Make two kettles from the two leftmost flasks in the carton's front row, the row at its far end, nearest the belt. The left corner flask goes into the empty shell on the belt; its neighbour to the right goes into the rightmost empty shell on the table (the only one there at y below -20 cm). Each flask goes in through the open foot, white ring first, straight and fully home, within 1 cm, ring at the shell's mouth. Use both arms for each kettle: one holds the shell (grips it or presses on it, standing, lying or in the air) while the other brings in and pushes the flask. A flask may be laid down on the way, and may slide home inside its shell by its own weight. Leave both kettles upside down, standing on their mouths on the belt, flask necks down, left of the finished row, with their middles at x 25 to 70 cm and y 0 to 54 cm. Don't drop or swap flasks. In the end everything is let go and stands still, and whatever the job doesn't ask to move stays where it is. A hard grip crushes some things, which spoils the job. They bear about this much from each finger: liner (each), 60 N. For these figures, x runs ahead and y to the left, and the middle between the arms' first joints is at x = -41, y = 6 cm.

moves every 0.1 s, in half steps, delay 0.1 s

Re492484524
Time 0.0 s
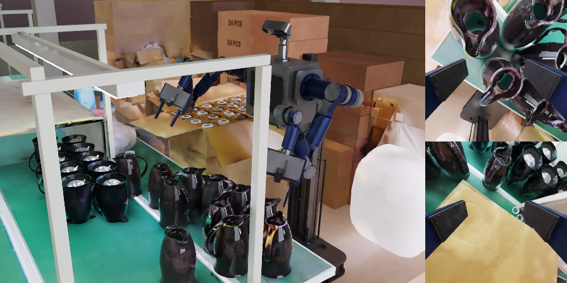C520 R439655756455584469415469542087e468649818 L552677588474595481406480528086e591664633

Re484466545
Re482458551
Re483454550
Re484452548
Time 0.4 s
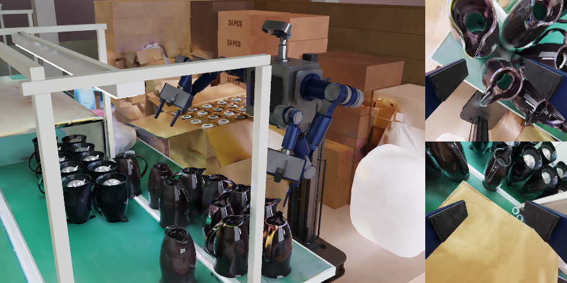C520 R439655756455584469415469542087e465643826 L552677588474595481406480528086e591664633

Re486450545
Re486438552
R503502502e487428558
R503504502e488422556
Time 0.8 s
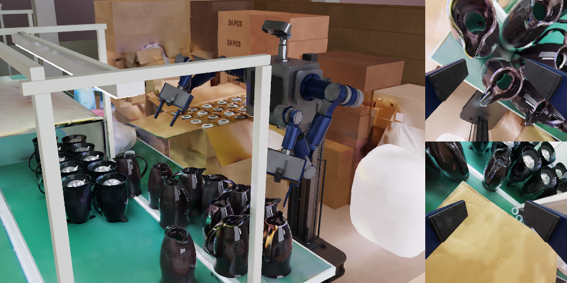C520 R439655755454583469415469542087e463634833 L552677588474595481406480528086e591664633

R502504504e491418556
R502504504e493412552
R502504504e497412548
R502502507e500408547
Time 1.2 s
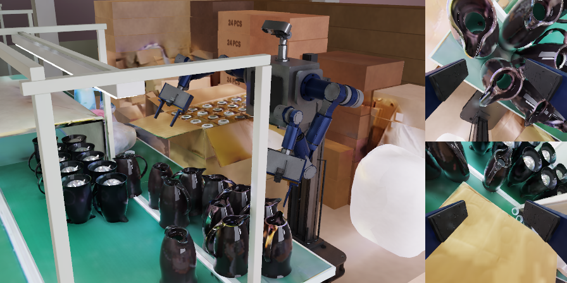C520 R439655755455583469414469541087e461622840 L552677588474595481406480528086e591664633

R502504507e503404542
R500504507e507404540
R500504510e509416534
R501504508
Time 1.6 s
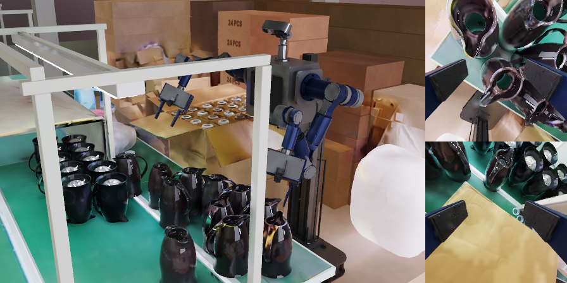C520 R440655755455584469414469540087e461611845 L552677588474595481406480528086e591664633

R501504508
R501504506e505458516
R500504503e504464511
R502504504
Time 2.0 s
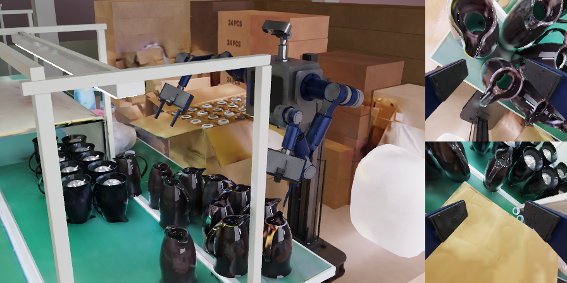C520 R439655755455584469414470541087e461605848 L552677588474595481406480528086e591664633

R502504504
R503504502
hold
hold
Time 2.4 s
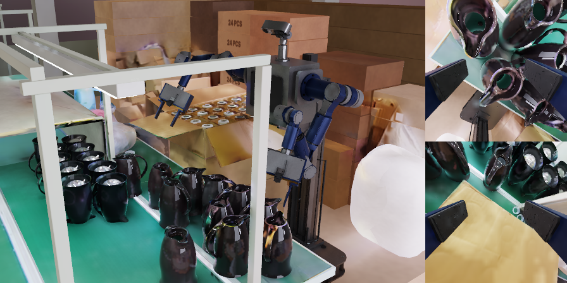C520 R439655756455584469414470542087e461604848 L552677588474595481406480528086e591664633

hold
hold
hold
hold
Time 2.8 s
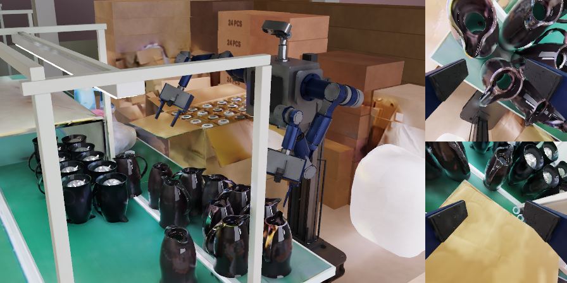C520 R440655756456584469414470542087e462603848 L552677588474595481406480528086e591664633

R500500503506492499500 L500488500
R501498508508484499500 L500476500
R504496518518466496495 L494450498
R508494526529450494495 L490430497
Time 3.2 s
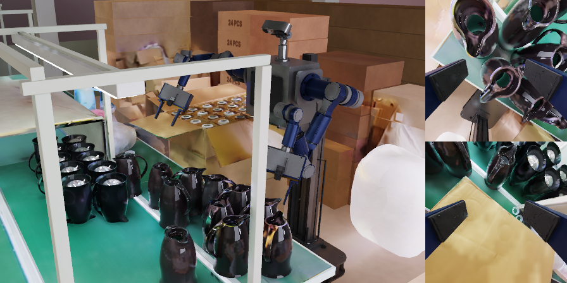C520 R440655757459586470410468530085e462602849 L552674588474595482406480528086e588662632

R510492530535440494493 L454448485494512511490
R510490533539432494494 L421472476489522522490
R515490536540430493493 L403492472489526524485
R522492537542430491494 L393504470488528526487
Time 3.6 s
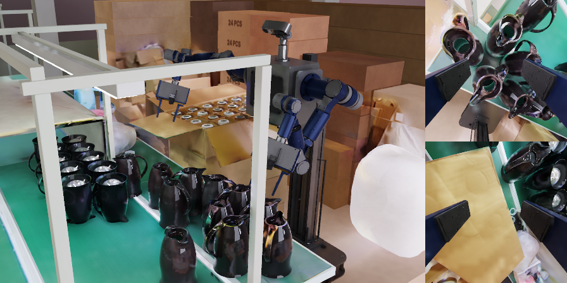C520 R442653764475595480407470477077e461600848 L539664584462590480412472539074e583657628

R532496537537432490493 L391508468488528526483
R541498536533432490495 L393510470488528526487
R552502534505450474500 L395510474488528526484
R563506532479470454500 L400512477486530525487
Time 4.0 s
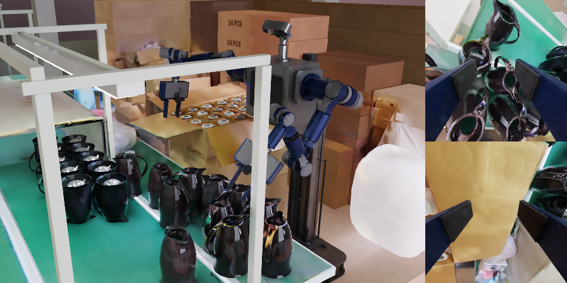C520 R450653772491599494430489429070e459601843 L516665578441579482430461560052e586660628

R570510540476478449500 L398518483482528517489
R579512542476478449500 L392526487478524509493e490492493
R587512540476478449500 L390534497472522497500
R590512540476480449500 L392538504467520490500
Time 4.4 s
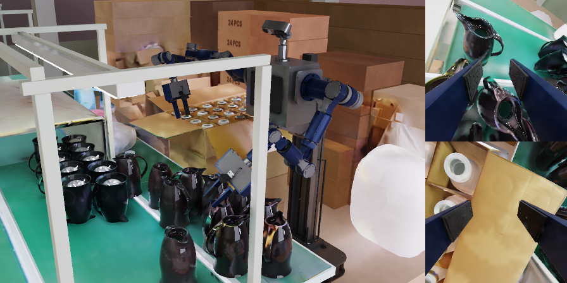C520 R466655780529593478445498417069e471592859 L494671574432571484447466577040e587660626

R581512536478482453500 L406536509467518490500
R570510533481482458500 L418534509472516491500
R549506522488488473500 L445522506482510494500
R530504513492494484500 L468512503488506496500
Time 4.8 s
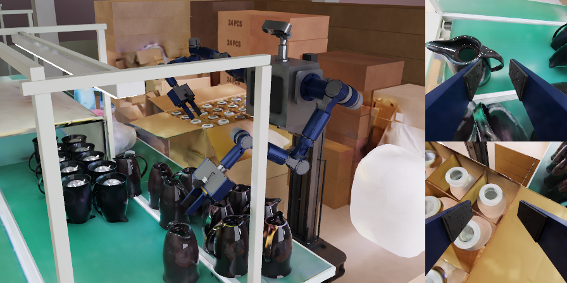C520 R482657787560575472457500410069e476587864 L475679576434572478456487589039e582656625

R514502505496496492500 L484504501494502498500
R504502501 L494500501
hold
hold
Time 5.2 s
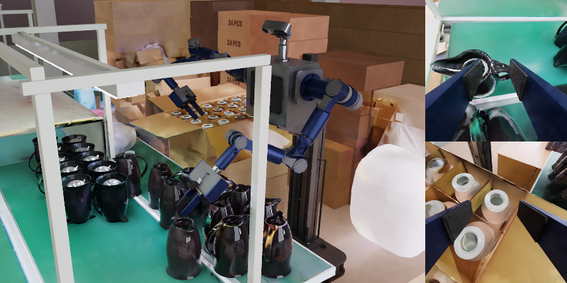C520 R484658788565571471459500409069e477587864 L472680576435572476457491590039e580655626

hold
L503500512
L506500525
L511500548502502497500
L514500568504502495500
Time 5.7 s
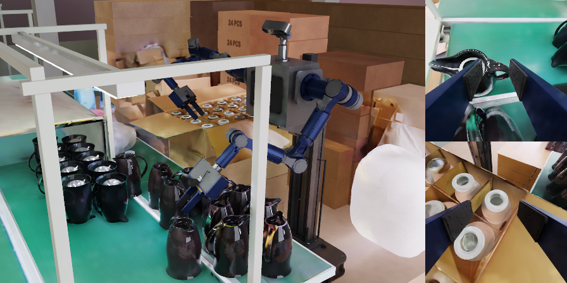C520 R484658788565571471459500409069e476587864 L473679580435572476457491590039e581656628

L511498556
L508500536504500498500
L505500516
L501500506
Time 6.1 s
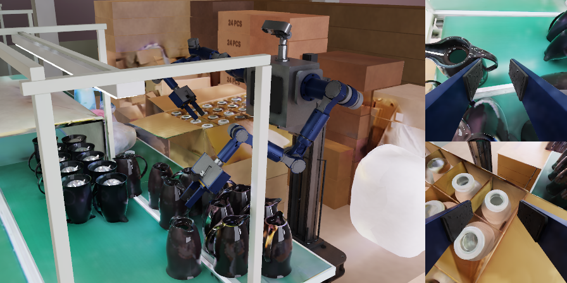C520 R484658788565571471459500409069e476587864 L475679590436574478457490590039e581658633

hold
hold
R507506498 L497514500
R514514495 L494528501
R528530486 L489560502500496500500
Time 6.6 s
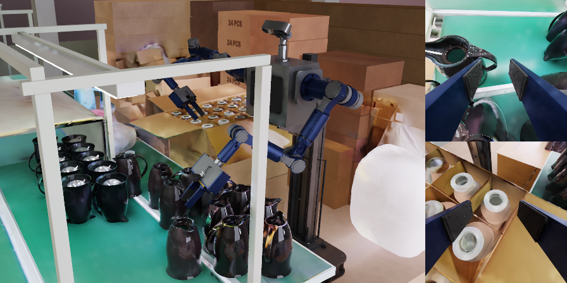C520 R485658787564571471459500409069e476587864 L474680590436574478457489590039e581658633

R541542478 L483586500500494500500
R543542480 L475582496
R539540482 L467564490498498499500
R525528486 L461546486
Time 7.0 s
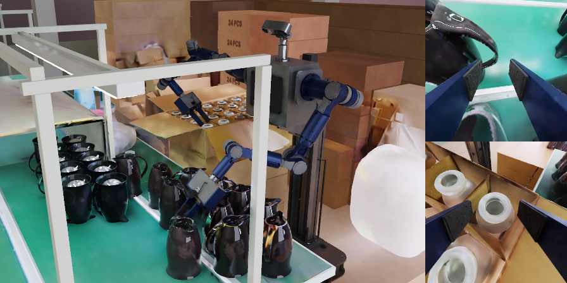C520 R493666783564571471459500409069e476589864 L470697590437574476455490589039e582660635

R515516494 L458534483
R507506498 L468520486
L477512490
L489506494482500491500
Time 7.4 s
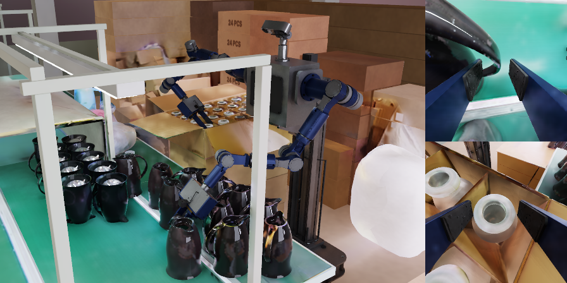C520 R496669782564571471459500409069e475590863 L463704587437574475454491589039e578656633

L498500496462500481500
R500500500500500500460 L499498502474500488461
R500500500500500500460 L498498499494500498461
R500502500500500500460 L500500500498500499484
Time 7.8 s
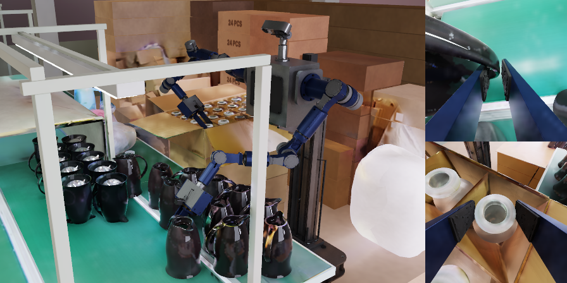C520 R496669782565571471459500409059e475590863 L462704587443574464454508589013e575654636

R500500500500500500460 L500500500498500499490
R500500500500500500460 L500498500500500500490
L500500500500500500490
R500490500 L500490500
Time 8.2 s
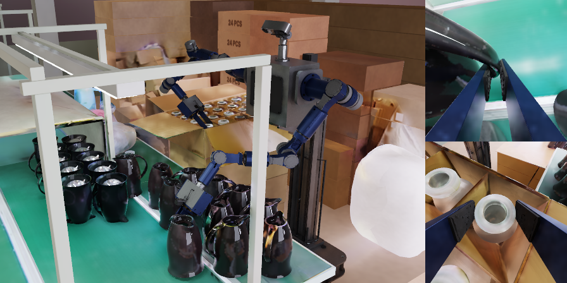C520 R496669782565571471459500409059e475590863 L462705587444574463454509588011e575654636

R500480500 L500478500
R500454500 L498452499
R500432500 L498430499
R500420500 L500418500
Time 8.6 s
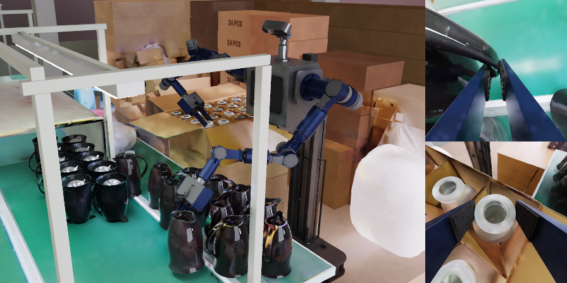C520 R496663782564571471459500409059e477588864 L463698586444574463453509588011e574653635

R500412500 L500412500
R500408500 L499406502
R502410501 L500404500
R503410500 L498406499
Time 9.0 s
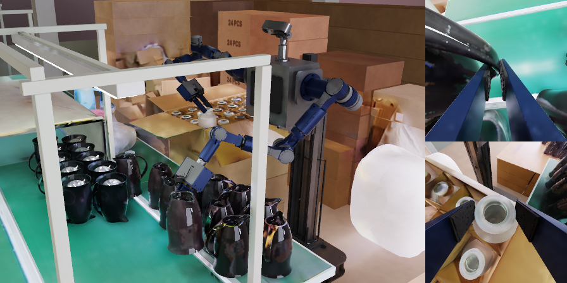C520 R495645782564571471459500409059e479584866 L463679586444574463454509588011e569648634

R503408500 L497406500
R502420501 L499408502
R500430500 L500406500
R500450500 L498414499
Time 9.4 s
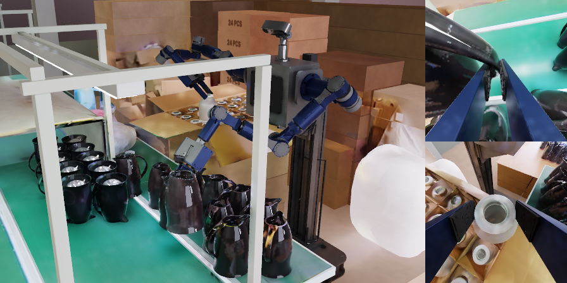C520 R496627782565571471459501409059e478585865 L462659586444574463454509588011e564640633

R501470498 L498424499
R501488498 L499450502
R500496500 L499470502
L500486500
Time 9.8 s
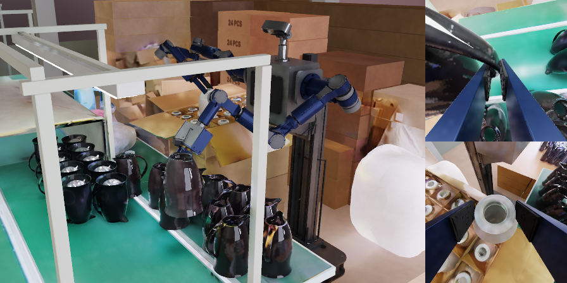C520 R496622782565571471459500409059e476586864 L462646586444574463454509588011e560633631

L500496500
hold
hold
L502498514499506502490
L502496527499514504490
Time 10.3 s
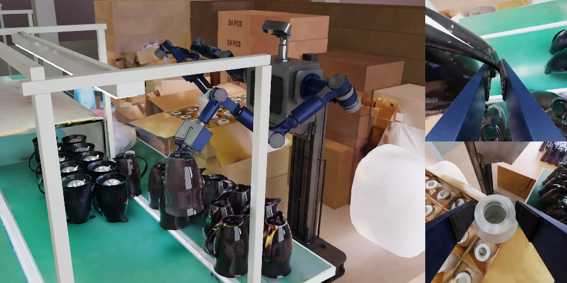C520 R496622782565571471459500409059e476586864 L462645587443574463454509588011e560633631

L504494558497528508490
L506490585497538510490
L510494607498546513490
L512488621495554516490
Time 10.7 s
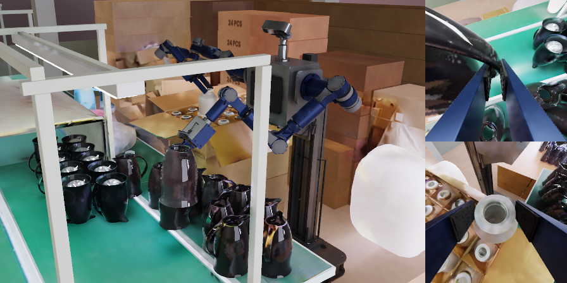C520 R496621782565571471459500409059e476586864 L463642601431568476475509596011e564640634

L514490625494556515490
L515490624494554515490
L518494623496554515490
L522496624496554515490
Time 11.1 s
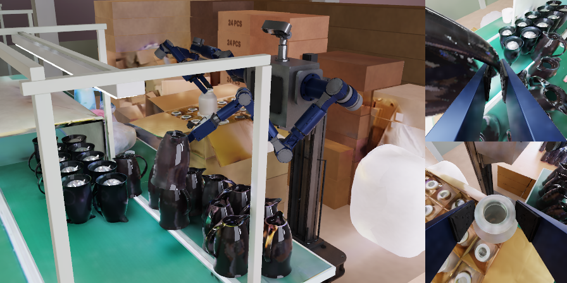C520 R496621782565571471459500409059e476586864 L466639628419559504515513598011e570649637

L529500622496544505490
L533502620495536494490
L538504619494534491490
L541504618496532492490
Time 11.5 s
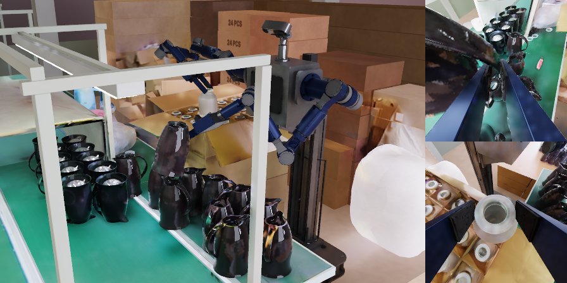C520 R496621782565571471459500409059e476586864 L473639653424559528545517588011e572652639

L544506618496532489490
L544506615496532489490
L544506615496532492490
L544508618496532492490
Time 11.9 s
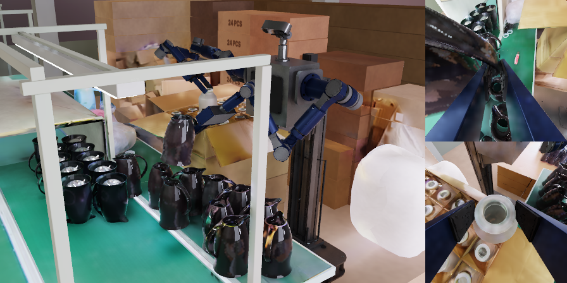C520 R496621782565571471459500409059e476586864 L482641678437565542565515574011e569650644

L544508615494532491490
L545506616494532491490
L545510614497532490490
L542516607497532490490
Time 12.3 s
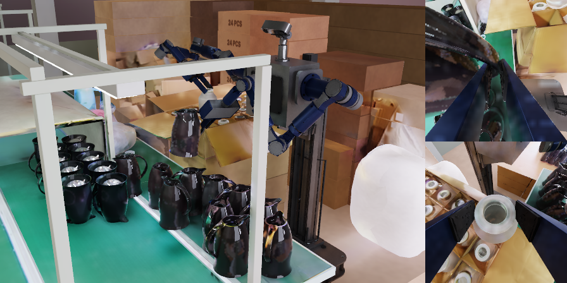C520 R496621782565571471459500409059e476586864 L491642703453571553582513556011e566647651

L534540585496526492490
L525560566496518495490
L515588536500508497490e541546518
L506608515e558562513
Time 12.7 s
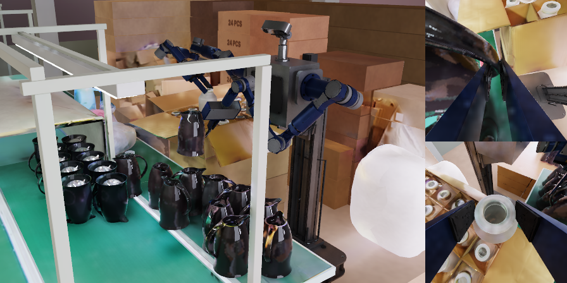C520 R496621782565571471459500409059e476586864 L498652720466573559591510540011e567649656

L504620505
L503626500
L501626498
L503626500e562542517
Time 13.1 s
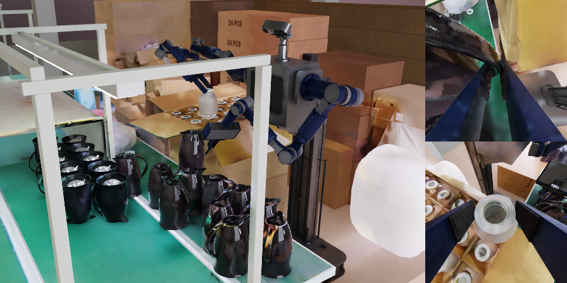C520 R496621782565571471459500409059e476586864 L498677721466573559591510540011e579660656

L502610501e552532527
L503594502
L502558501
L502528501
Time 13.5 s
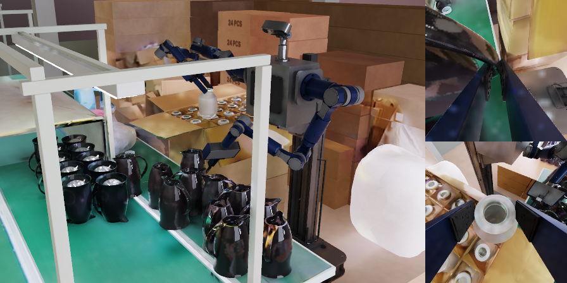C520 R496621782565571471459500409059e476586864 L498699721467574559591509540011e589666659

L500514500500500500528e510502517
L500504500500500500528e506502519
L500500503500498500513
hold
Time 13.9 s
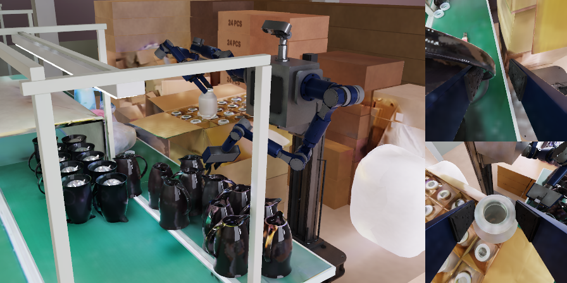C520 R496621782565571471459500409059e476586864 L498702721466574559591510540038e591667660

hold
hold
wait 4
L502502501508500479500
L503504500518500459500
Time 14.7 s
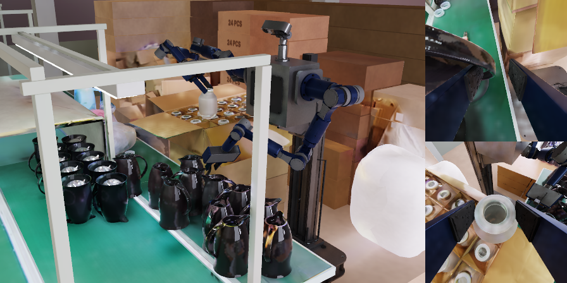C520 R496621782565571471459500409059e476586864 L498702721468574559591506541038e590667661

L502488491514500475500
L506480479504500495500
L516468455
L524454435
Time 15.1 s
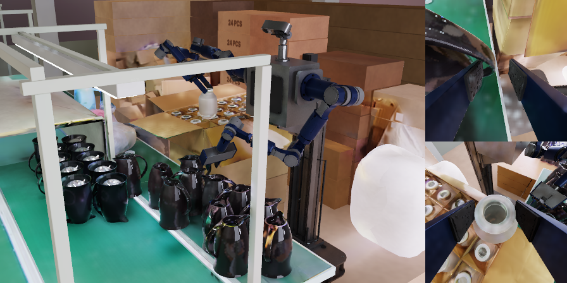C520 R496621782565571471459500409059e476586864 L499699718478573564591491541038e583663659

L523434440
L518420449
L511408468
L506406482
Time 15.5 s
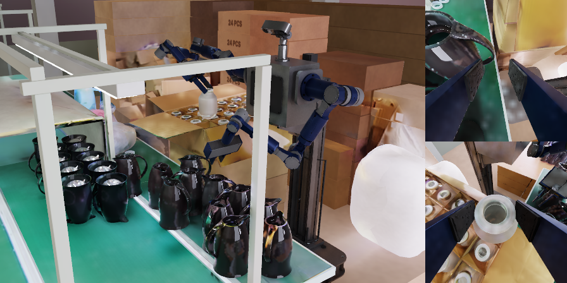C520 R496621782565571471459500409059e476586864 L504685706479574564591491541038e582662654

L505416474501500498500
L502422461504498498500
R500498487503506500490 L504440448526480485500
R498496476505514496490 L504458441548464473500
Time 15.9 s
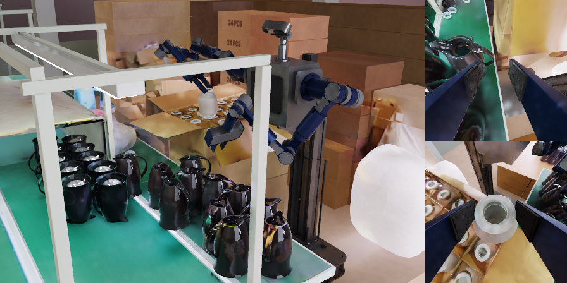C520 R496621781565571471458501409059e475587863 L505667699478571567589486544038e576658653

R494494445513526490490 L505472426554460468507
R492490421519538484490 L502478417554460468507
R490488400523548482490 L503482412552458467506
R487486388527554480490 L503484412554458468500
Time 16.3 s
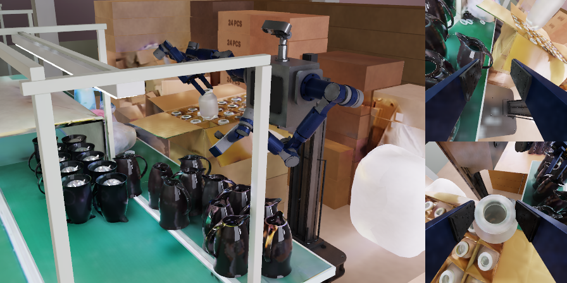C520 R494620768563569464438517423059e468592857 L506660683470547583566447554045e580659653

R488484383526554479490 L502484411554460468505
R488484383527554478490e453514422 L503484412554460468500
R488484386527554478490e460502423 L501482416553458470505
R488482383527556480490 L500482420554458468500
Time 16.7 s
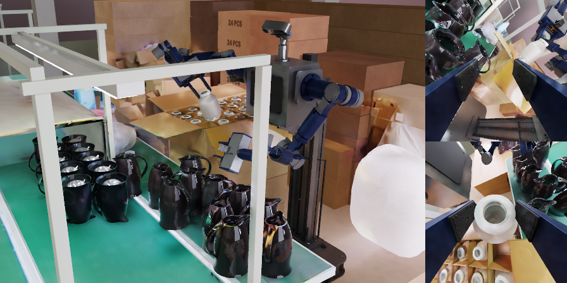C520 R491617744557568453418542462059e457598840 L506657664452521585533414540052e583661652

R488486386527554480490 L498482429554462465500e499496522
R486484385527556480490 L498480436554466465500e492490524
R486488389527556480490 L497480448556486455500
R484492391527554480490 L495478456561508446500
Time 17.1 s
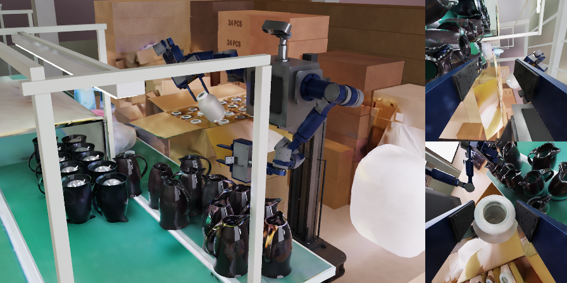C520 R488614719545571446420559510059e450596822 L506653650435505575498400504055e583661655

R482492397515556476490 L493474462562514444500
R484496408504556475490 L492476467562512444500
R481498416494556475490 L492474471562512444500
R480500423488556476490 L490474477564512445500
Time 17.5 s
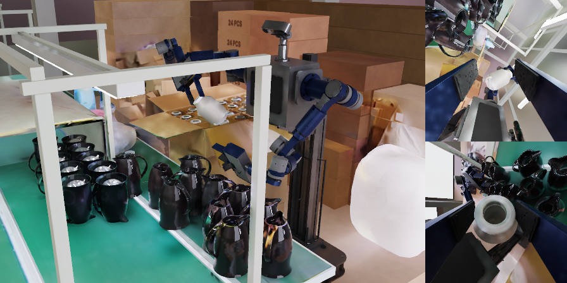C520 R484612698533568435445570545059e448593810 L504649642441494580455420460055e578656645

R480502427486556475490 L490474477562510444500
R478502426486558475490e499514482 L490474477562512444500
R478504426486558475490e498508466 L490476480556510452500
R481504426486556475490 L492478481550508457500
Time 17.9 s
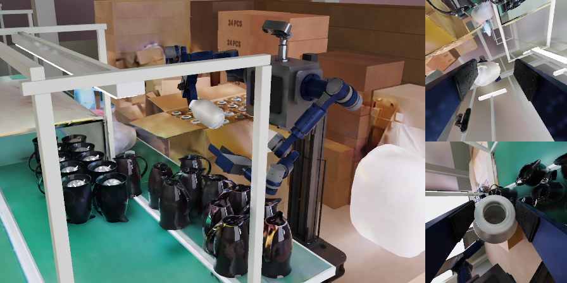C520 R479613682512557419484582555059e448595807 L502643637442480579426471439055e574652641

R484504435488550479490 L494486488533506470500
R486500442488544483490 L496492492519504482500
R490500460491530488490 L498496496509502492500
R498500476495516494490
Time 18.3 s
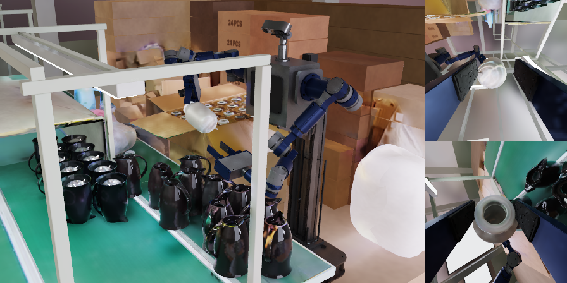C520 R475614669491550414517586548059e448595796 L501641634440475576421500438055e573651640

R498502489500508497490
hold
hold
hold
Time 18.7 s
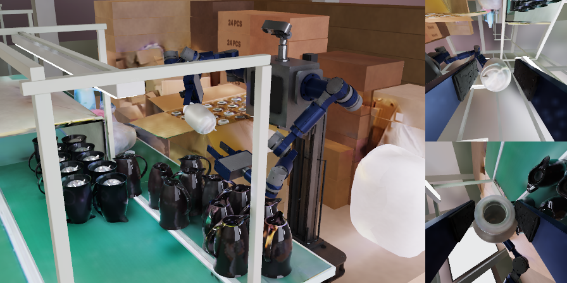C520 R475614667487549414520586546059e449595792 L501641634440475576421501438055e572650641

hold
L493498510
L484494521
L468488543502500501500
L453482562
L444476578503502502500
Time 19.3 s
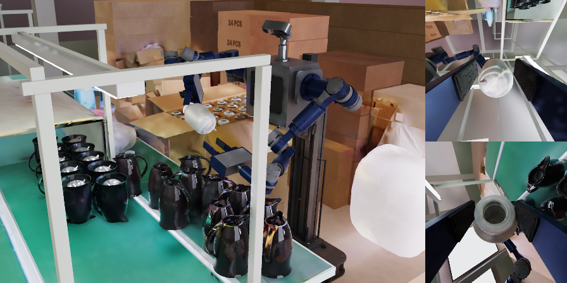C520 R475614667487549414520586546059e449595792 L496638641440474576421500438055e570649646

L438474583
L450472567
L468472546
L483478522
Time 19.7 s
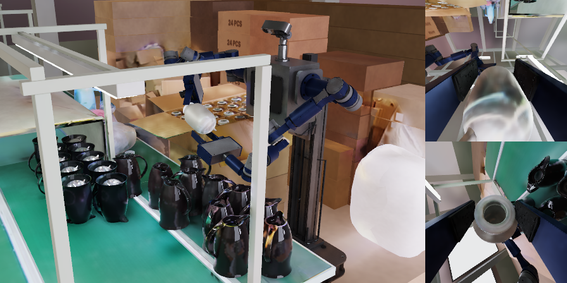C520 R475614667487549414520586546059e449595792 L485633656441472576421500439055e567645657

L494482508
L499490502
hold
R499500502500500500529
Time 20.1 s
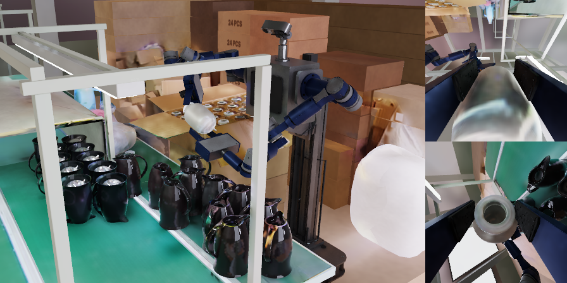C520 R475614667487549414521586546059e449595792 L484631658441473576421501439055e566643659

R500500500500500500529
R500500500500500500519
hold
hold
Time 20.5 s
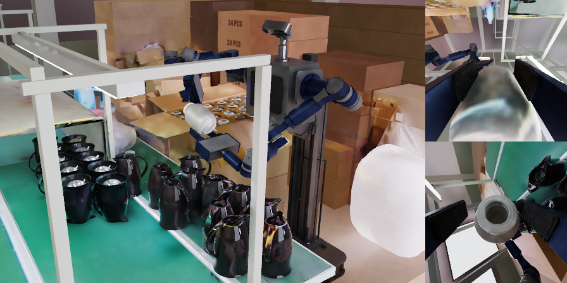C520 R475614667487549414521586546086e449595793 L484631658441473576421501439055e566643659

hold
R502494511
R503488522
R509480544
R512476564
R522514561519496514488
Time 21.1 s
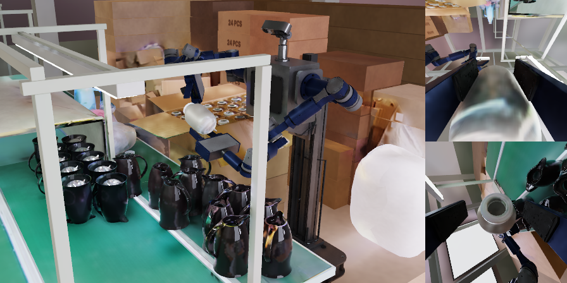C520 R476610673487549414521587545086e448592796 L484631658441473576421501439055e566643659

R532556554539492524488
R542582544547490528481 L504498495
R543596540550488533485 L506496489
R543600542552488534480 L512492477498496499500
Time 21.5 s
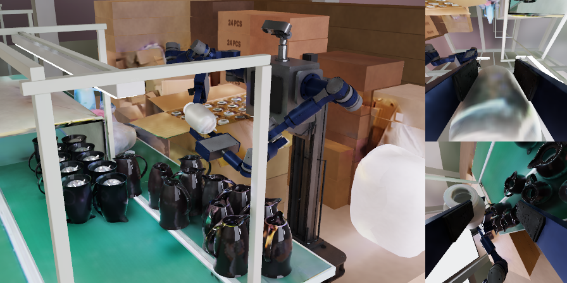C520 R483623685481568429503573569065e450584790 L484630657441473576421501439055e566643659

R543600550550488533484e536488392 L518488466498492499500
R538596553543484522491e526512422 L525484454498488499500
R536594555539482514495 L532482444498486499500
R530590560536484509500 L533480440498486499500
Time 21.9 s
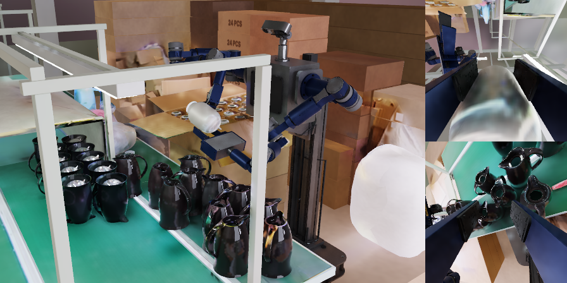C520 R491644695471584454483543589046e456582772 L488627649436474572425501434055e566643658

R528588563532482507500 L533480440497488498500
R527588568532482507500 L534480438497488498500
R527590570534482508500 L535480436497486498500
R525580564530484507500 L535478436497486498500
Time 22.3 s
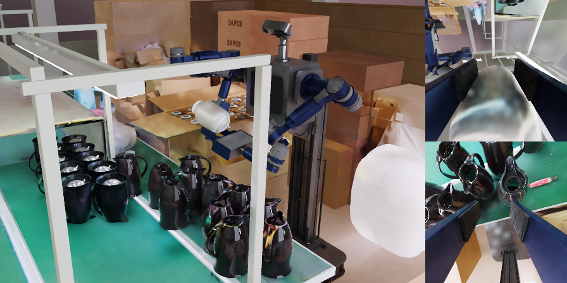C520 R497663709471591472469519593045e458588766 L496623636429476566432502427055e566644653

R519568554525486506500e513548472 L534478438498486499500
R514548538518490503500e509540482 L532480441498486499500
R509528522512494501500 L530482447497488498500
R503514510506498502500 L524484455496490499500
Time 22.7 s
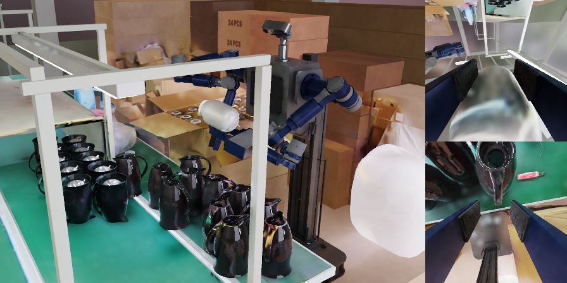C520 R501676720469594485460501592045e461595761 L503618623422478559439502421055e567644648

R502504504 L519488464497492500500
L513494480
L508496486500496500500
L502498494
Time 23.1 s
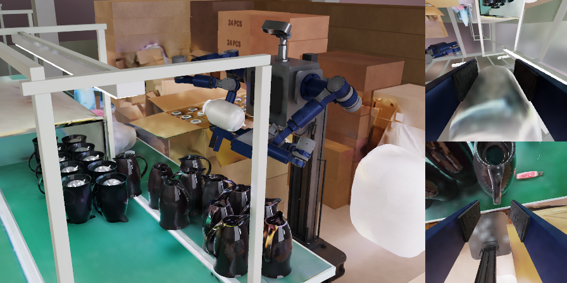C520 R501677720469594487460500592045e461596760 L506616617419479555443501418055e567644643

hold
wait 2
R494510498500498500500
R490522497500496500500
R476546495500492500500
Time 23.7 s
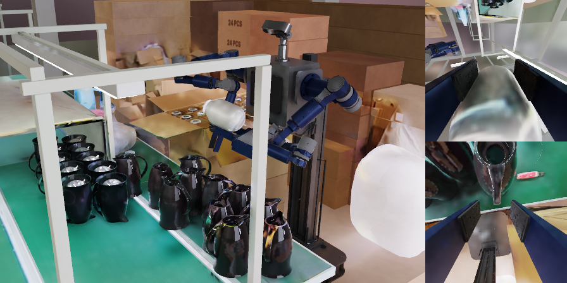C520 R501679720469594486459500591045e461597761 L507616616419479555444501417055e567645643

R466564492500490500500
R468566493498492499500
R472564494500494500500
R481544496
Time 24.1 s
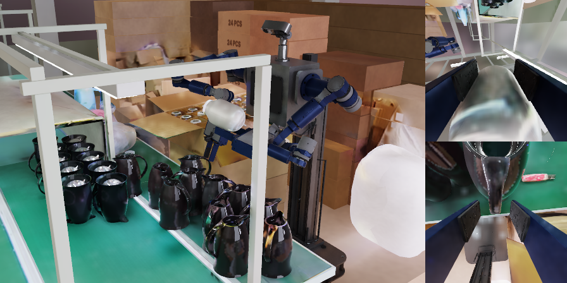C520 R494691719470594484453500588045e458602766 L507616616419479555444501417055e567645643

R491524496e497522510
R497510498e498516509
hold
R500500500500500500460
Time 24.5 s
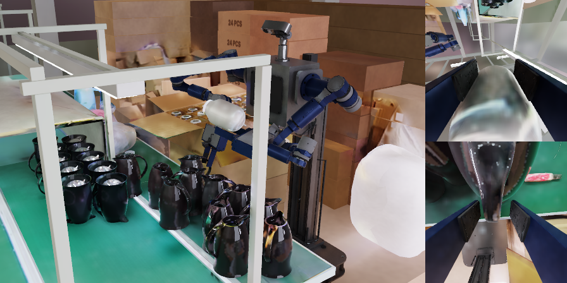C520 R492696718470594484453500588045e457606767 L507616616419479555444501417055e567645643

R500500500500500500460
R500500500500500500479
R500500500500500500483
R500500500500500500483
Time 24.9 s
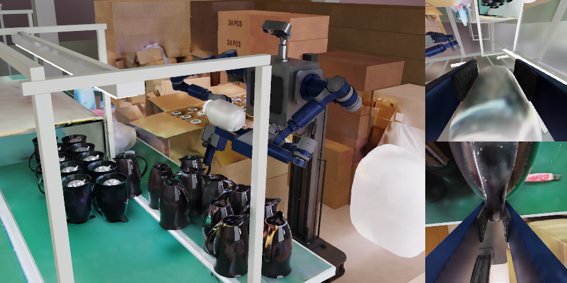C520 R492696718470594484453500588019e457606767 L507616616419479555444501417055e567645643

R500500500500500500483
R500488500
R500476500
R500448500
R500424500
R498408499
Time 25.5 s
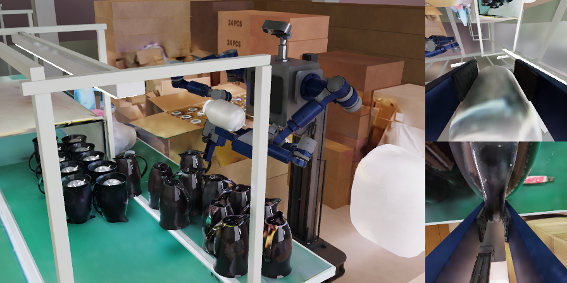C520 R493688718470594485453500588019e457601768 L507616616419479555444501417055e567645643

R498400499
R498396499
R500400500e498454509
R497398498e500456510
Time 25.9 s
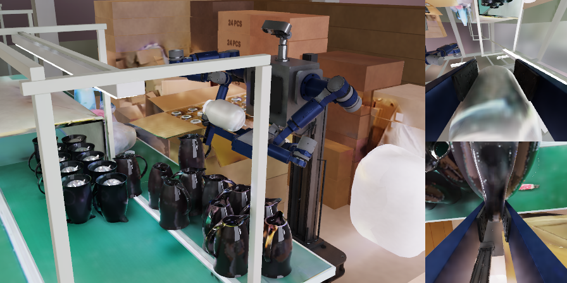C520 R493667718470594484453500588019e456589769 L507616616419479555444501417055e567645643

R495398496
R487406490497496498490
R479414484495492496490
R475434484485474486490
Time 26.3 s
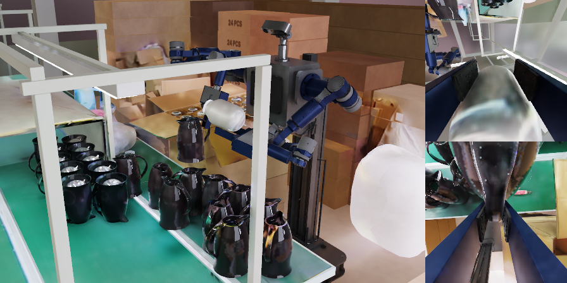C520 R491647717472594482450501587019e456580774 L507616616419479555444501417055e567645643

R476450482474456478490
R470456483472454477490
R468458479472454477490
R468464476472454477490
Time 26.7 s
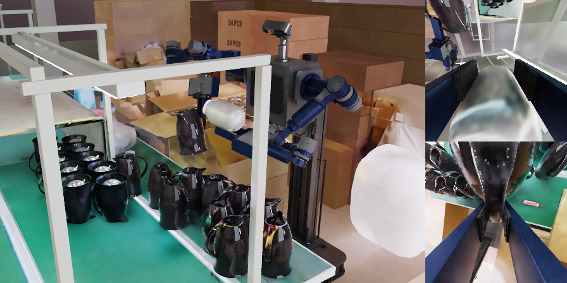C520 R486636712495592461426523564019e449584796 L507616616419479555444501417055e567645643

R460464473472456474490
R464470468472454474490
R466474465472454474490
R472482461473462472490
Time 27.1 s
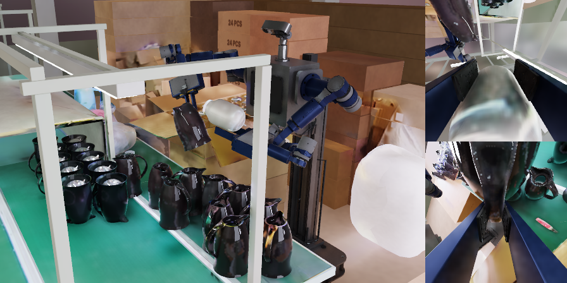C520 R478628706527580446416546527019e448597810 L507616616419479555444501417055e567645643

R472486457471470468490
R478488453468488459490
R478492449468504449490
R478500446468508449490e523594480
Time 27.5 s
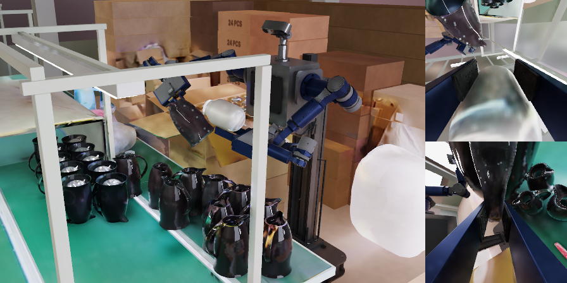C520 R472625696554555437429570500019e450612806 L507616616419479555444501417055e567645643

R480502443468508449490
R483506440467506448490
R482508437467506448490
R482510437470508447490
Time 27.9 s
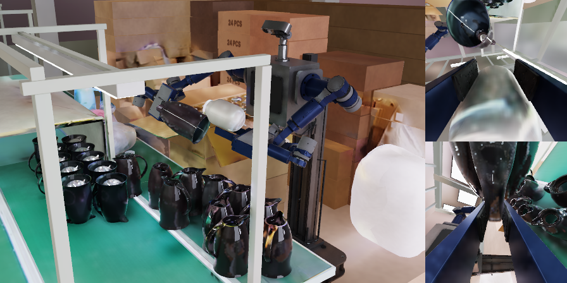C520 R468626684564516425459590484019e456630799 L507616616419479555444501417055e567645643

R478512439471508448490
R485508444470506453490
R487506450474506458490
R491502466483504472490
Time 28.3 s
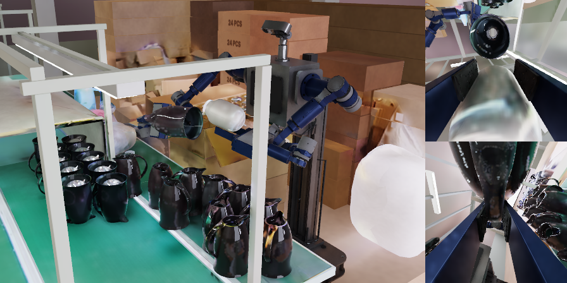C520 R463629672558477422491593465019e466643784 L507616616419479555444501417055e567645643

R496500479489502484490
R499498492493500492490
R502498497
hold
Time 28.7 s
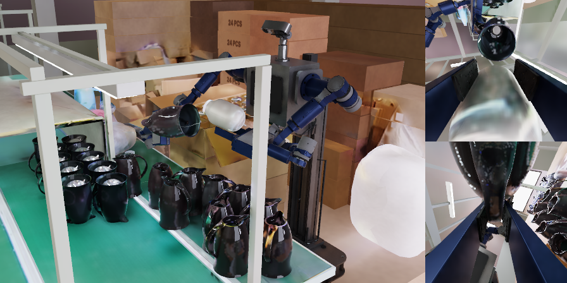C520 R463630668554465423501591459019e470644776 L507616616419479555444501417055e567645643

hold
hold
L495504504500500497500
L487508508498500496500
L471520518493500492500
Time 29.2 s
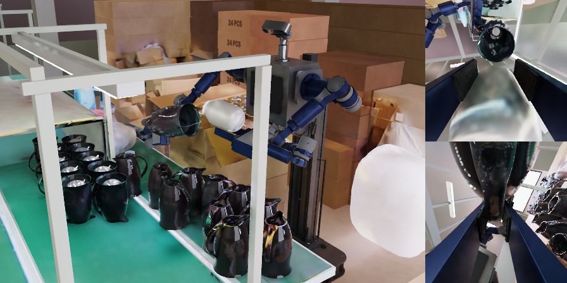C520 R463629668554465423501591459019e470644775 L506617616418481554444501417055e567644644

L458530526491500488500
L448536533490500483500
L440540537489500482500
L444536535487500480500
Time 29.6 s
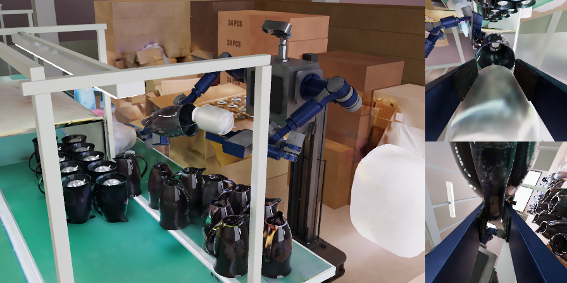C520 R462629668554465423501591459019e470644775 L496624622417493555445501417055e566644648

L452532531487500478500
L459526524482500474500
L466520522479500472500
L478526513478500469500
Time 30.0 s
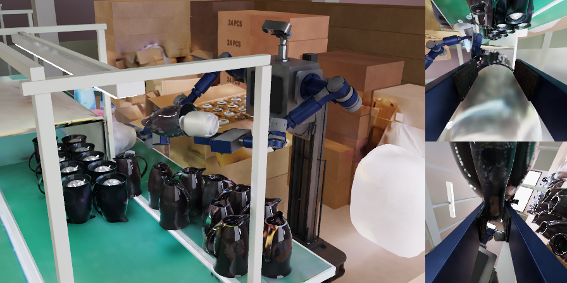C520 R462629668554465423501591459019e470644775 L486631629418518554445501417055e563640651

L484536508478500466500
L486540505476500465500
L486542505475500466500
L489540502480500470494
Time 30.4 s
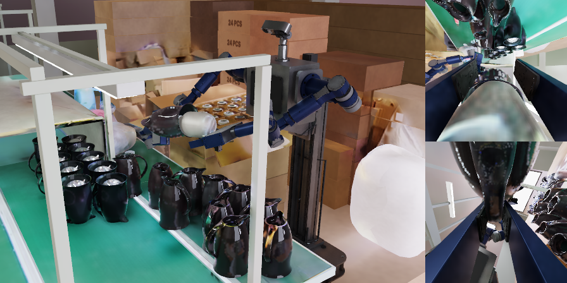C520 R462629668554465423501591459019e470644775 L483637630425543550445500417055e561637651

L490534503483500472494
L496522502488500483500
L497514500493500490500
L508492493496500495494
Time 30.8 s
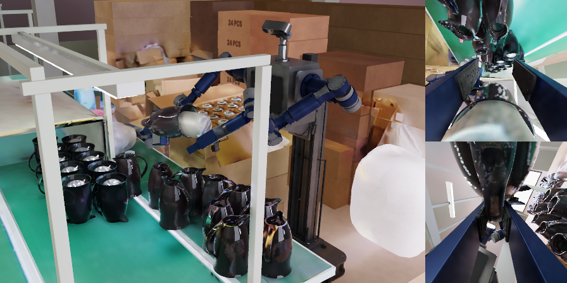C520 R462630668554465423501591459019e470644775 L481643631433560545445500417050e559635649

L518474486500500500494
L527456480500500503490
L534448478502500501492
L534444475503500502490
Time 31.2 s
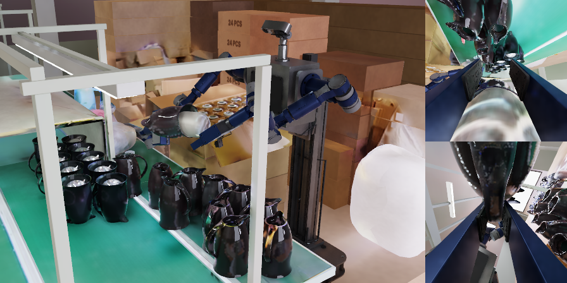C520 R462629668554465423501591459019e470644775 L485637628434560545444500417040e558631647

L535444474502500504492
L535446474500500503490
L535444474500500503492
L528454479500498503493
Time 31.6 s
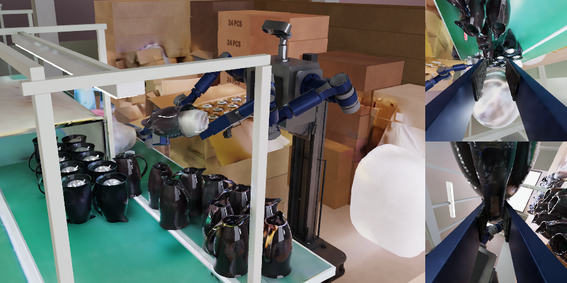C520 R462629668554465423501591459019e470644775 L493625623433558546444500417027e555625641

L521466486500498503495
L500486500
L482502511503500502500
L471508518505500504500e504518511
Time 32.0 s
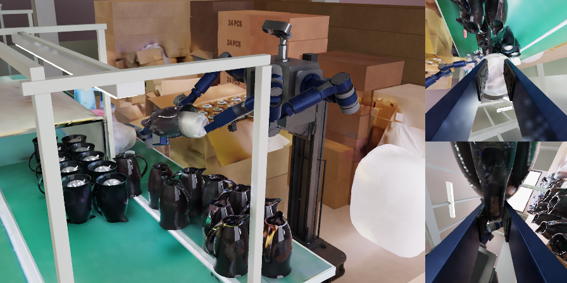C520 R462629668554465423501591459019e470644775 L495619621431557545445500417022e555622639

L469508522504500505500e506520512
L469510522
L468510523502500504500
L468510523504500505500
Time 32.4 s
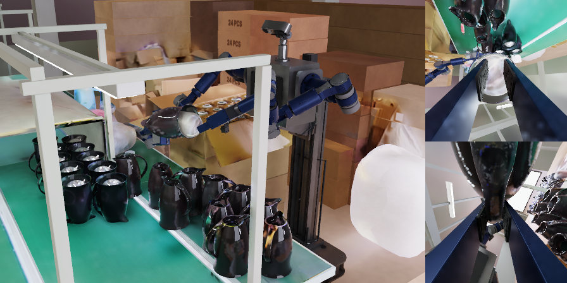C520 R462629668554465423501591459019e470644775 L488621625429553547445500417022e555625642

L466510522
L470508520503500502500
L477508518
L495502504491502506500
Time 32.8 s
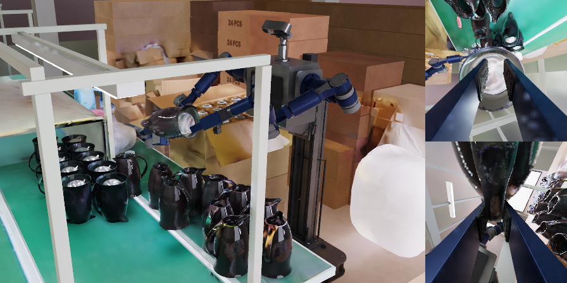C520 R462629668554465423501591459019e470644775 L481622630428550548445500416022e555627645

L508492493483506510500
L514482491462508517500
L520474490442512524500
L510466500433514530500
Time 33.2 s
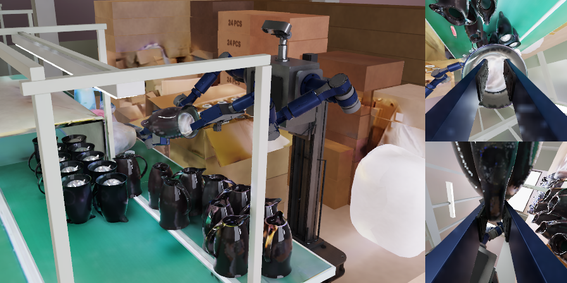C520 R462629668554465423501591459019e470644775 L483619629425552540442476422022e556629646

L500464510428514533500
L495464516426516532500
L496462519428516533500
L496464515429514532500
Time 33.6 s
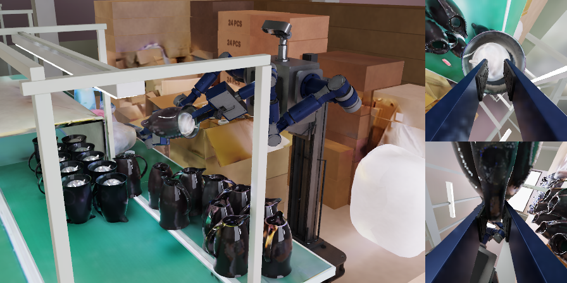C520 R462629668554465423501591459019e470644775 L483611632415549522447427457022e559636646

L496466515429514532500e525540486
L496466512430514530500e529542482
L496466515433512530500
L497476510452510521500
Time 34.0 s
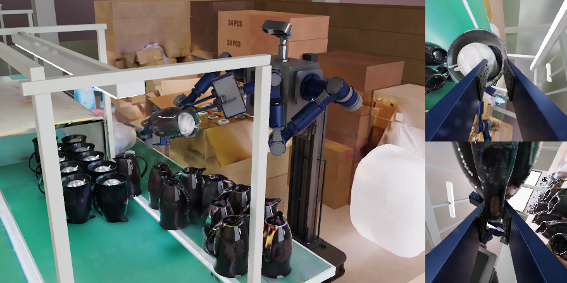C520 R462629668554465423501591459019e470644775 L482602635406534508466406508022e564644642

L499488504470506513500
L500494500485502506500
hold
hold
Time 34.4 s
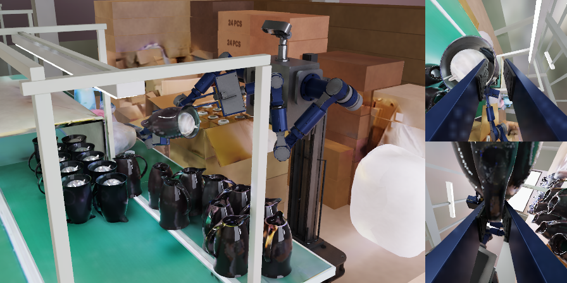C520 R462629668554465423501591459019e470644775 L482599636404527506476407528022e568648638

hold
L494504501
L489506504498500496500
L476510505
L468512503497500498500
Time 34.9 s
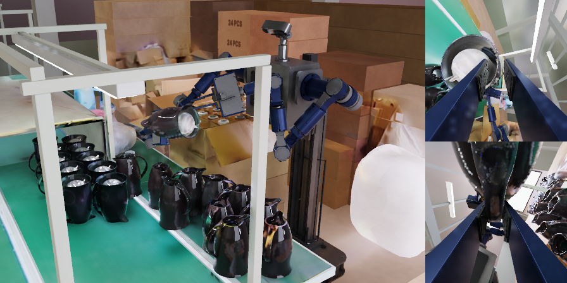C520 R462629668554465423501591459019e470644775 L480601637404529505474408529022e568648638

L465514504
L463512502
L472510501
L482506501
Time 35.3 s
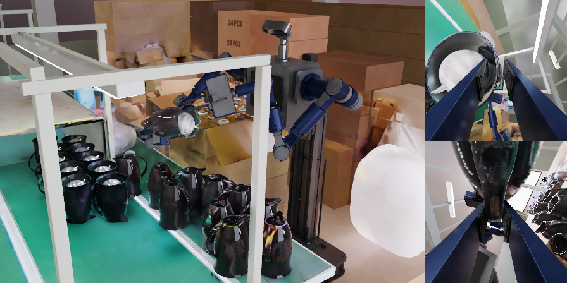C520 R462629668554465423501591459019e470644775 L473603637405530505473409530022e568648638

L490502500
hold
L500502500500500500478
L500500500500500500478
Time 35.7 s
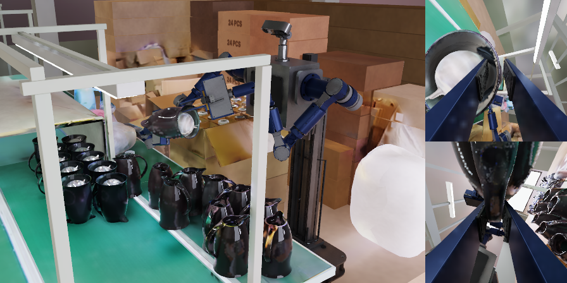C520 R462630667554465423501591459019e470644775 L471603637405529505473408530015e568648639

L500500500500500500492
L500500500500500500492
L500500500500500500492
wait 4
R500500500500500500527
R500500500500500500527
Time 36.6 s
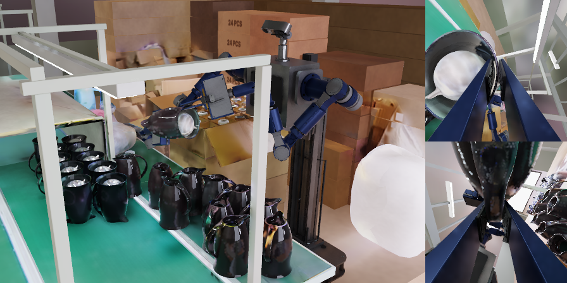C520 R462629668554465423501591459025e470644775 L471604638405530505473408530008e568648639

R498500499502500501514
hold
hold
hold
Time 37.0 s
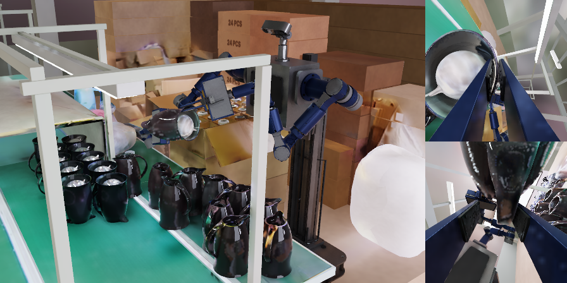C520 R462628668554465424501591459045e470644776 L471605638405531505472409530008e568648639

R492502511
R484502521
R471506548 L502504487492504497493
R459506572 L505506474483506492493
R470522593504492521506 L513512440463510482493
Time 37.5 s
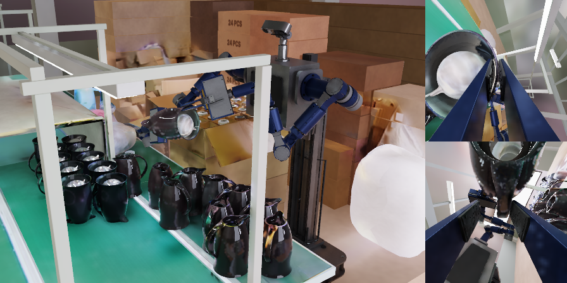C520 R458629675555465424501591459045e467642779 L471604637405532507472410533008e568646635

R490536603509482542505 L518522413451514476493
R500544607513478550508 L518522396440520473493
R504548611515476554507 L520530380431522468493
R505548614515478554509 L514546388434522471493
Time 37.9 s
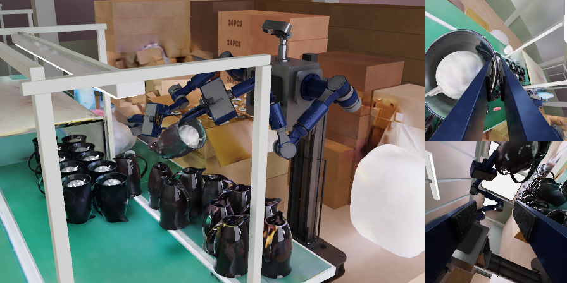C520 R456636697571488431479590463056e459634789 L474610618414551501464437569008e569637616

R508548613514476551507 L506558395439524472493
R505544616513476552509 L500574407453528470493
R505542616513478552507 L493582422467530470493e522478461
R510534617499470544500 L487594430470530473493e515484474
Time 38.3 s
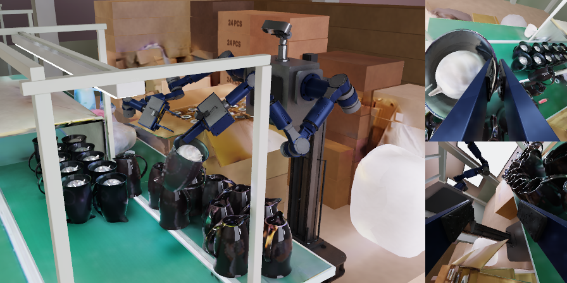C520 R459646721580525445451579464069e454626804 L475625597426567493472478594008e575629600

R510530620485464536500 L482602431470532473493
R510524620477460530500 L480608433469532472493
R512520624474458528500 L479608434469530472493
R513516622472458527500 L481602448474528475493
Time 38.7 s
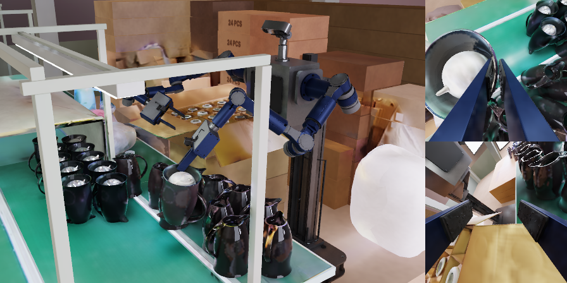C520 R461652747583542464444557440070e453622817 L471647582440579493494505600008e577625596

R513514620472458527500e513492560 L488600459477526478493
R512512621472458527500e515488566 L491584476487514488493
R512512624474456528500 L495572486e498528516
R513514622474458528500 L499568494e504536515
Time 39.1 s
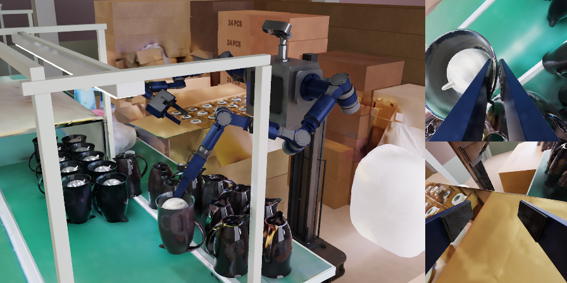C520 R465655773582554481460530413070e456618831 L469667574449585489509518598008e575623597

R515514624472458527500 L501572496
R511512608476462525500 L501570498
R510510597480468523500 L502572501
R507508568486478515500 L502558501
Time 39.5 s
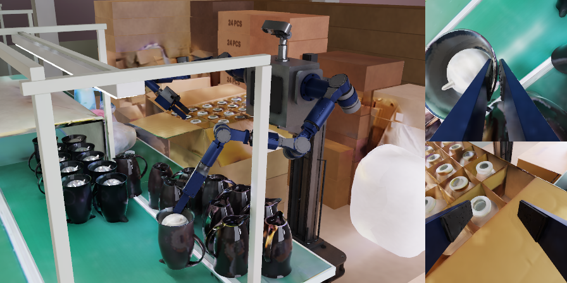C520 R467658798574567493486506401070e462610847 L468681574449585489509517598008e576629599

R503504540494488508500 L503542500
R501502518496496505500 L501528498
R501500506 L501522498
L500508500
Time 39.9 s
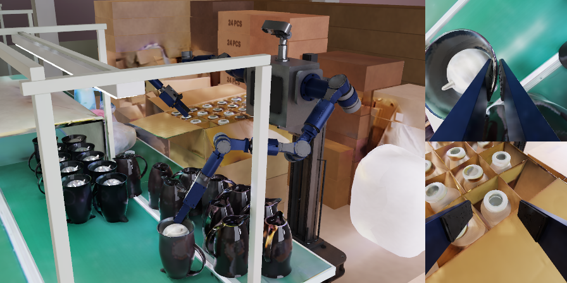C520 R468659805570571495494500400070e466603854 L468689574449585489509518598008e577633601

L502504501
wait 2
R507506500 L502502501500500500514
R514514498 L502502504500500500514
R531528498 L500502503500500500506
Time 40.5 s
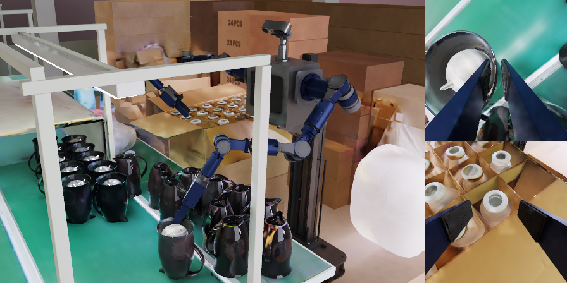C520 R469660805570571495494499400070e467603855 L468689574448585489509518598018e577633601

R547540498
R544540498 L500492503
R540536500 L502482504
R527526500 L502464507
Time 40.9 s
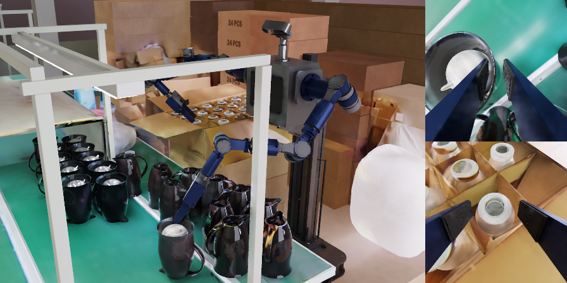C520 R477668804570571495494499400070e470600858 L468688575448585490510518598021e577633601

R517516500 L504450508
R508506499 L517442508
L527442508
R500500500500500500460 L521458506
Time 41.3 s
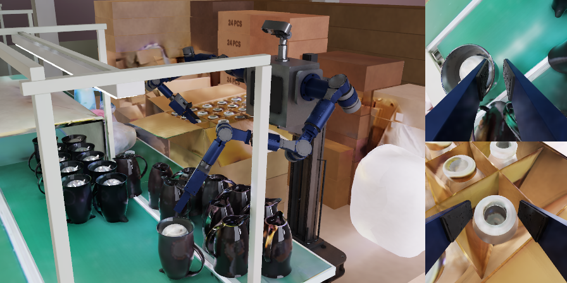C520 R481670804570571495494500400070e471598860 L470677577448585489510518598021e577631599

R500500500500500500460 L517476500
R500500500500500500460 L510490500
R500500500500500500460
R500500500500500500460
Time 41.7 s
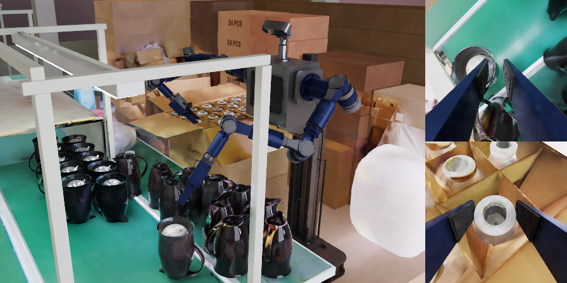C520 R481670804570571495494500400060e471598860 L472672577448585489510519598021e579631597

hold
R500488500
R500476500
R500448500
R500424500
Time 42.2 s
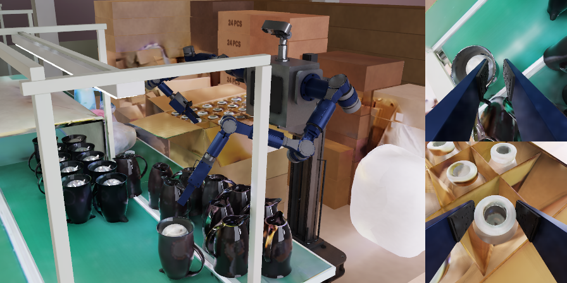C520 R481667805570571496494500400060e471597860 L472672577448585489510519598021e579631597

R498408499
R498402499
R498398499 L503496510507494498500
R501400498 L507492518512486497500
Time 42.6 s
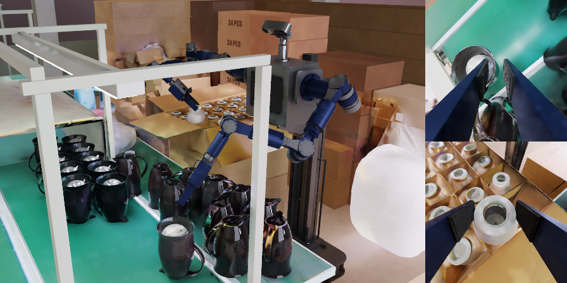C520 R481647805570571496493501400060e472593861 L473672577449585489509517598021e579631598

R501400496 L515482536525470494507
R501402496 L522474554534458491507
R501422468505516496490 L528466569544448488509
R502434441509532494490 L531460578550440487507
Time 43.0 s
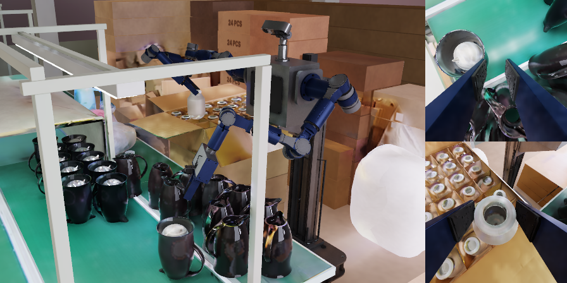C520 R481627803571570495490502400060e469594858 L478669586456590496482496598029e575630601

R502456411514548491490 L531460578550438487509
R504470385518562489490 L530460580552438487508
R504478378518564489490 L531462578551440486510
R503476380518564489490 L530462577552438487507
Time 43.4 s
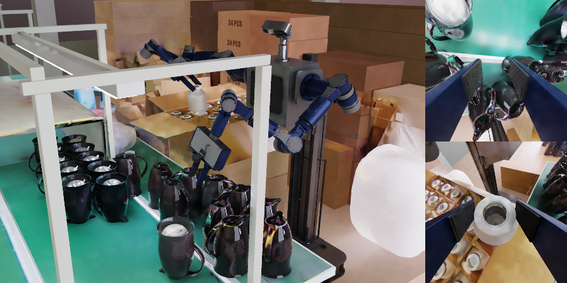C520 R481618782569567475453516413060e464596852 L484660602463592512437466570044e569630608

R504476378520566487490 L529466572552438487509e477520558
R504476378520566487490 L528468569552438487507e479522564
R503476380518566489490 L524472558554454491505
R503478380518566489490 L520478547556470495500
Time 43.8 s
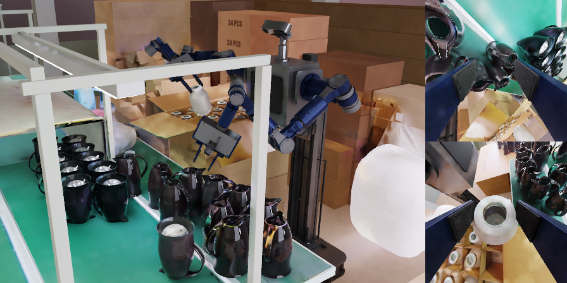C520 R482613756557567452419534451060e461595848 L490652617461587532413455518056e565633619

R501480378520566490490 L518480539560480497500
R498484379520564490490 L516482535560488503500
R498488383513560482490 L516484529562490504500
R498490389504558475490 L514484528562490504500
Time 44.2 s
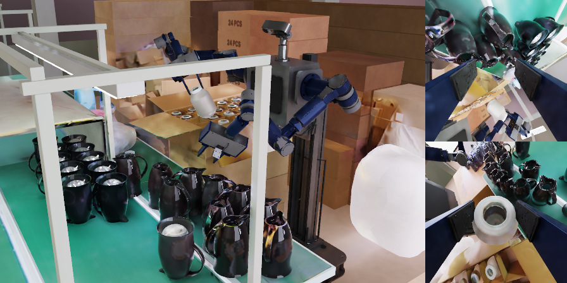C520 R481610730536570439412547502060e455594837 L494648625456566560412455484057e566636623

R494498398498556469490 L513484522560490503500
R493500400493554462490 L514486521562492504500
R490504400492554461490 L513486520562490504500
R488508399492554461490 L512486517562490501500
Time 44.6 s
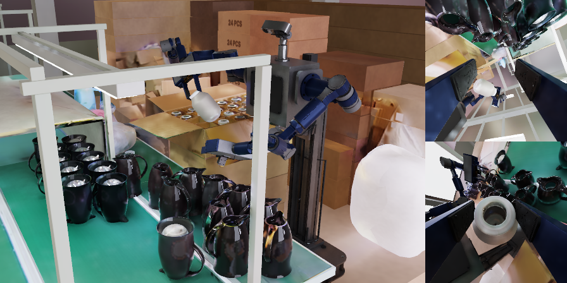C520 R479609708524562425436568535060e452595828 L497645629449532580415466459057e568641627

R490508400490554463490 L514486518562490504500
R488510403492554464490 L512488517560490503500
R489508402493552462490e486514412 L511490516553492502500
R491506398493554462490e490516393 L510488513548492503500
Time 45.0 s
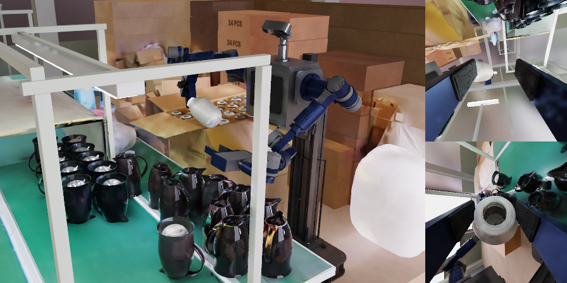C520 R477612687507553415478584550060e449597816 L500642633443493582419488443057e570647635

R494506411492548467490 L507492510533494502500
R490506423492542474490 L504496505519496502500
R498504446494528481490 L502498501510498500500
R501502466497516488490 Le493494502
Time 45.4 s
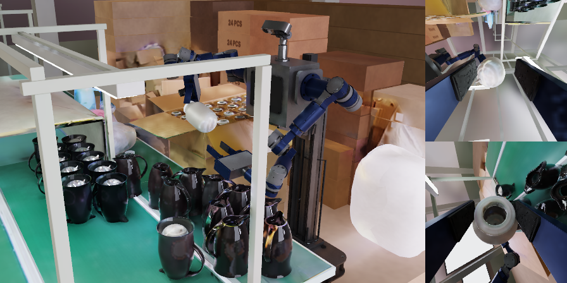C520 R475614670490549413515587547060e448600796 L501641635440475576421500438057e571649641

R501500486499506494490 Le493492500
R500498497
hold
hold
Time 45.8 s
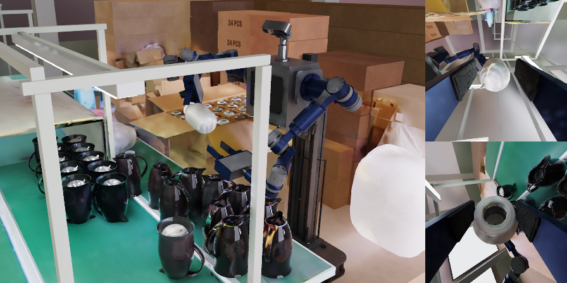C520 R475614667487549414520586546060e449600791 L502641634440474576422501438057e570648642

hold
L492498511
L484494521
L468486543
L453480562
L444474578502502501500
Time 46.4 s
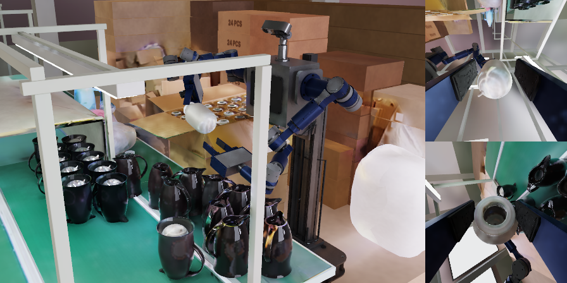C520 R475614667487549414520586546060e449600791 L496638641440474576422501438057e568646647

L438470586
L451470568
L468472546
L483478522
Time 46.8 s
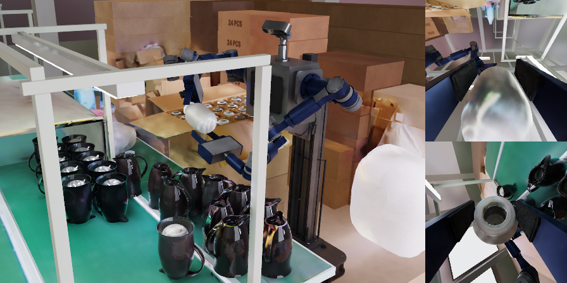C520 R475614667487549414521586546060e449600791 L486633656441473576421501439057e565642658

L494482508
L499490502
hold
R498500499500500500528
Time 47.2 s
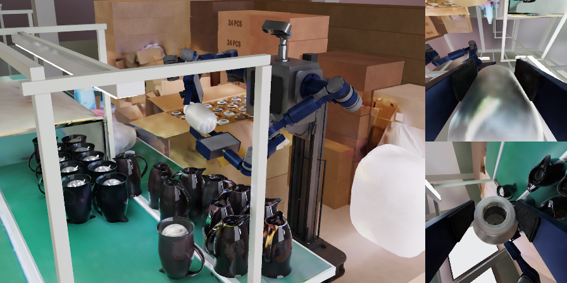C520 R475614667487549414521586546060e449600791 L484630658440473576421501438057e564640660

R500500500500500500528
R500500500500500500517
hold
hold
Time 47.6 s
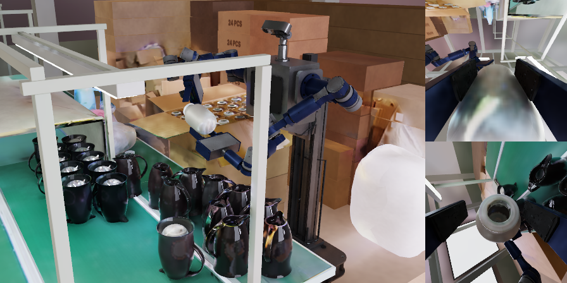C520 R475614667488548413521587545086e449600791 L484630658440474576421501438057e564640660

hold
R502494511
R503488522
R504480545
R502476567
R480512567520496510489
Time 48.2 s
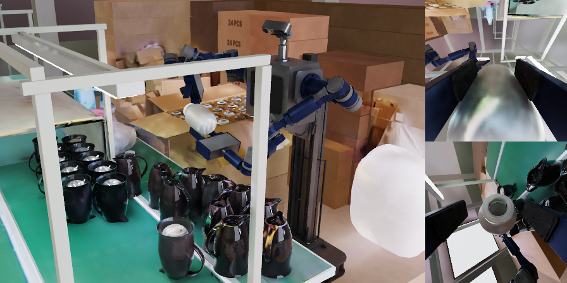C520 R475610674487548413521587545086e448597796 L484630658440474576421501438057e564640660

R458548563541490518489
R446570559548488519484 L504498495
R441582556548488519487 L506498489
R436582555549488522483 L512494477498496499500
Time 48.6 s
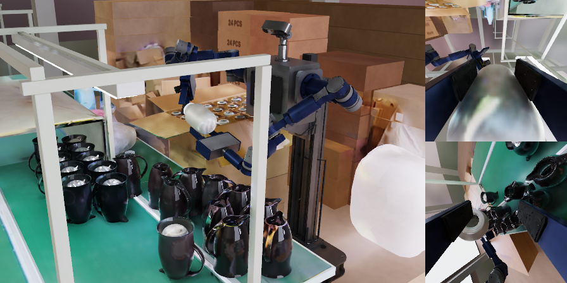C520 R466621687485569429505572569067e448591802 L484630658441474576421501439057e564640660

R435582556549488522486 L518488466498492499500
R438584556546486519487 L525484454498490499500
R437584558541484518491e500516487 L530482443498488499500
R438580556531482516500e499528512 L533480440498486499500
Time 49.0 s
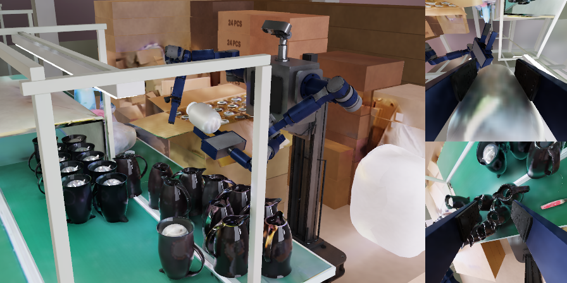C520 R452639699479587455487543589047e448590800 L489627650436475573425501434057e564640659

R438582556523478512500 L533480440497486498500
R433582560522476511500 L532480437497486498500
R433582562522476511500 L534480435498486499500
R434582561523478512500 L535480436498486499500
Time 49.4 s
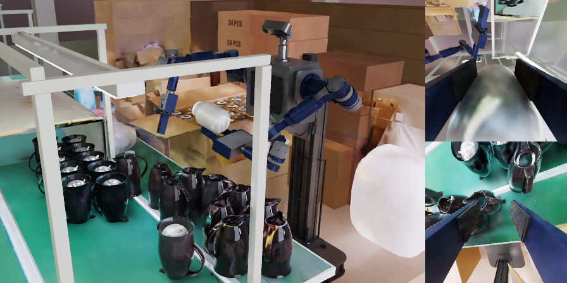C520 R439656711476592468467523591046e448596805 L496623636429477566432502427057e564640654

R436580559523478512500 L534480438498486499500
R442572554520480510500 L533480440497486500500
R447562548517482508500 L529482444496488499500
R463544532511486506500 L524486455498490499500
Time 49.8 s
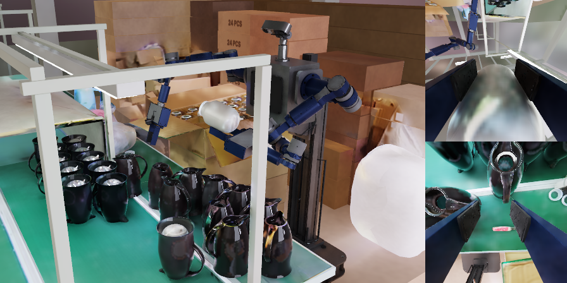C520 R426672723473594478451506587046e448600811 L503618624422478559440501420057e564641648

R479528522508494503500 L519488464498492499500
R491512508 L512492477
R498502503 L506496485
R500500500 L503498492
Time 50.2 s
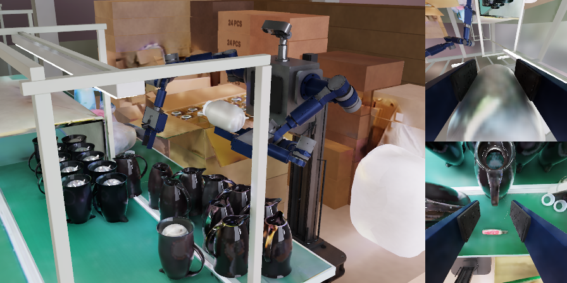C520 R421677727471594482447501585046e449601812 L507616617419480555443501418057e564641644

hold
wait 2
R497512498
R494522495
R486548489
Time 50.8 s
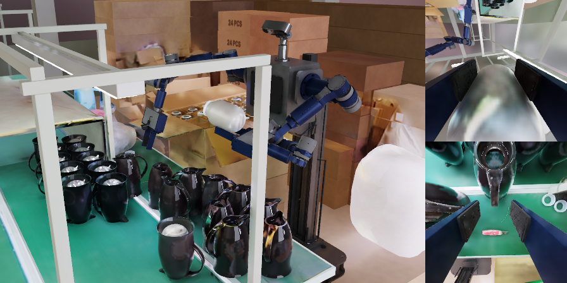C520 R421678727471594482447501585046e449602812 L507616616419480555443501418057e564641643

R479568484500502500500
R481570486
R481568486
R487546490
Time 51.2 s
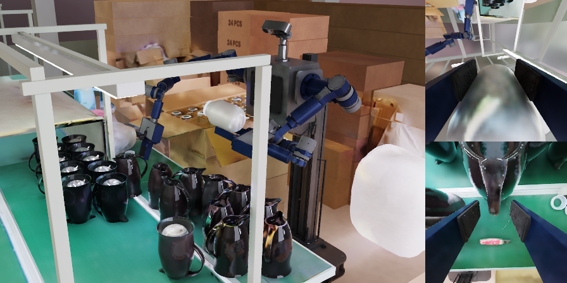C520 R416692724471594482448501585046e449608808 L507616616419480555443501418057e564641643

R495526494
R497512498
hold
R500500500500502500460
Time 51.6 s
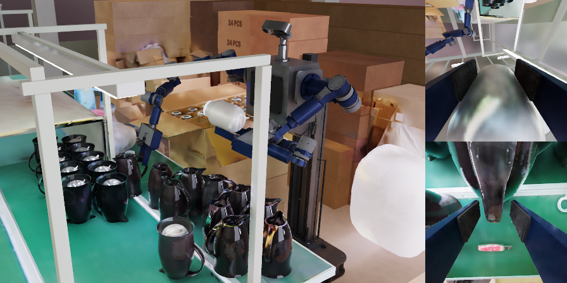C520 R415697723471594482448500585046e449611806 L507616616419480555443501418057e564641643

R500500500500502500460
R500500500500500500478
R500500500500500500483
R500500500500500500483
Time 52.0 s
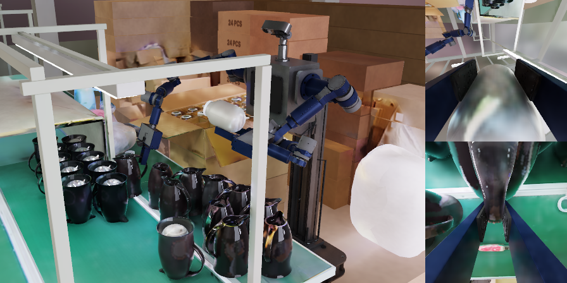C520 R415697723471594482448500586018e449611806 L507616616419480555443501418057e564641643

R500500500500500500483
R500488500
R500476500
R500448500
R500422500
R497404498
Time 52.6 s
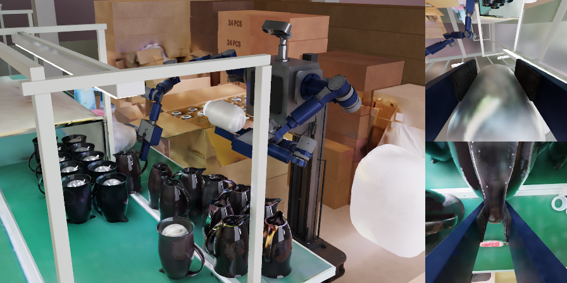C520 R416690723472594483448500586019e449607806 L507616616419480555443501418057e564641643

R497398498
R498398499e497466500
R498396499e498466499
R501402498
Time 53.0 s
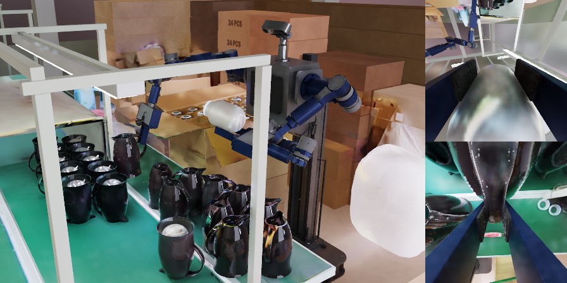C520 R416669723472594483448500586019e448599806 L507616616419480555443501418057e564641643

R504402495
R512410484496498499490
R520424473492496497490
R533438460476484485490
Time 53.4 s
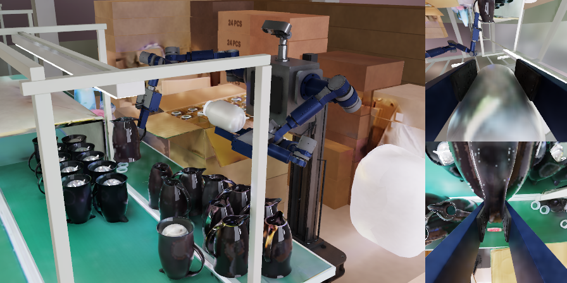C520 R417649721472594481448502585019e448592806 L507616616419480555443501418057e564641643

R541450448461474476490
R550466440458472473490
R555476434458472473490
R560478430458472473490
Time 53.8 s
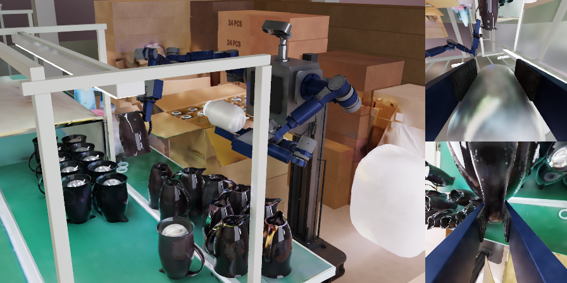C520 R427639709494588453436533569019e448595810 L507616616419480555443501418057e564641643

R561474428458472473490
R560480433458472473490
R560476430456472472490e508574473
R560476433457472470490e511578458
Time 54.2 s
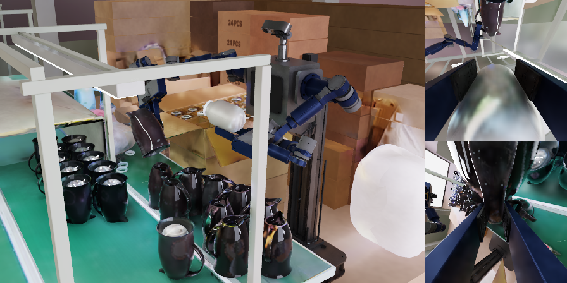C520 R440634694523567429433563538019e449606809 L507616616419480555443501418057e564641643

R559478434457472470490
R553480440456470472490
R550482447456470472490
R547486450462482464490
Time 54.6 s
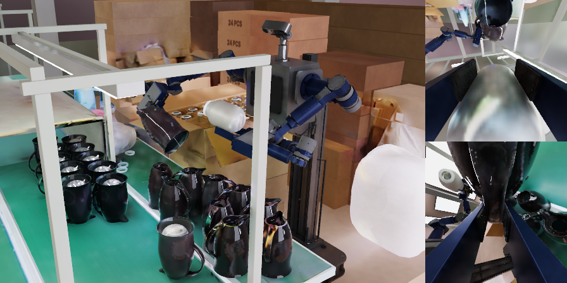C520 R451630681550535421444583501019e452622798 L507616616419480555443501418057e564641643

R548486446465490454490
R537494458466496449490
R528500469467500448490
R518504479473500452490
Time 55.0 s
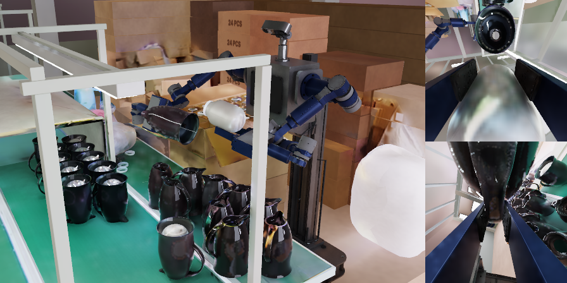C520 R459628671560494420474593474019e461635784 L507616616419480555443501418057e564641643

R515504484477498458490
R508502489482500471490
R508498493488500483490
R504498498495500494490
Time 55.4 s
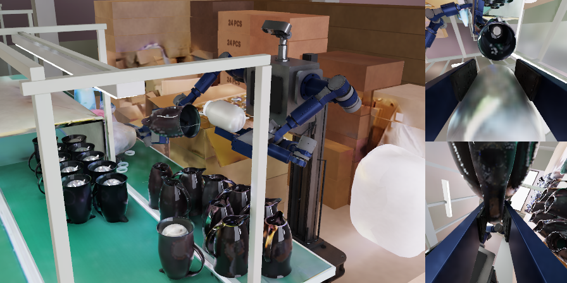C520 R462629668555467423499592460019e470644776 L507616616419480555443501418057e564641643

hold
hold
hold
hold
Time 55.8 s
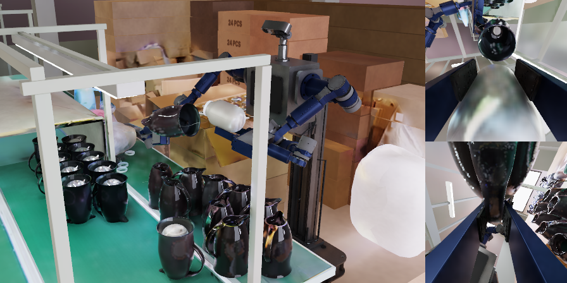C520 R463629667554465423501591459019e470644775 L507616616419480555443501418057e564641643

L494504505500498497500
L486508509498498496500
L471520518493500492500
L458530526491500488500
L448538533491500486500
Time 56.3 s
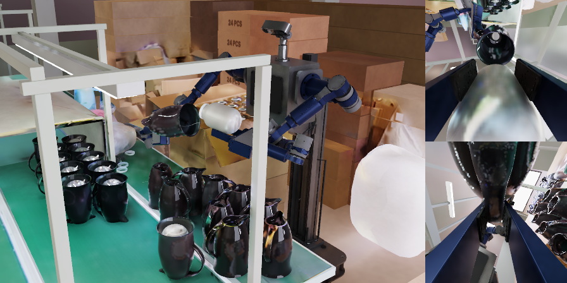C520 R463629667554465423501591459019e470644775 L502620618418485555444501417057e564640646

L442540537490500483500
L442538537487500480500
L448532533484500478500
L457524528482500474500
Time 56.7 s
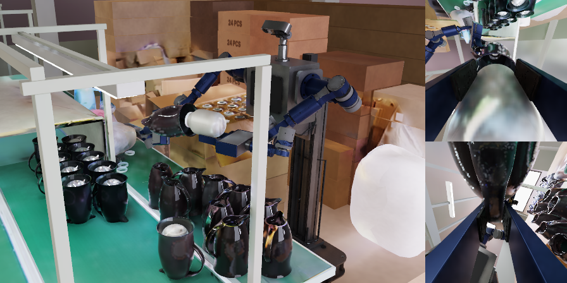C520 R463629668554465423501591459019e470644775 L491628626417502555445501417057e563639651

L466520522480500470500
L478528513478500469500
L484536508478500466500
L486542505478500466493
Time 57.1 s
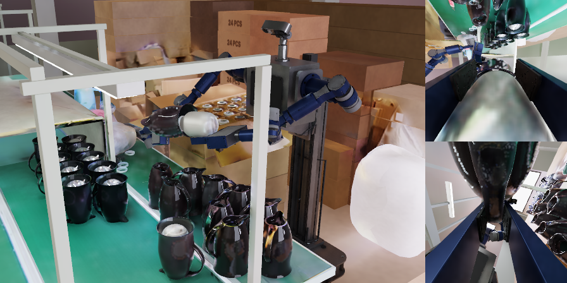C520 R462629668554466423500591459019e470644775 L484633630420528553445500417057e560635653

L485542506475500466493
L489540504478500469495
L491532506482500474500
L493522502489500482500
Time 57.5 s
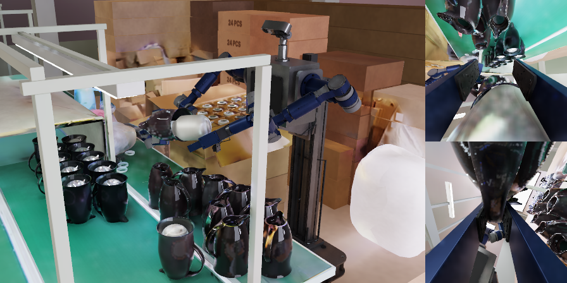C520 R462629668554466423501591460019e470644775 L481641631430554547445500417050e558633653

L496514502493500490500
L508492493496500495494
L518474486500500500494
L527456480500500503491
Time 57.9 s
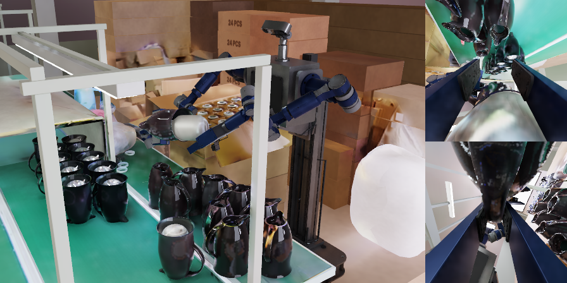C520 R462629668554466423501591460019e470644775 L482642631434561544444500417046e557631652

L535450476500500503492
L535444474502500504490
L535446474503500502492
L535444474500500503490
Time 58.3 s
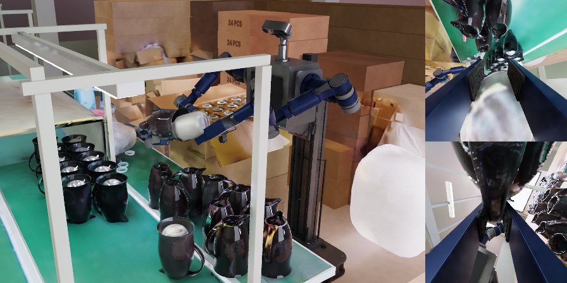C520 R462629668554466423500591459019e470644775 L489631626433559545444501417034e555626647

L534446475500500503492
L528456479500500503493
L519468484500498503495
L500486500
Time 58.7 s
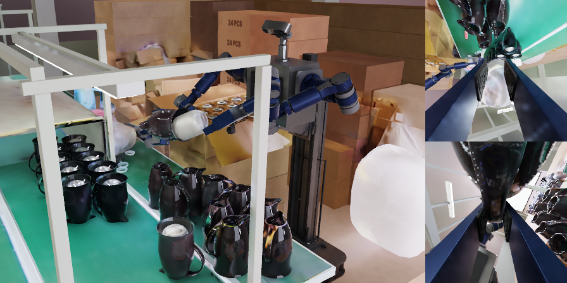C520 R462629668554466423500591459019e470644775 L495621622432557546444500417023e554621641

L483500512503500502500
L472506517505500504500e505518506
L467508520502500504500e504520511
L469510522502500504500
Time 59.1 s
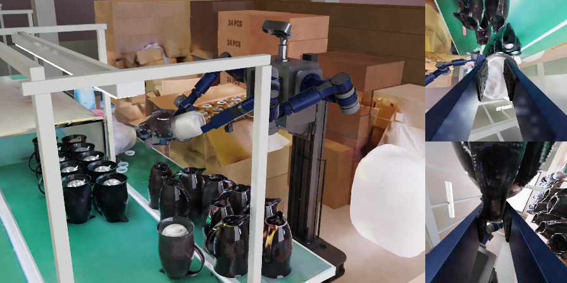C520 R462629668554466423500591460019e470644775 L491620623430555546445500416022e554621642

L468510523504500505500
L466510525
L468508523502502504500
L472508521
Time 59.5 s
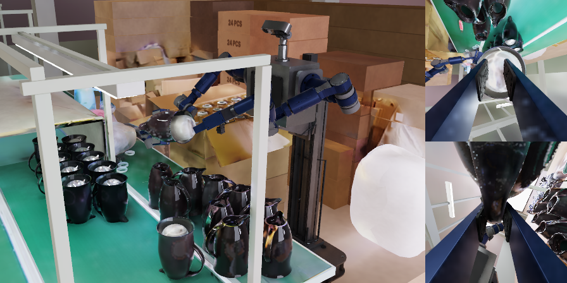C520 R462630668554466423501591460020e470644775 L484622628428552547445500417022e554624646

L477508518503500502500
L492500504492502507500
L508494493481504508500
L517482490461508518500
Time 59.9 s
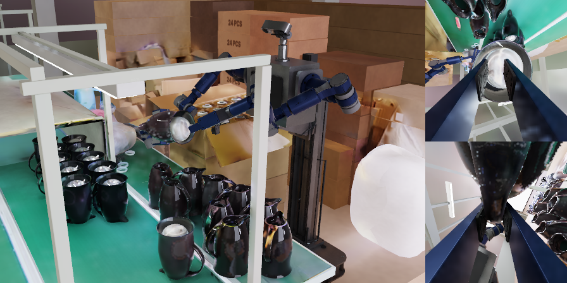C520 R462629668554466423501591460020e470644775 L481622630427550547443495418022e555626649

L520472490444512525500
L509468502434512528500
L499464512429514532500
L496462515428516533500
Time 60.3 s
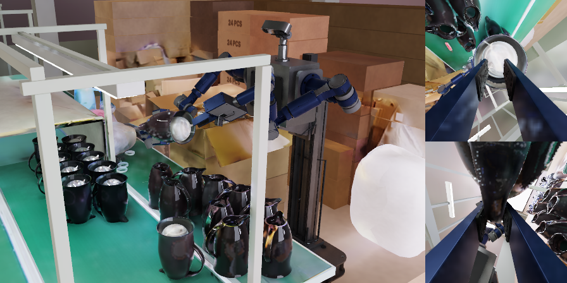C520 R462629668554466423501591460020e470644775 L484615630420552530442450435022e556630649

L496464515428514533500
L498464516426514532500
L498464516426514532500
L496464515429514532500
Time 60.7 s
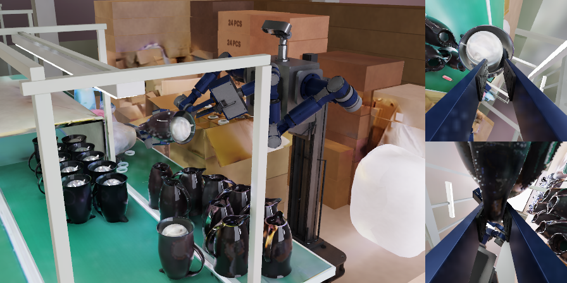C520 R462629668554466423501591460020e470644775 L483606634410542514456412482022e561639649

L496466515432514531500
L498476509452510521500
L499488504470506513500e516518489
L499494502485502506500e506508502
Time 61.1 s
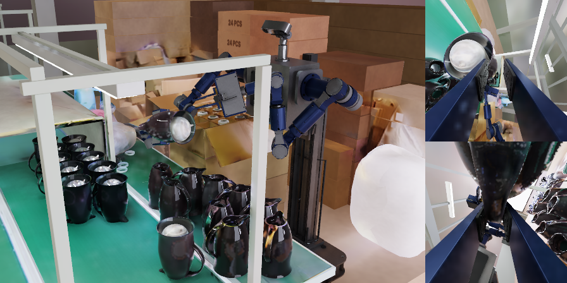C520 R462629668554466423501591460020e470644775 L482600637404528507474406524022e567647643

hold
hold
hold
L497504498502502501500
L492508497502506501500
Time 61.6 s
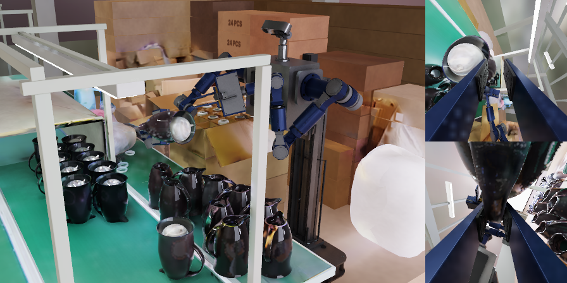C520 R462629668554466423501591460020e470644775 L482599637404526506476407528022e568648642

L484518491502512501500
L478526486503516502500
L475532484505518504500
L473534482504518505500
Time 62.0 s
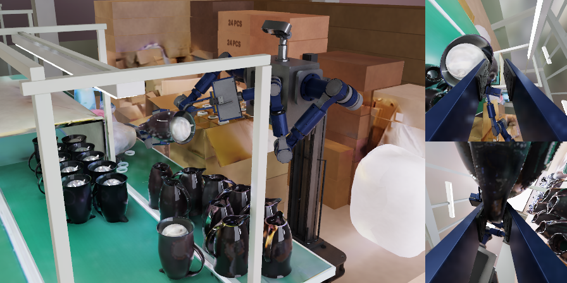C520 R462629668554466423501591460020e470644775 L478603634404524516481406528022e571651640

L471528488504514505500
L467522498503512502500
L463516502502506501500
L461512508
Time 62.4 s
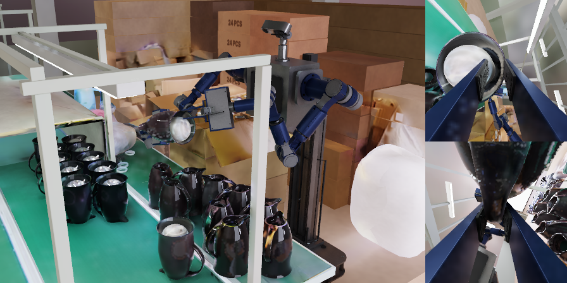C520 R462630667554466423501592460020e470644775 L472609632406521525486405528022e574653637

L470508510
L478506509
L490504507
L498504506
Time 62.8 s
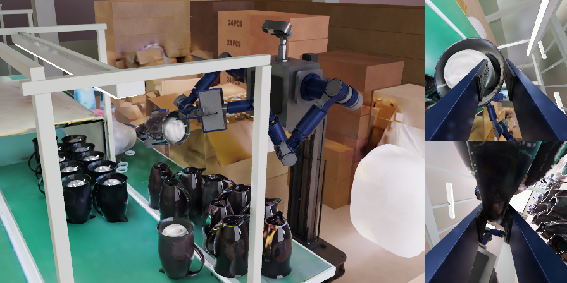C520 R461629668553465423501591459020e470644776 L466609631405520523486405527022e573652637

L501504506498502499478
L501504506498502499478
L499504504
L501504506
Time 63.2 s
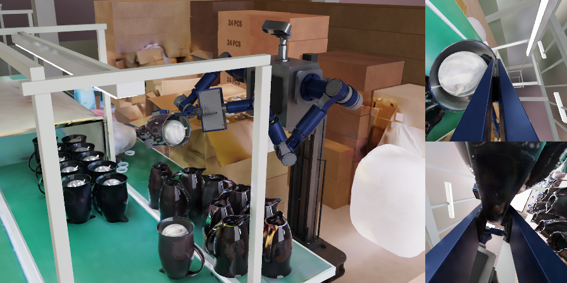C520 R462631668554466423501592460020e470644776 L466609631405520523487405527000e573652637

L500504507
L500506507
L501506506
L501504506
L501504506
L501504506
L501504506
L500506507
L500506507
L501504506
L507500498
L512498491
L518498499497510498514
L524498508494516495511
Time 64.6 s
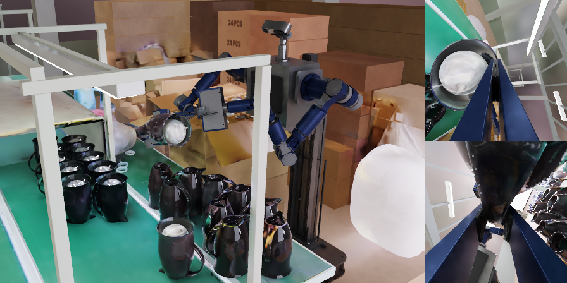C520 R463630668554466423501592460020e470644775 L467609632406521526486405528003e573652636

L522498511493516492514
L519498512494516495509
L510498507497508498500
hold
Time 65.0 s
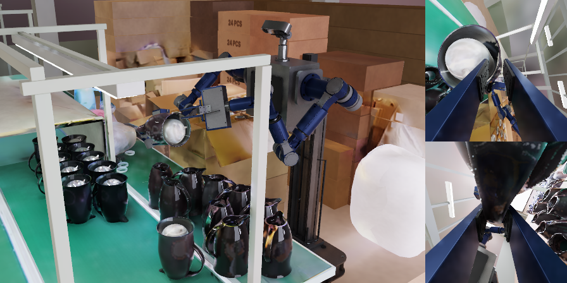C520 R462629668554466423500591460020e470644775 L471609635410526536486407533021e572649629

hold
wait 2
L492498497
L485494494497500500500
L475494494496500499500
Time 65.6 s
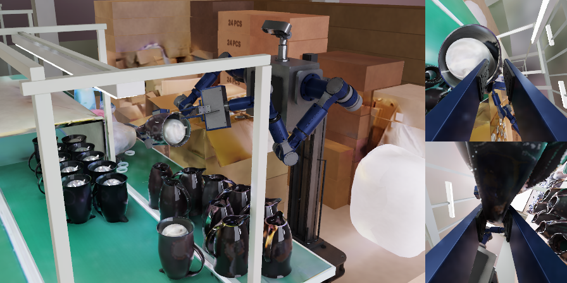C520 R462629668554466423500591460020e470644775 L470609635411527536486407534021e572648629

L466494495
L466500502
L469506512
L476508512
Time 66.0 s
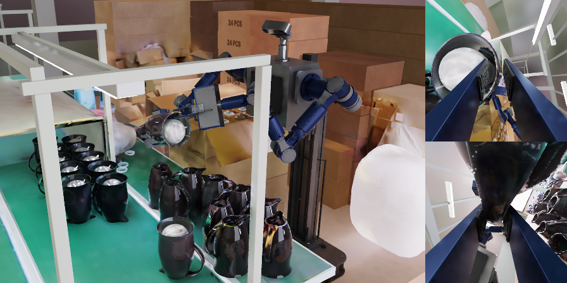C520 R462629668554466423500591460020e470644775 L464609634411528535485408535021e569645628

L481506508
L489502504
hold
L500500500498500499479
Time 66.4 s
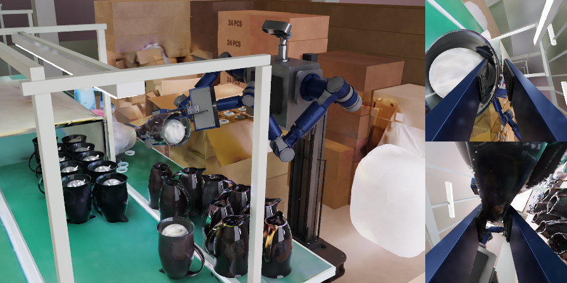C520 R462630668554466423501592460020e470644775 L461610635411528535485408535021e569645629

L500500500498500499479
hold
hold
hold
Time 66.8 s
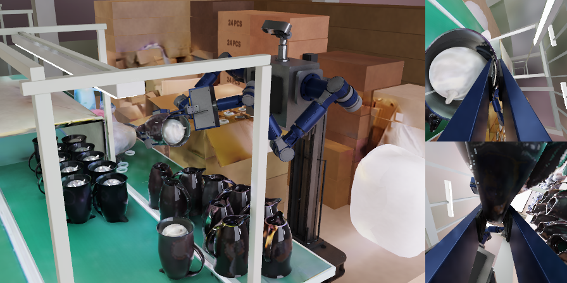C520 R462630667554466423499591459020e470644775 L461610635411528535484407534004e568644629

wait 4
R500500500500500497539
R500500500500500497539
R500500500498502503523
hold
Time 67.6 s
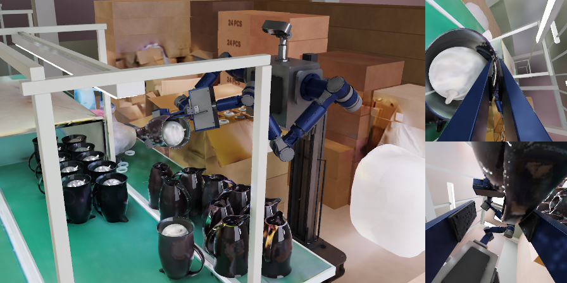C520 R462629668554464424502591459058e471645775 L461611635411530535484409538004e568644629

hold
hold
R494504508
R488508516
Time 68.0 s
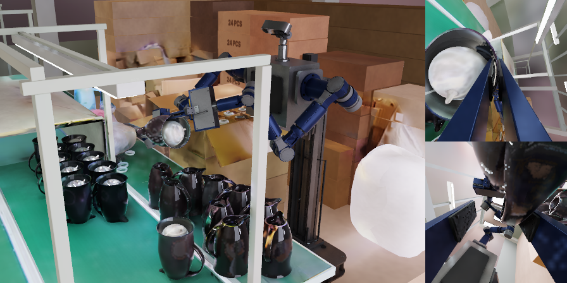C520 R462628668554464424501591458058e470644775 L460611635411530535484408537004e568644629

R472514537
R460518553
R457520558 L500504490494504498496
R462518554 L502508481486506495496
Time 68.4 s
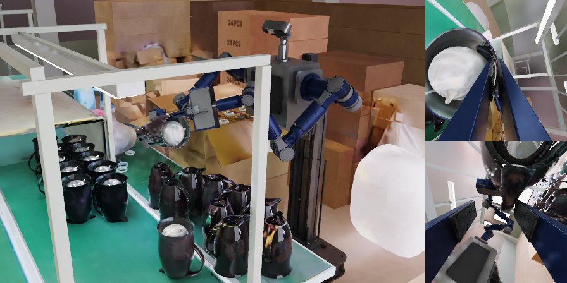C520 R457632676554464424501591458058e468643778 L460611635411530535484409537004e568643628

R471512538 L504518458467512490496
R482506521 L503526440454518485496
R493502510 L502534427443524482496
L501540418436526479496
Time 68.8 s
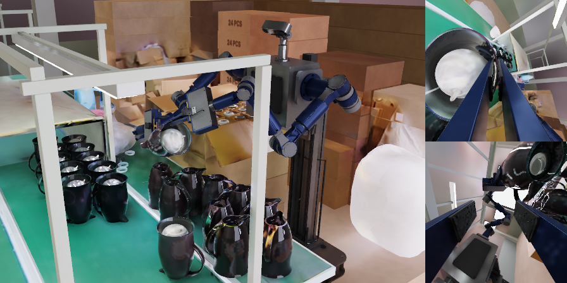C520 R451634684554464424501591458058e466640779 L461616626419547535482424562004e567634616

L492556427436526479496
L486568439436526479496
L477588458437524480496
L466596469437524480496
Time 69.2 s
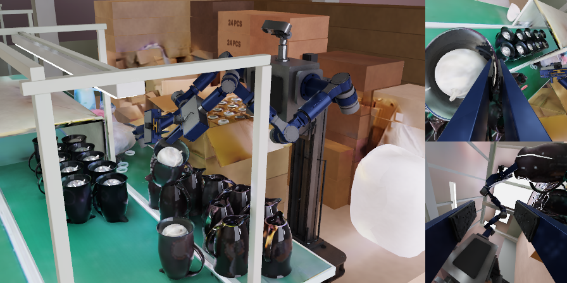C520 R451634684554464424501591458058e465640779 L459631612434572520489464593004e565619607

L461610478437526480496e466480542
L459614484437526480496e464490555
L470606493454518485496
L481590496470512490496
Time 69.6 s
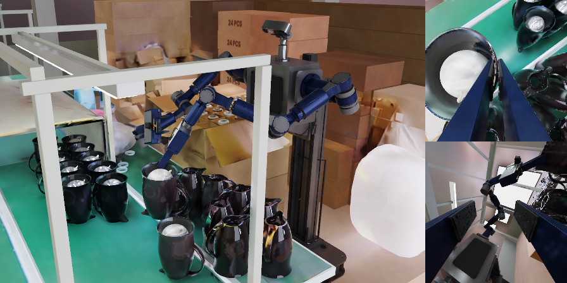C520 R451634684554464424501591458058e465640779 L450656608447585494506511599004e559615614

L488580496486506495496
L494574498
L498572499
L501570498
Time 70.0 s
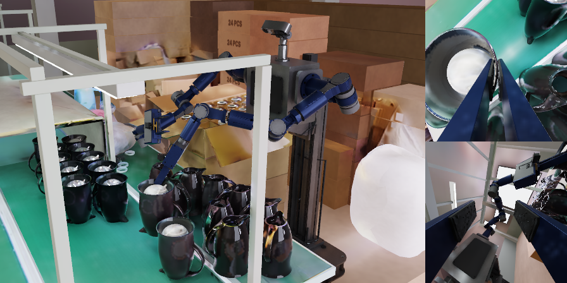C520 R451634684554464424501591458058e465640779 L448670607449585490508516598004e558619618

L501572498e504536518
L501570498e506532519
L502558501
L502544501
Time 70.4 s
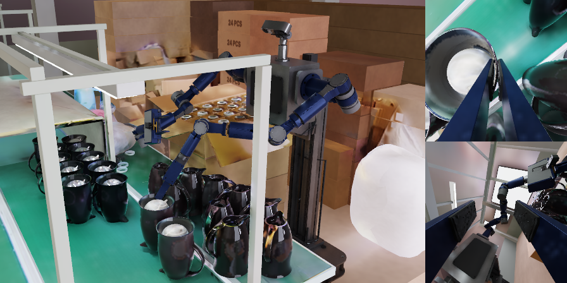C520 R451634684554464424501591458058e465640779 L449685607449585490508516598004e560625620

L500526500
L500520500
L501510498
L503504500
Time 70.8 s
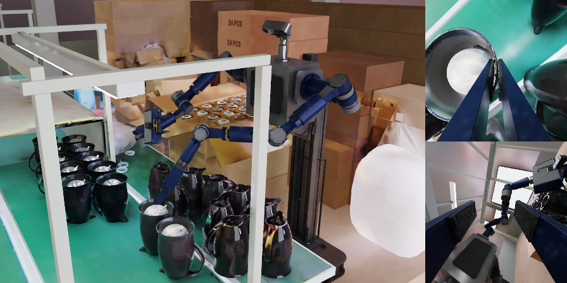C520 R451634684554464424501591458058e465640779 L448689607448585490509517598004e560627621

hold
hold
hold
L502502501498502499517
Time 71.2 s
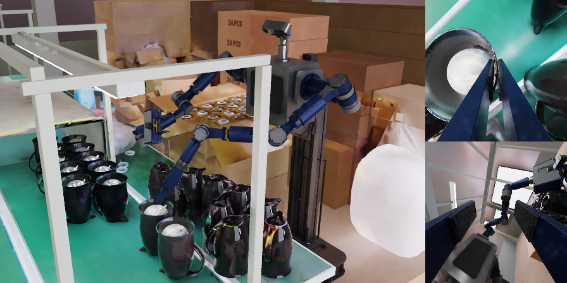C520 R451634684554464424501591458058e465640779 L448689607448585490509517598004e560627621

L502502504498502499517
L500502503500500500508
hold
L502490501
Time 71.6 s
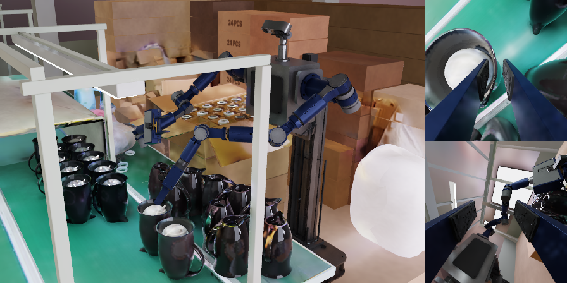C520 R451634684554464424501591458058e465640779 L447689608448585490510518598020e560627622

L502480504
L504458508
L507438510
L523430510
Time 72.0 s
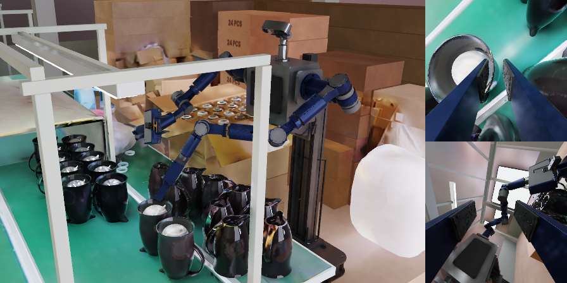C520 R451634684554464424501591458058e465640779 L448683610448585490510517598020e560627621

L538430509
L532452504
L519476502
L509488502
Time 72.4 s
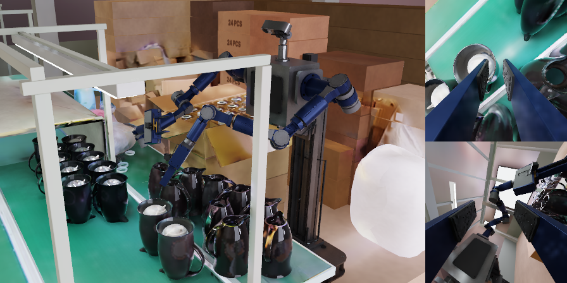C520 R451634684554464424501591458058e465640779 L454670611447584490510518598020e562628617

hold
hold
hold
hold
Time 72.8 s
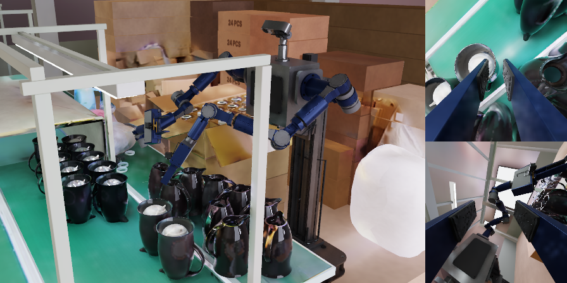C520 R451634684554464424501591458058e465640779 L454669611447584490510518598020e562628617

hold
hold
hold
hold
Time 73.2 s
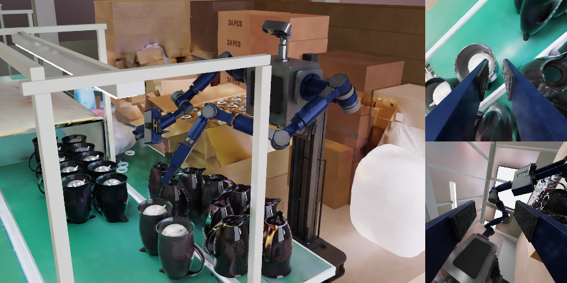C520 R451634684554464424501591458058e465640779 L454669611447584490510518598020e562628617

hold
hold
hold
hold
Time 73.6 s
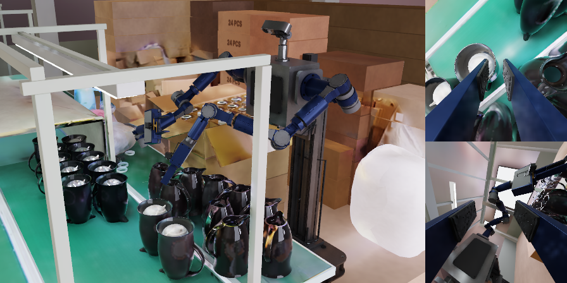C520 R451634684554464424501591458058e465640779 L454669611447584490510518598020e562628617

hold
hold
hold
hold
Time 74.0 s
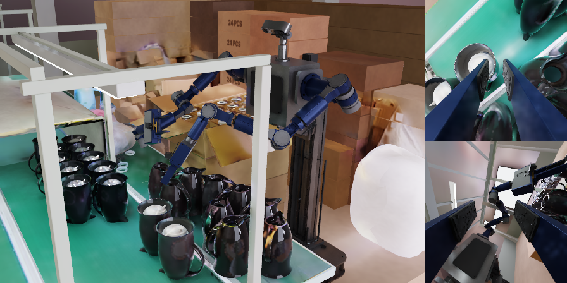C520 R451634684554464424501591458058e465640779 L454669611447584490510518598020e562628617

done
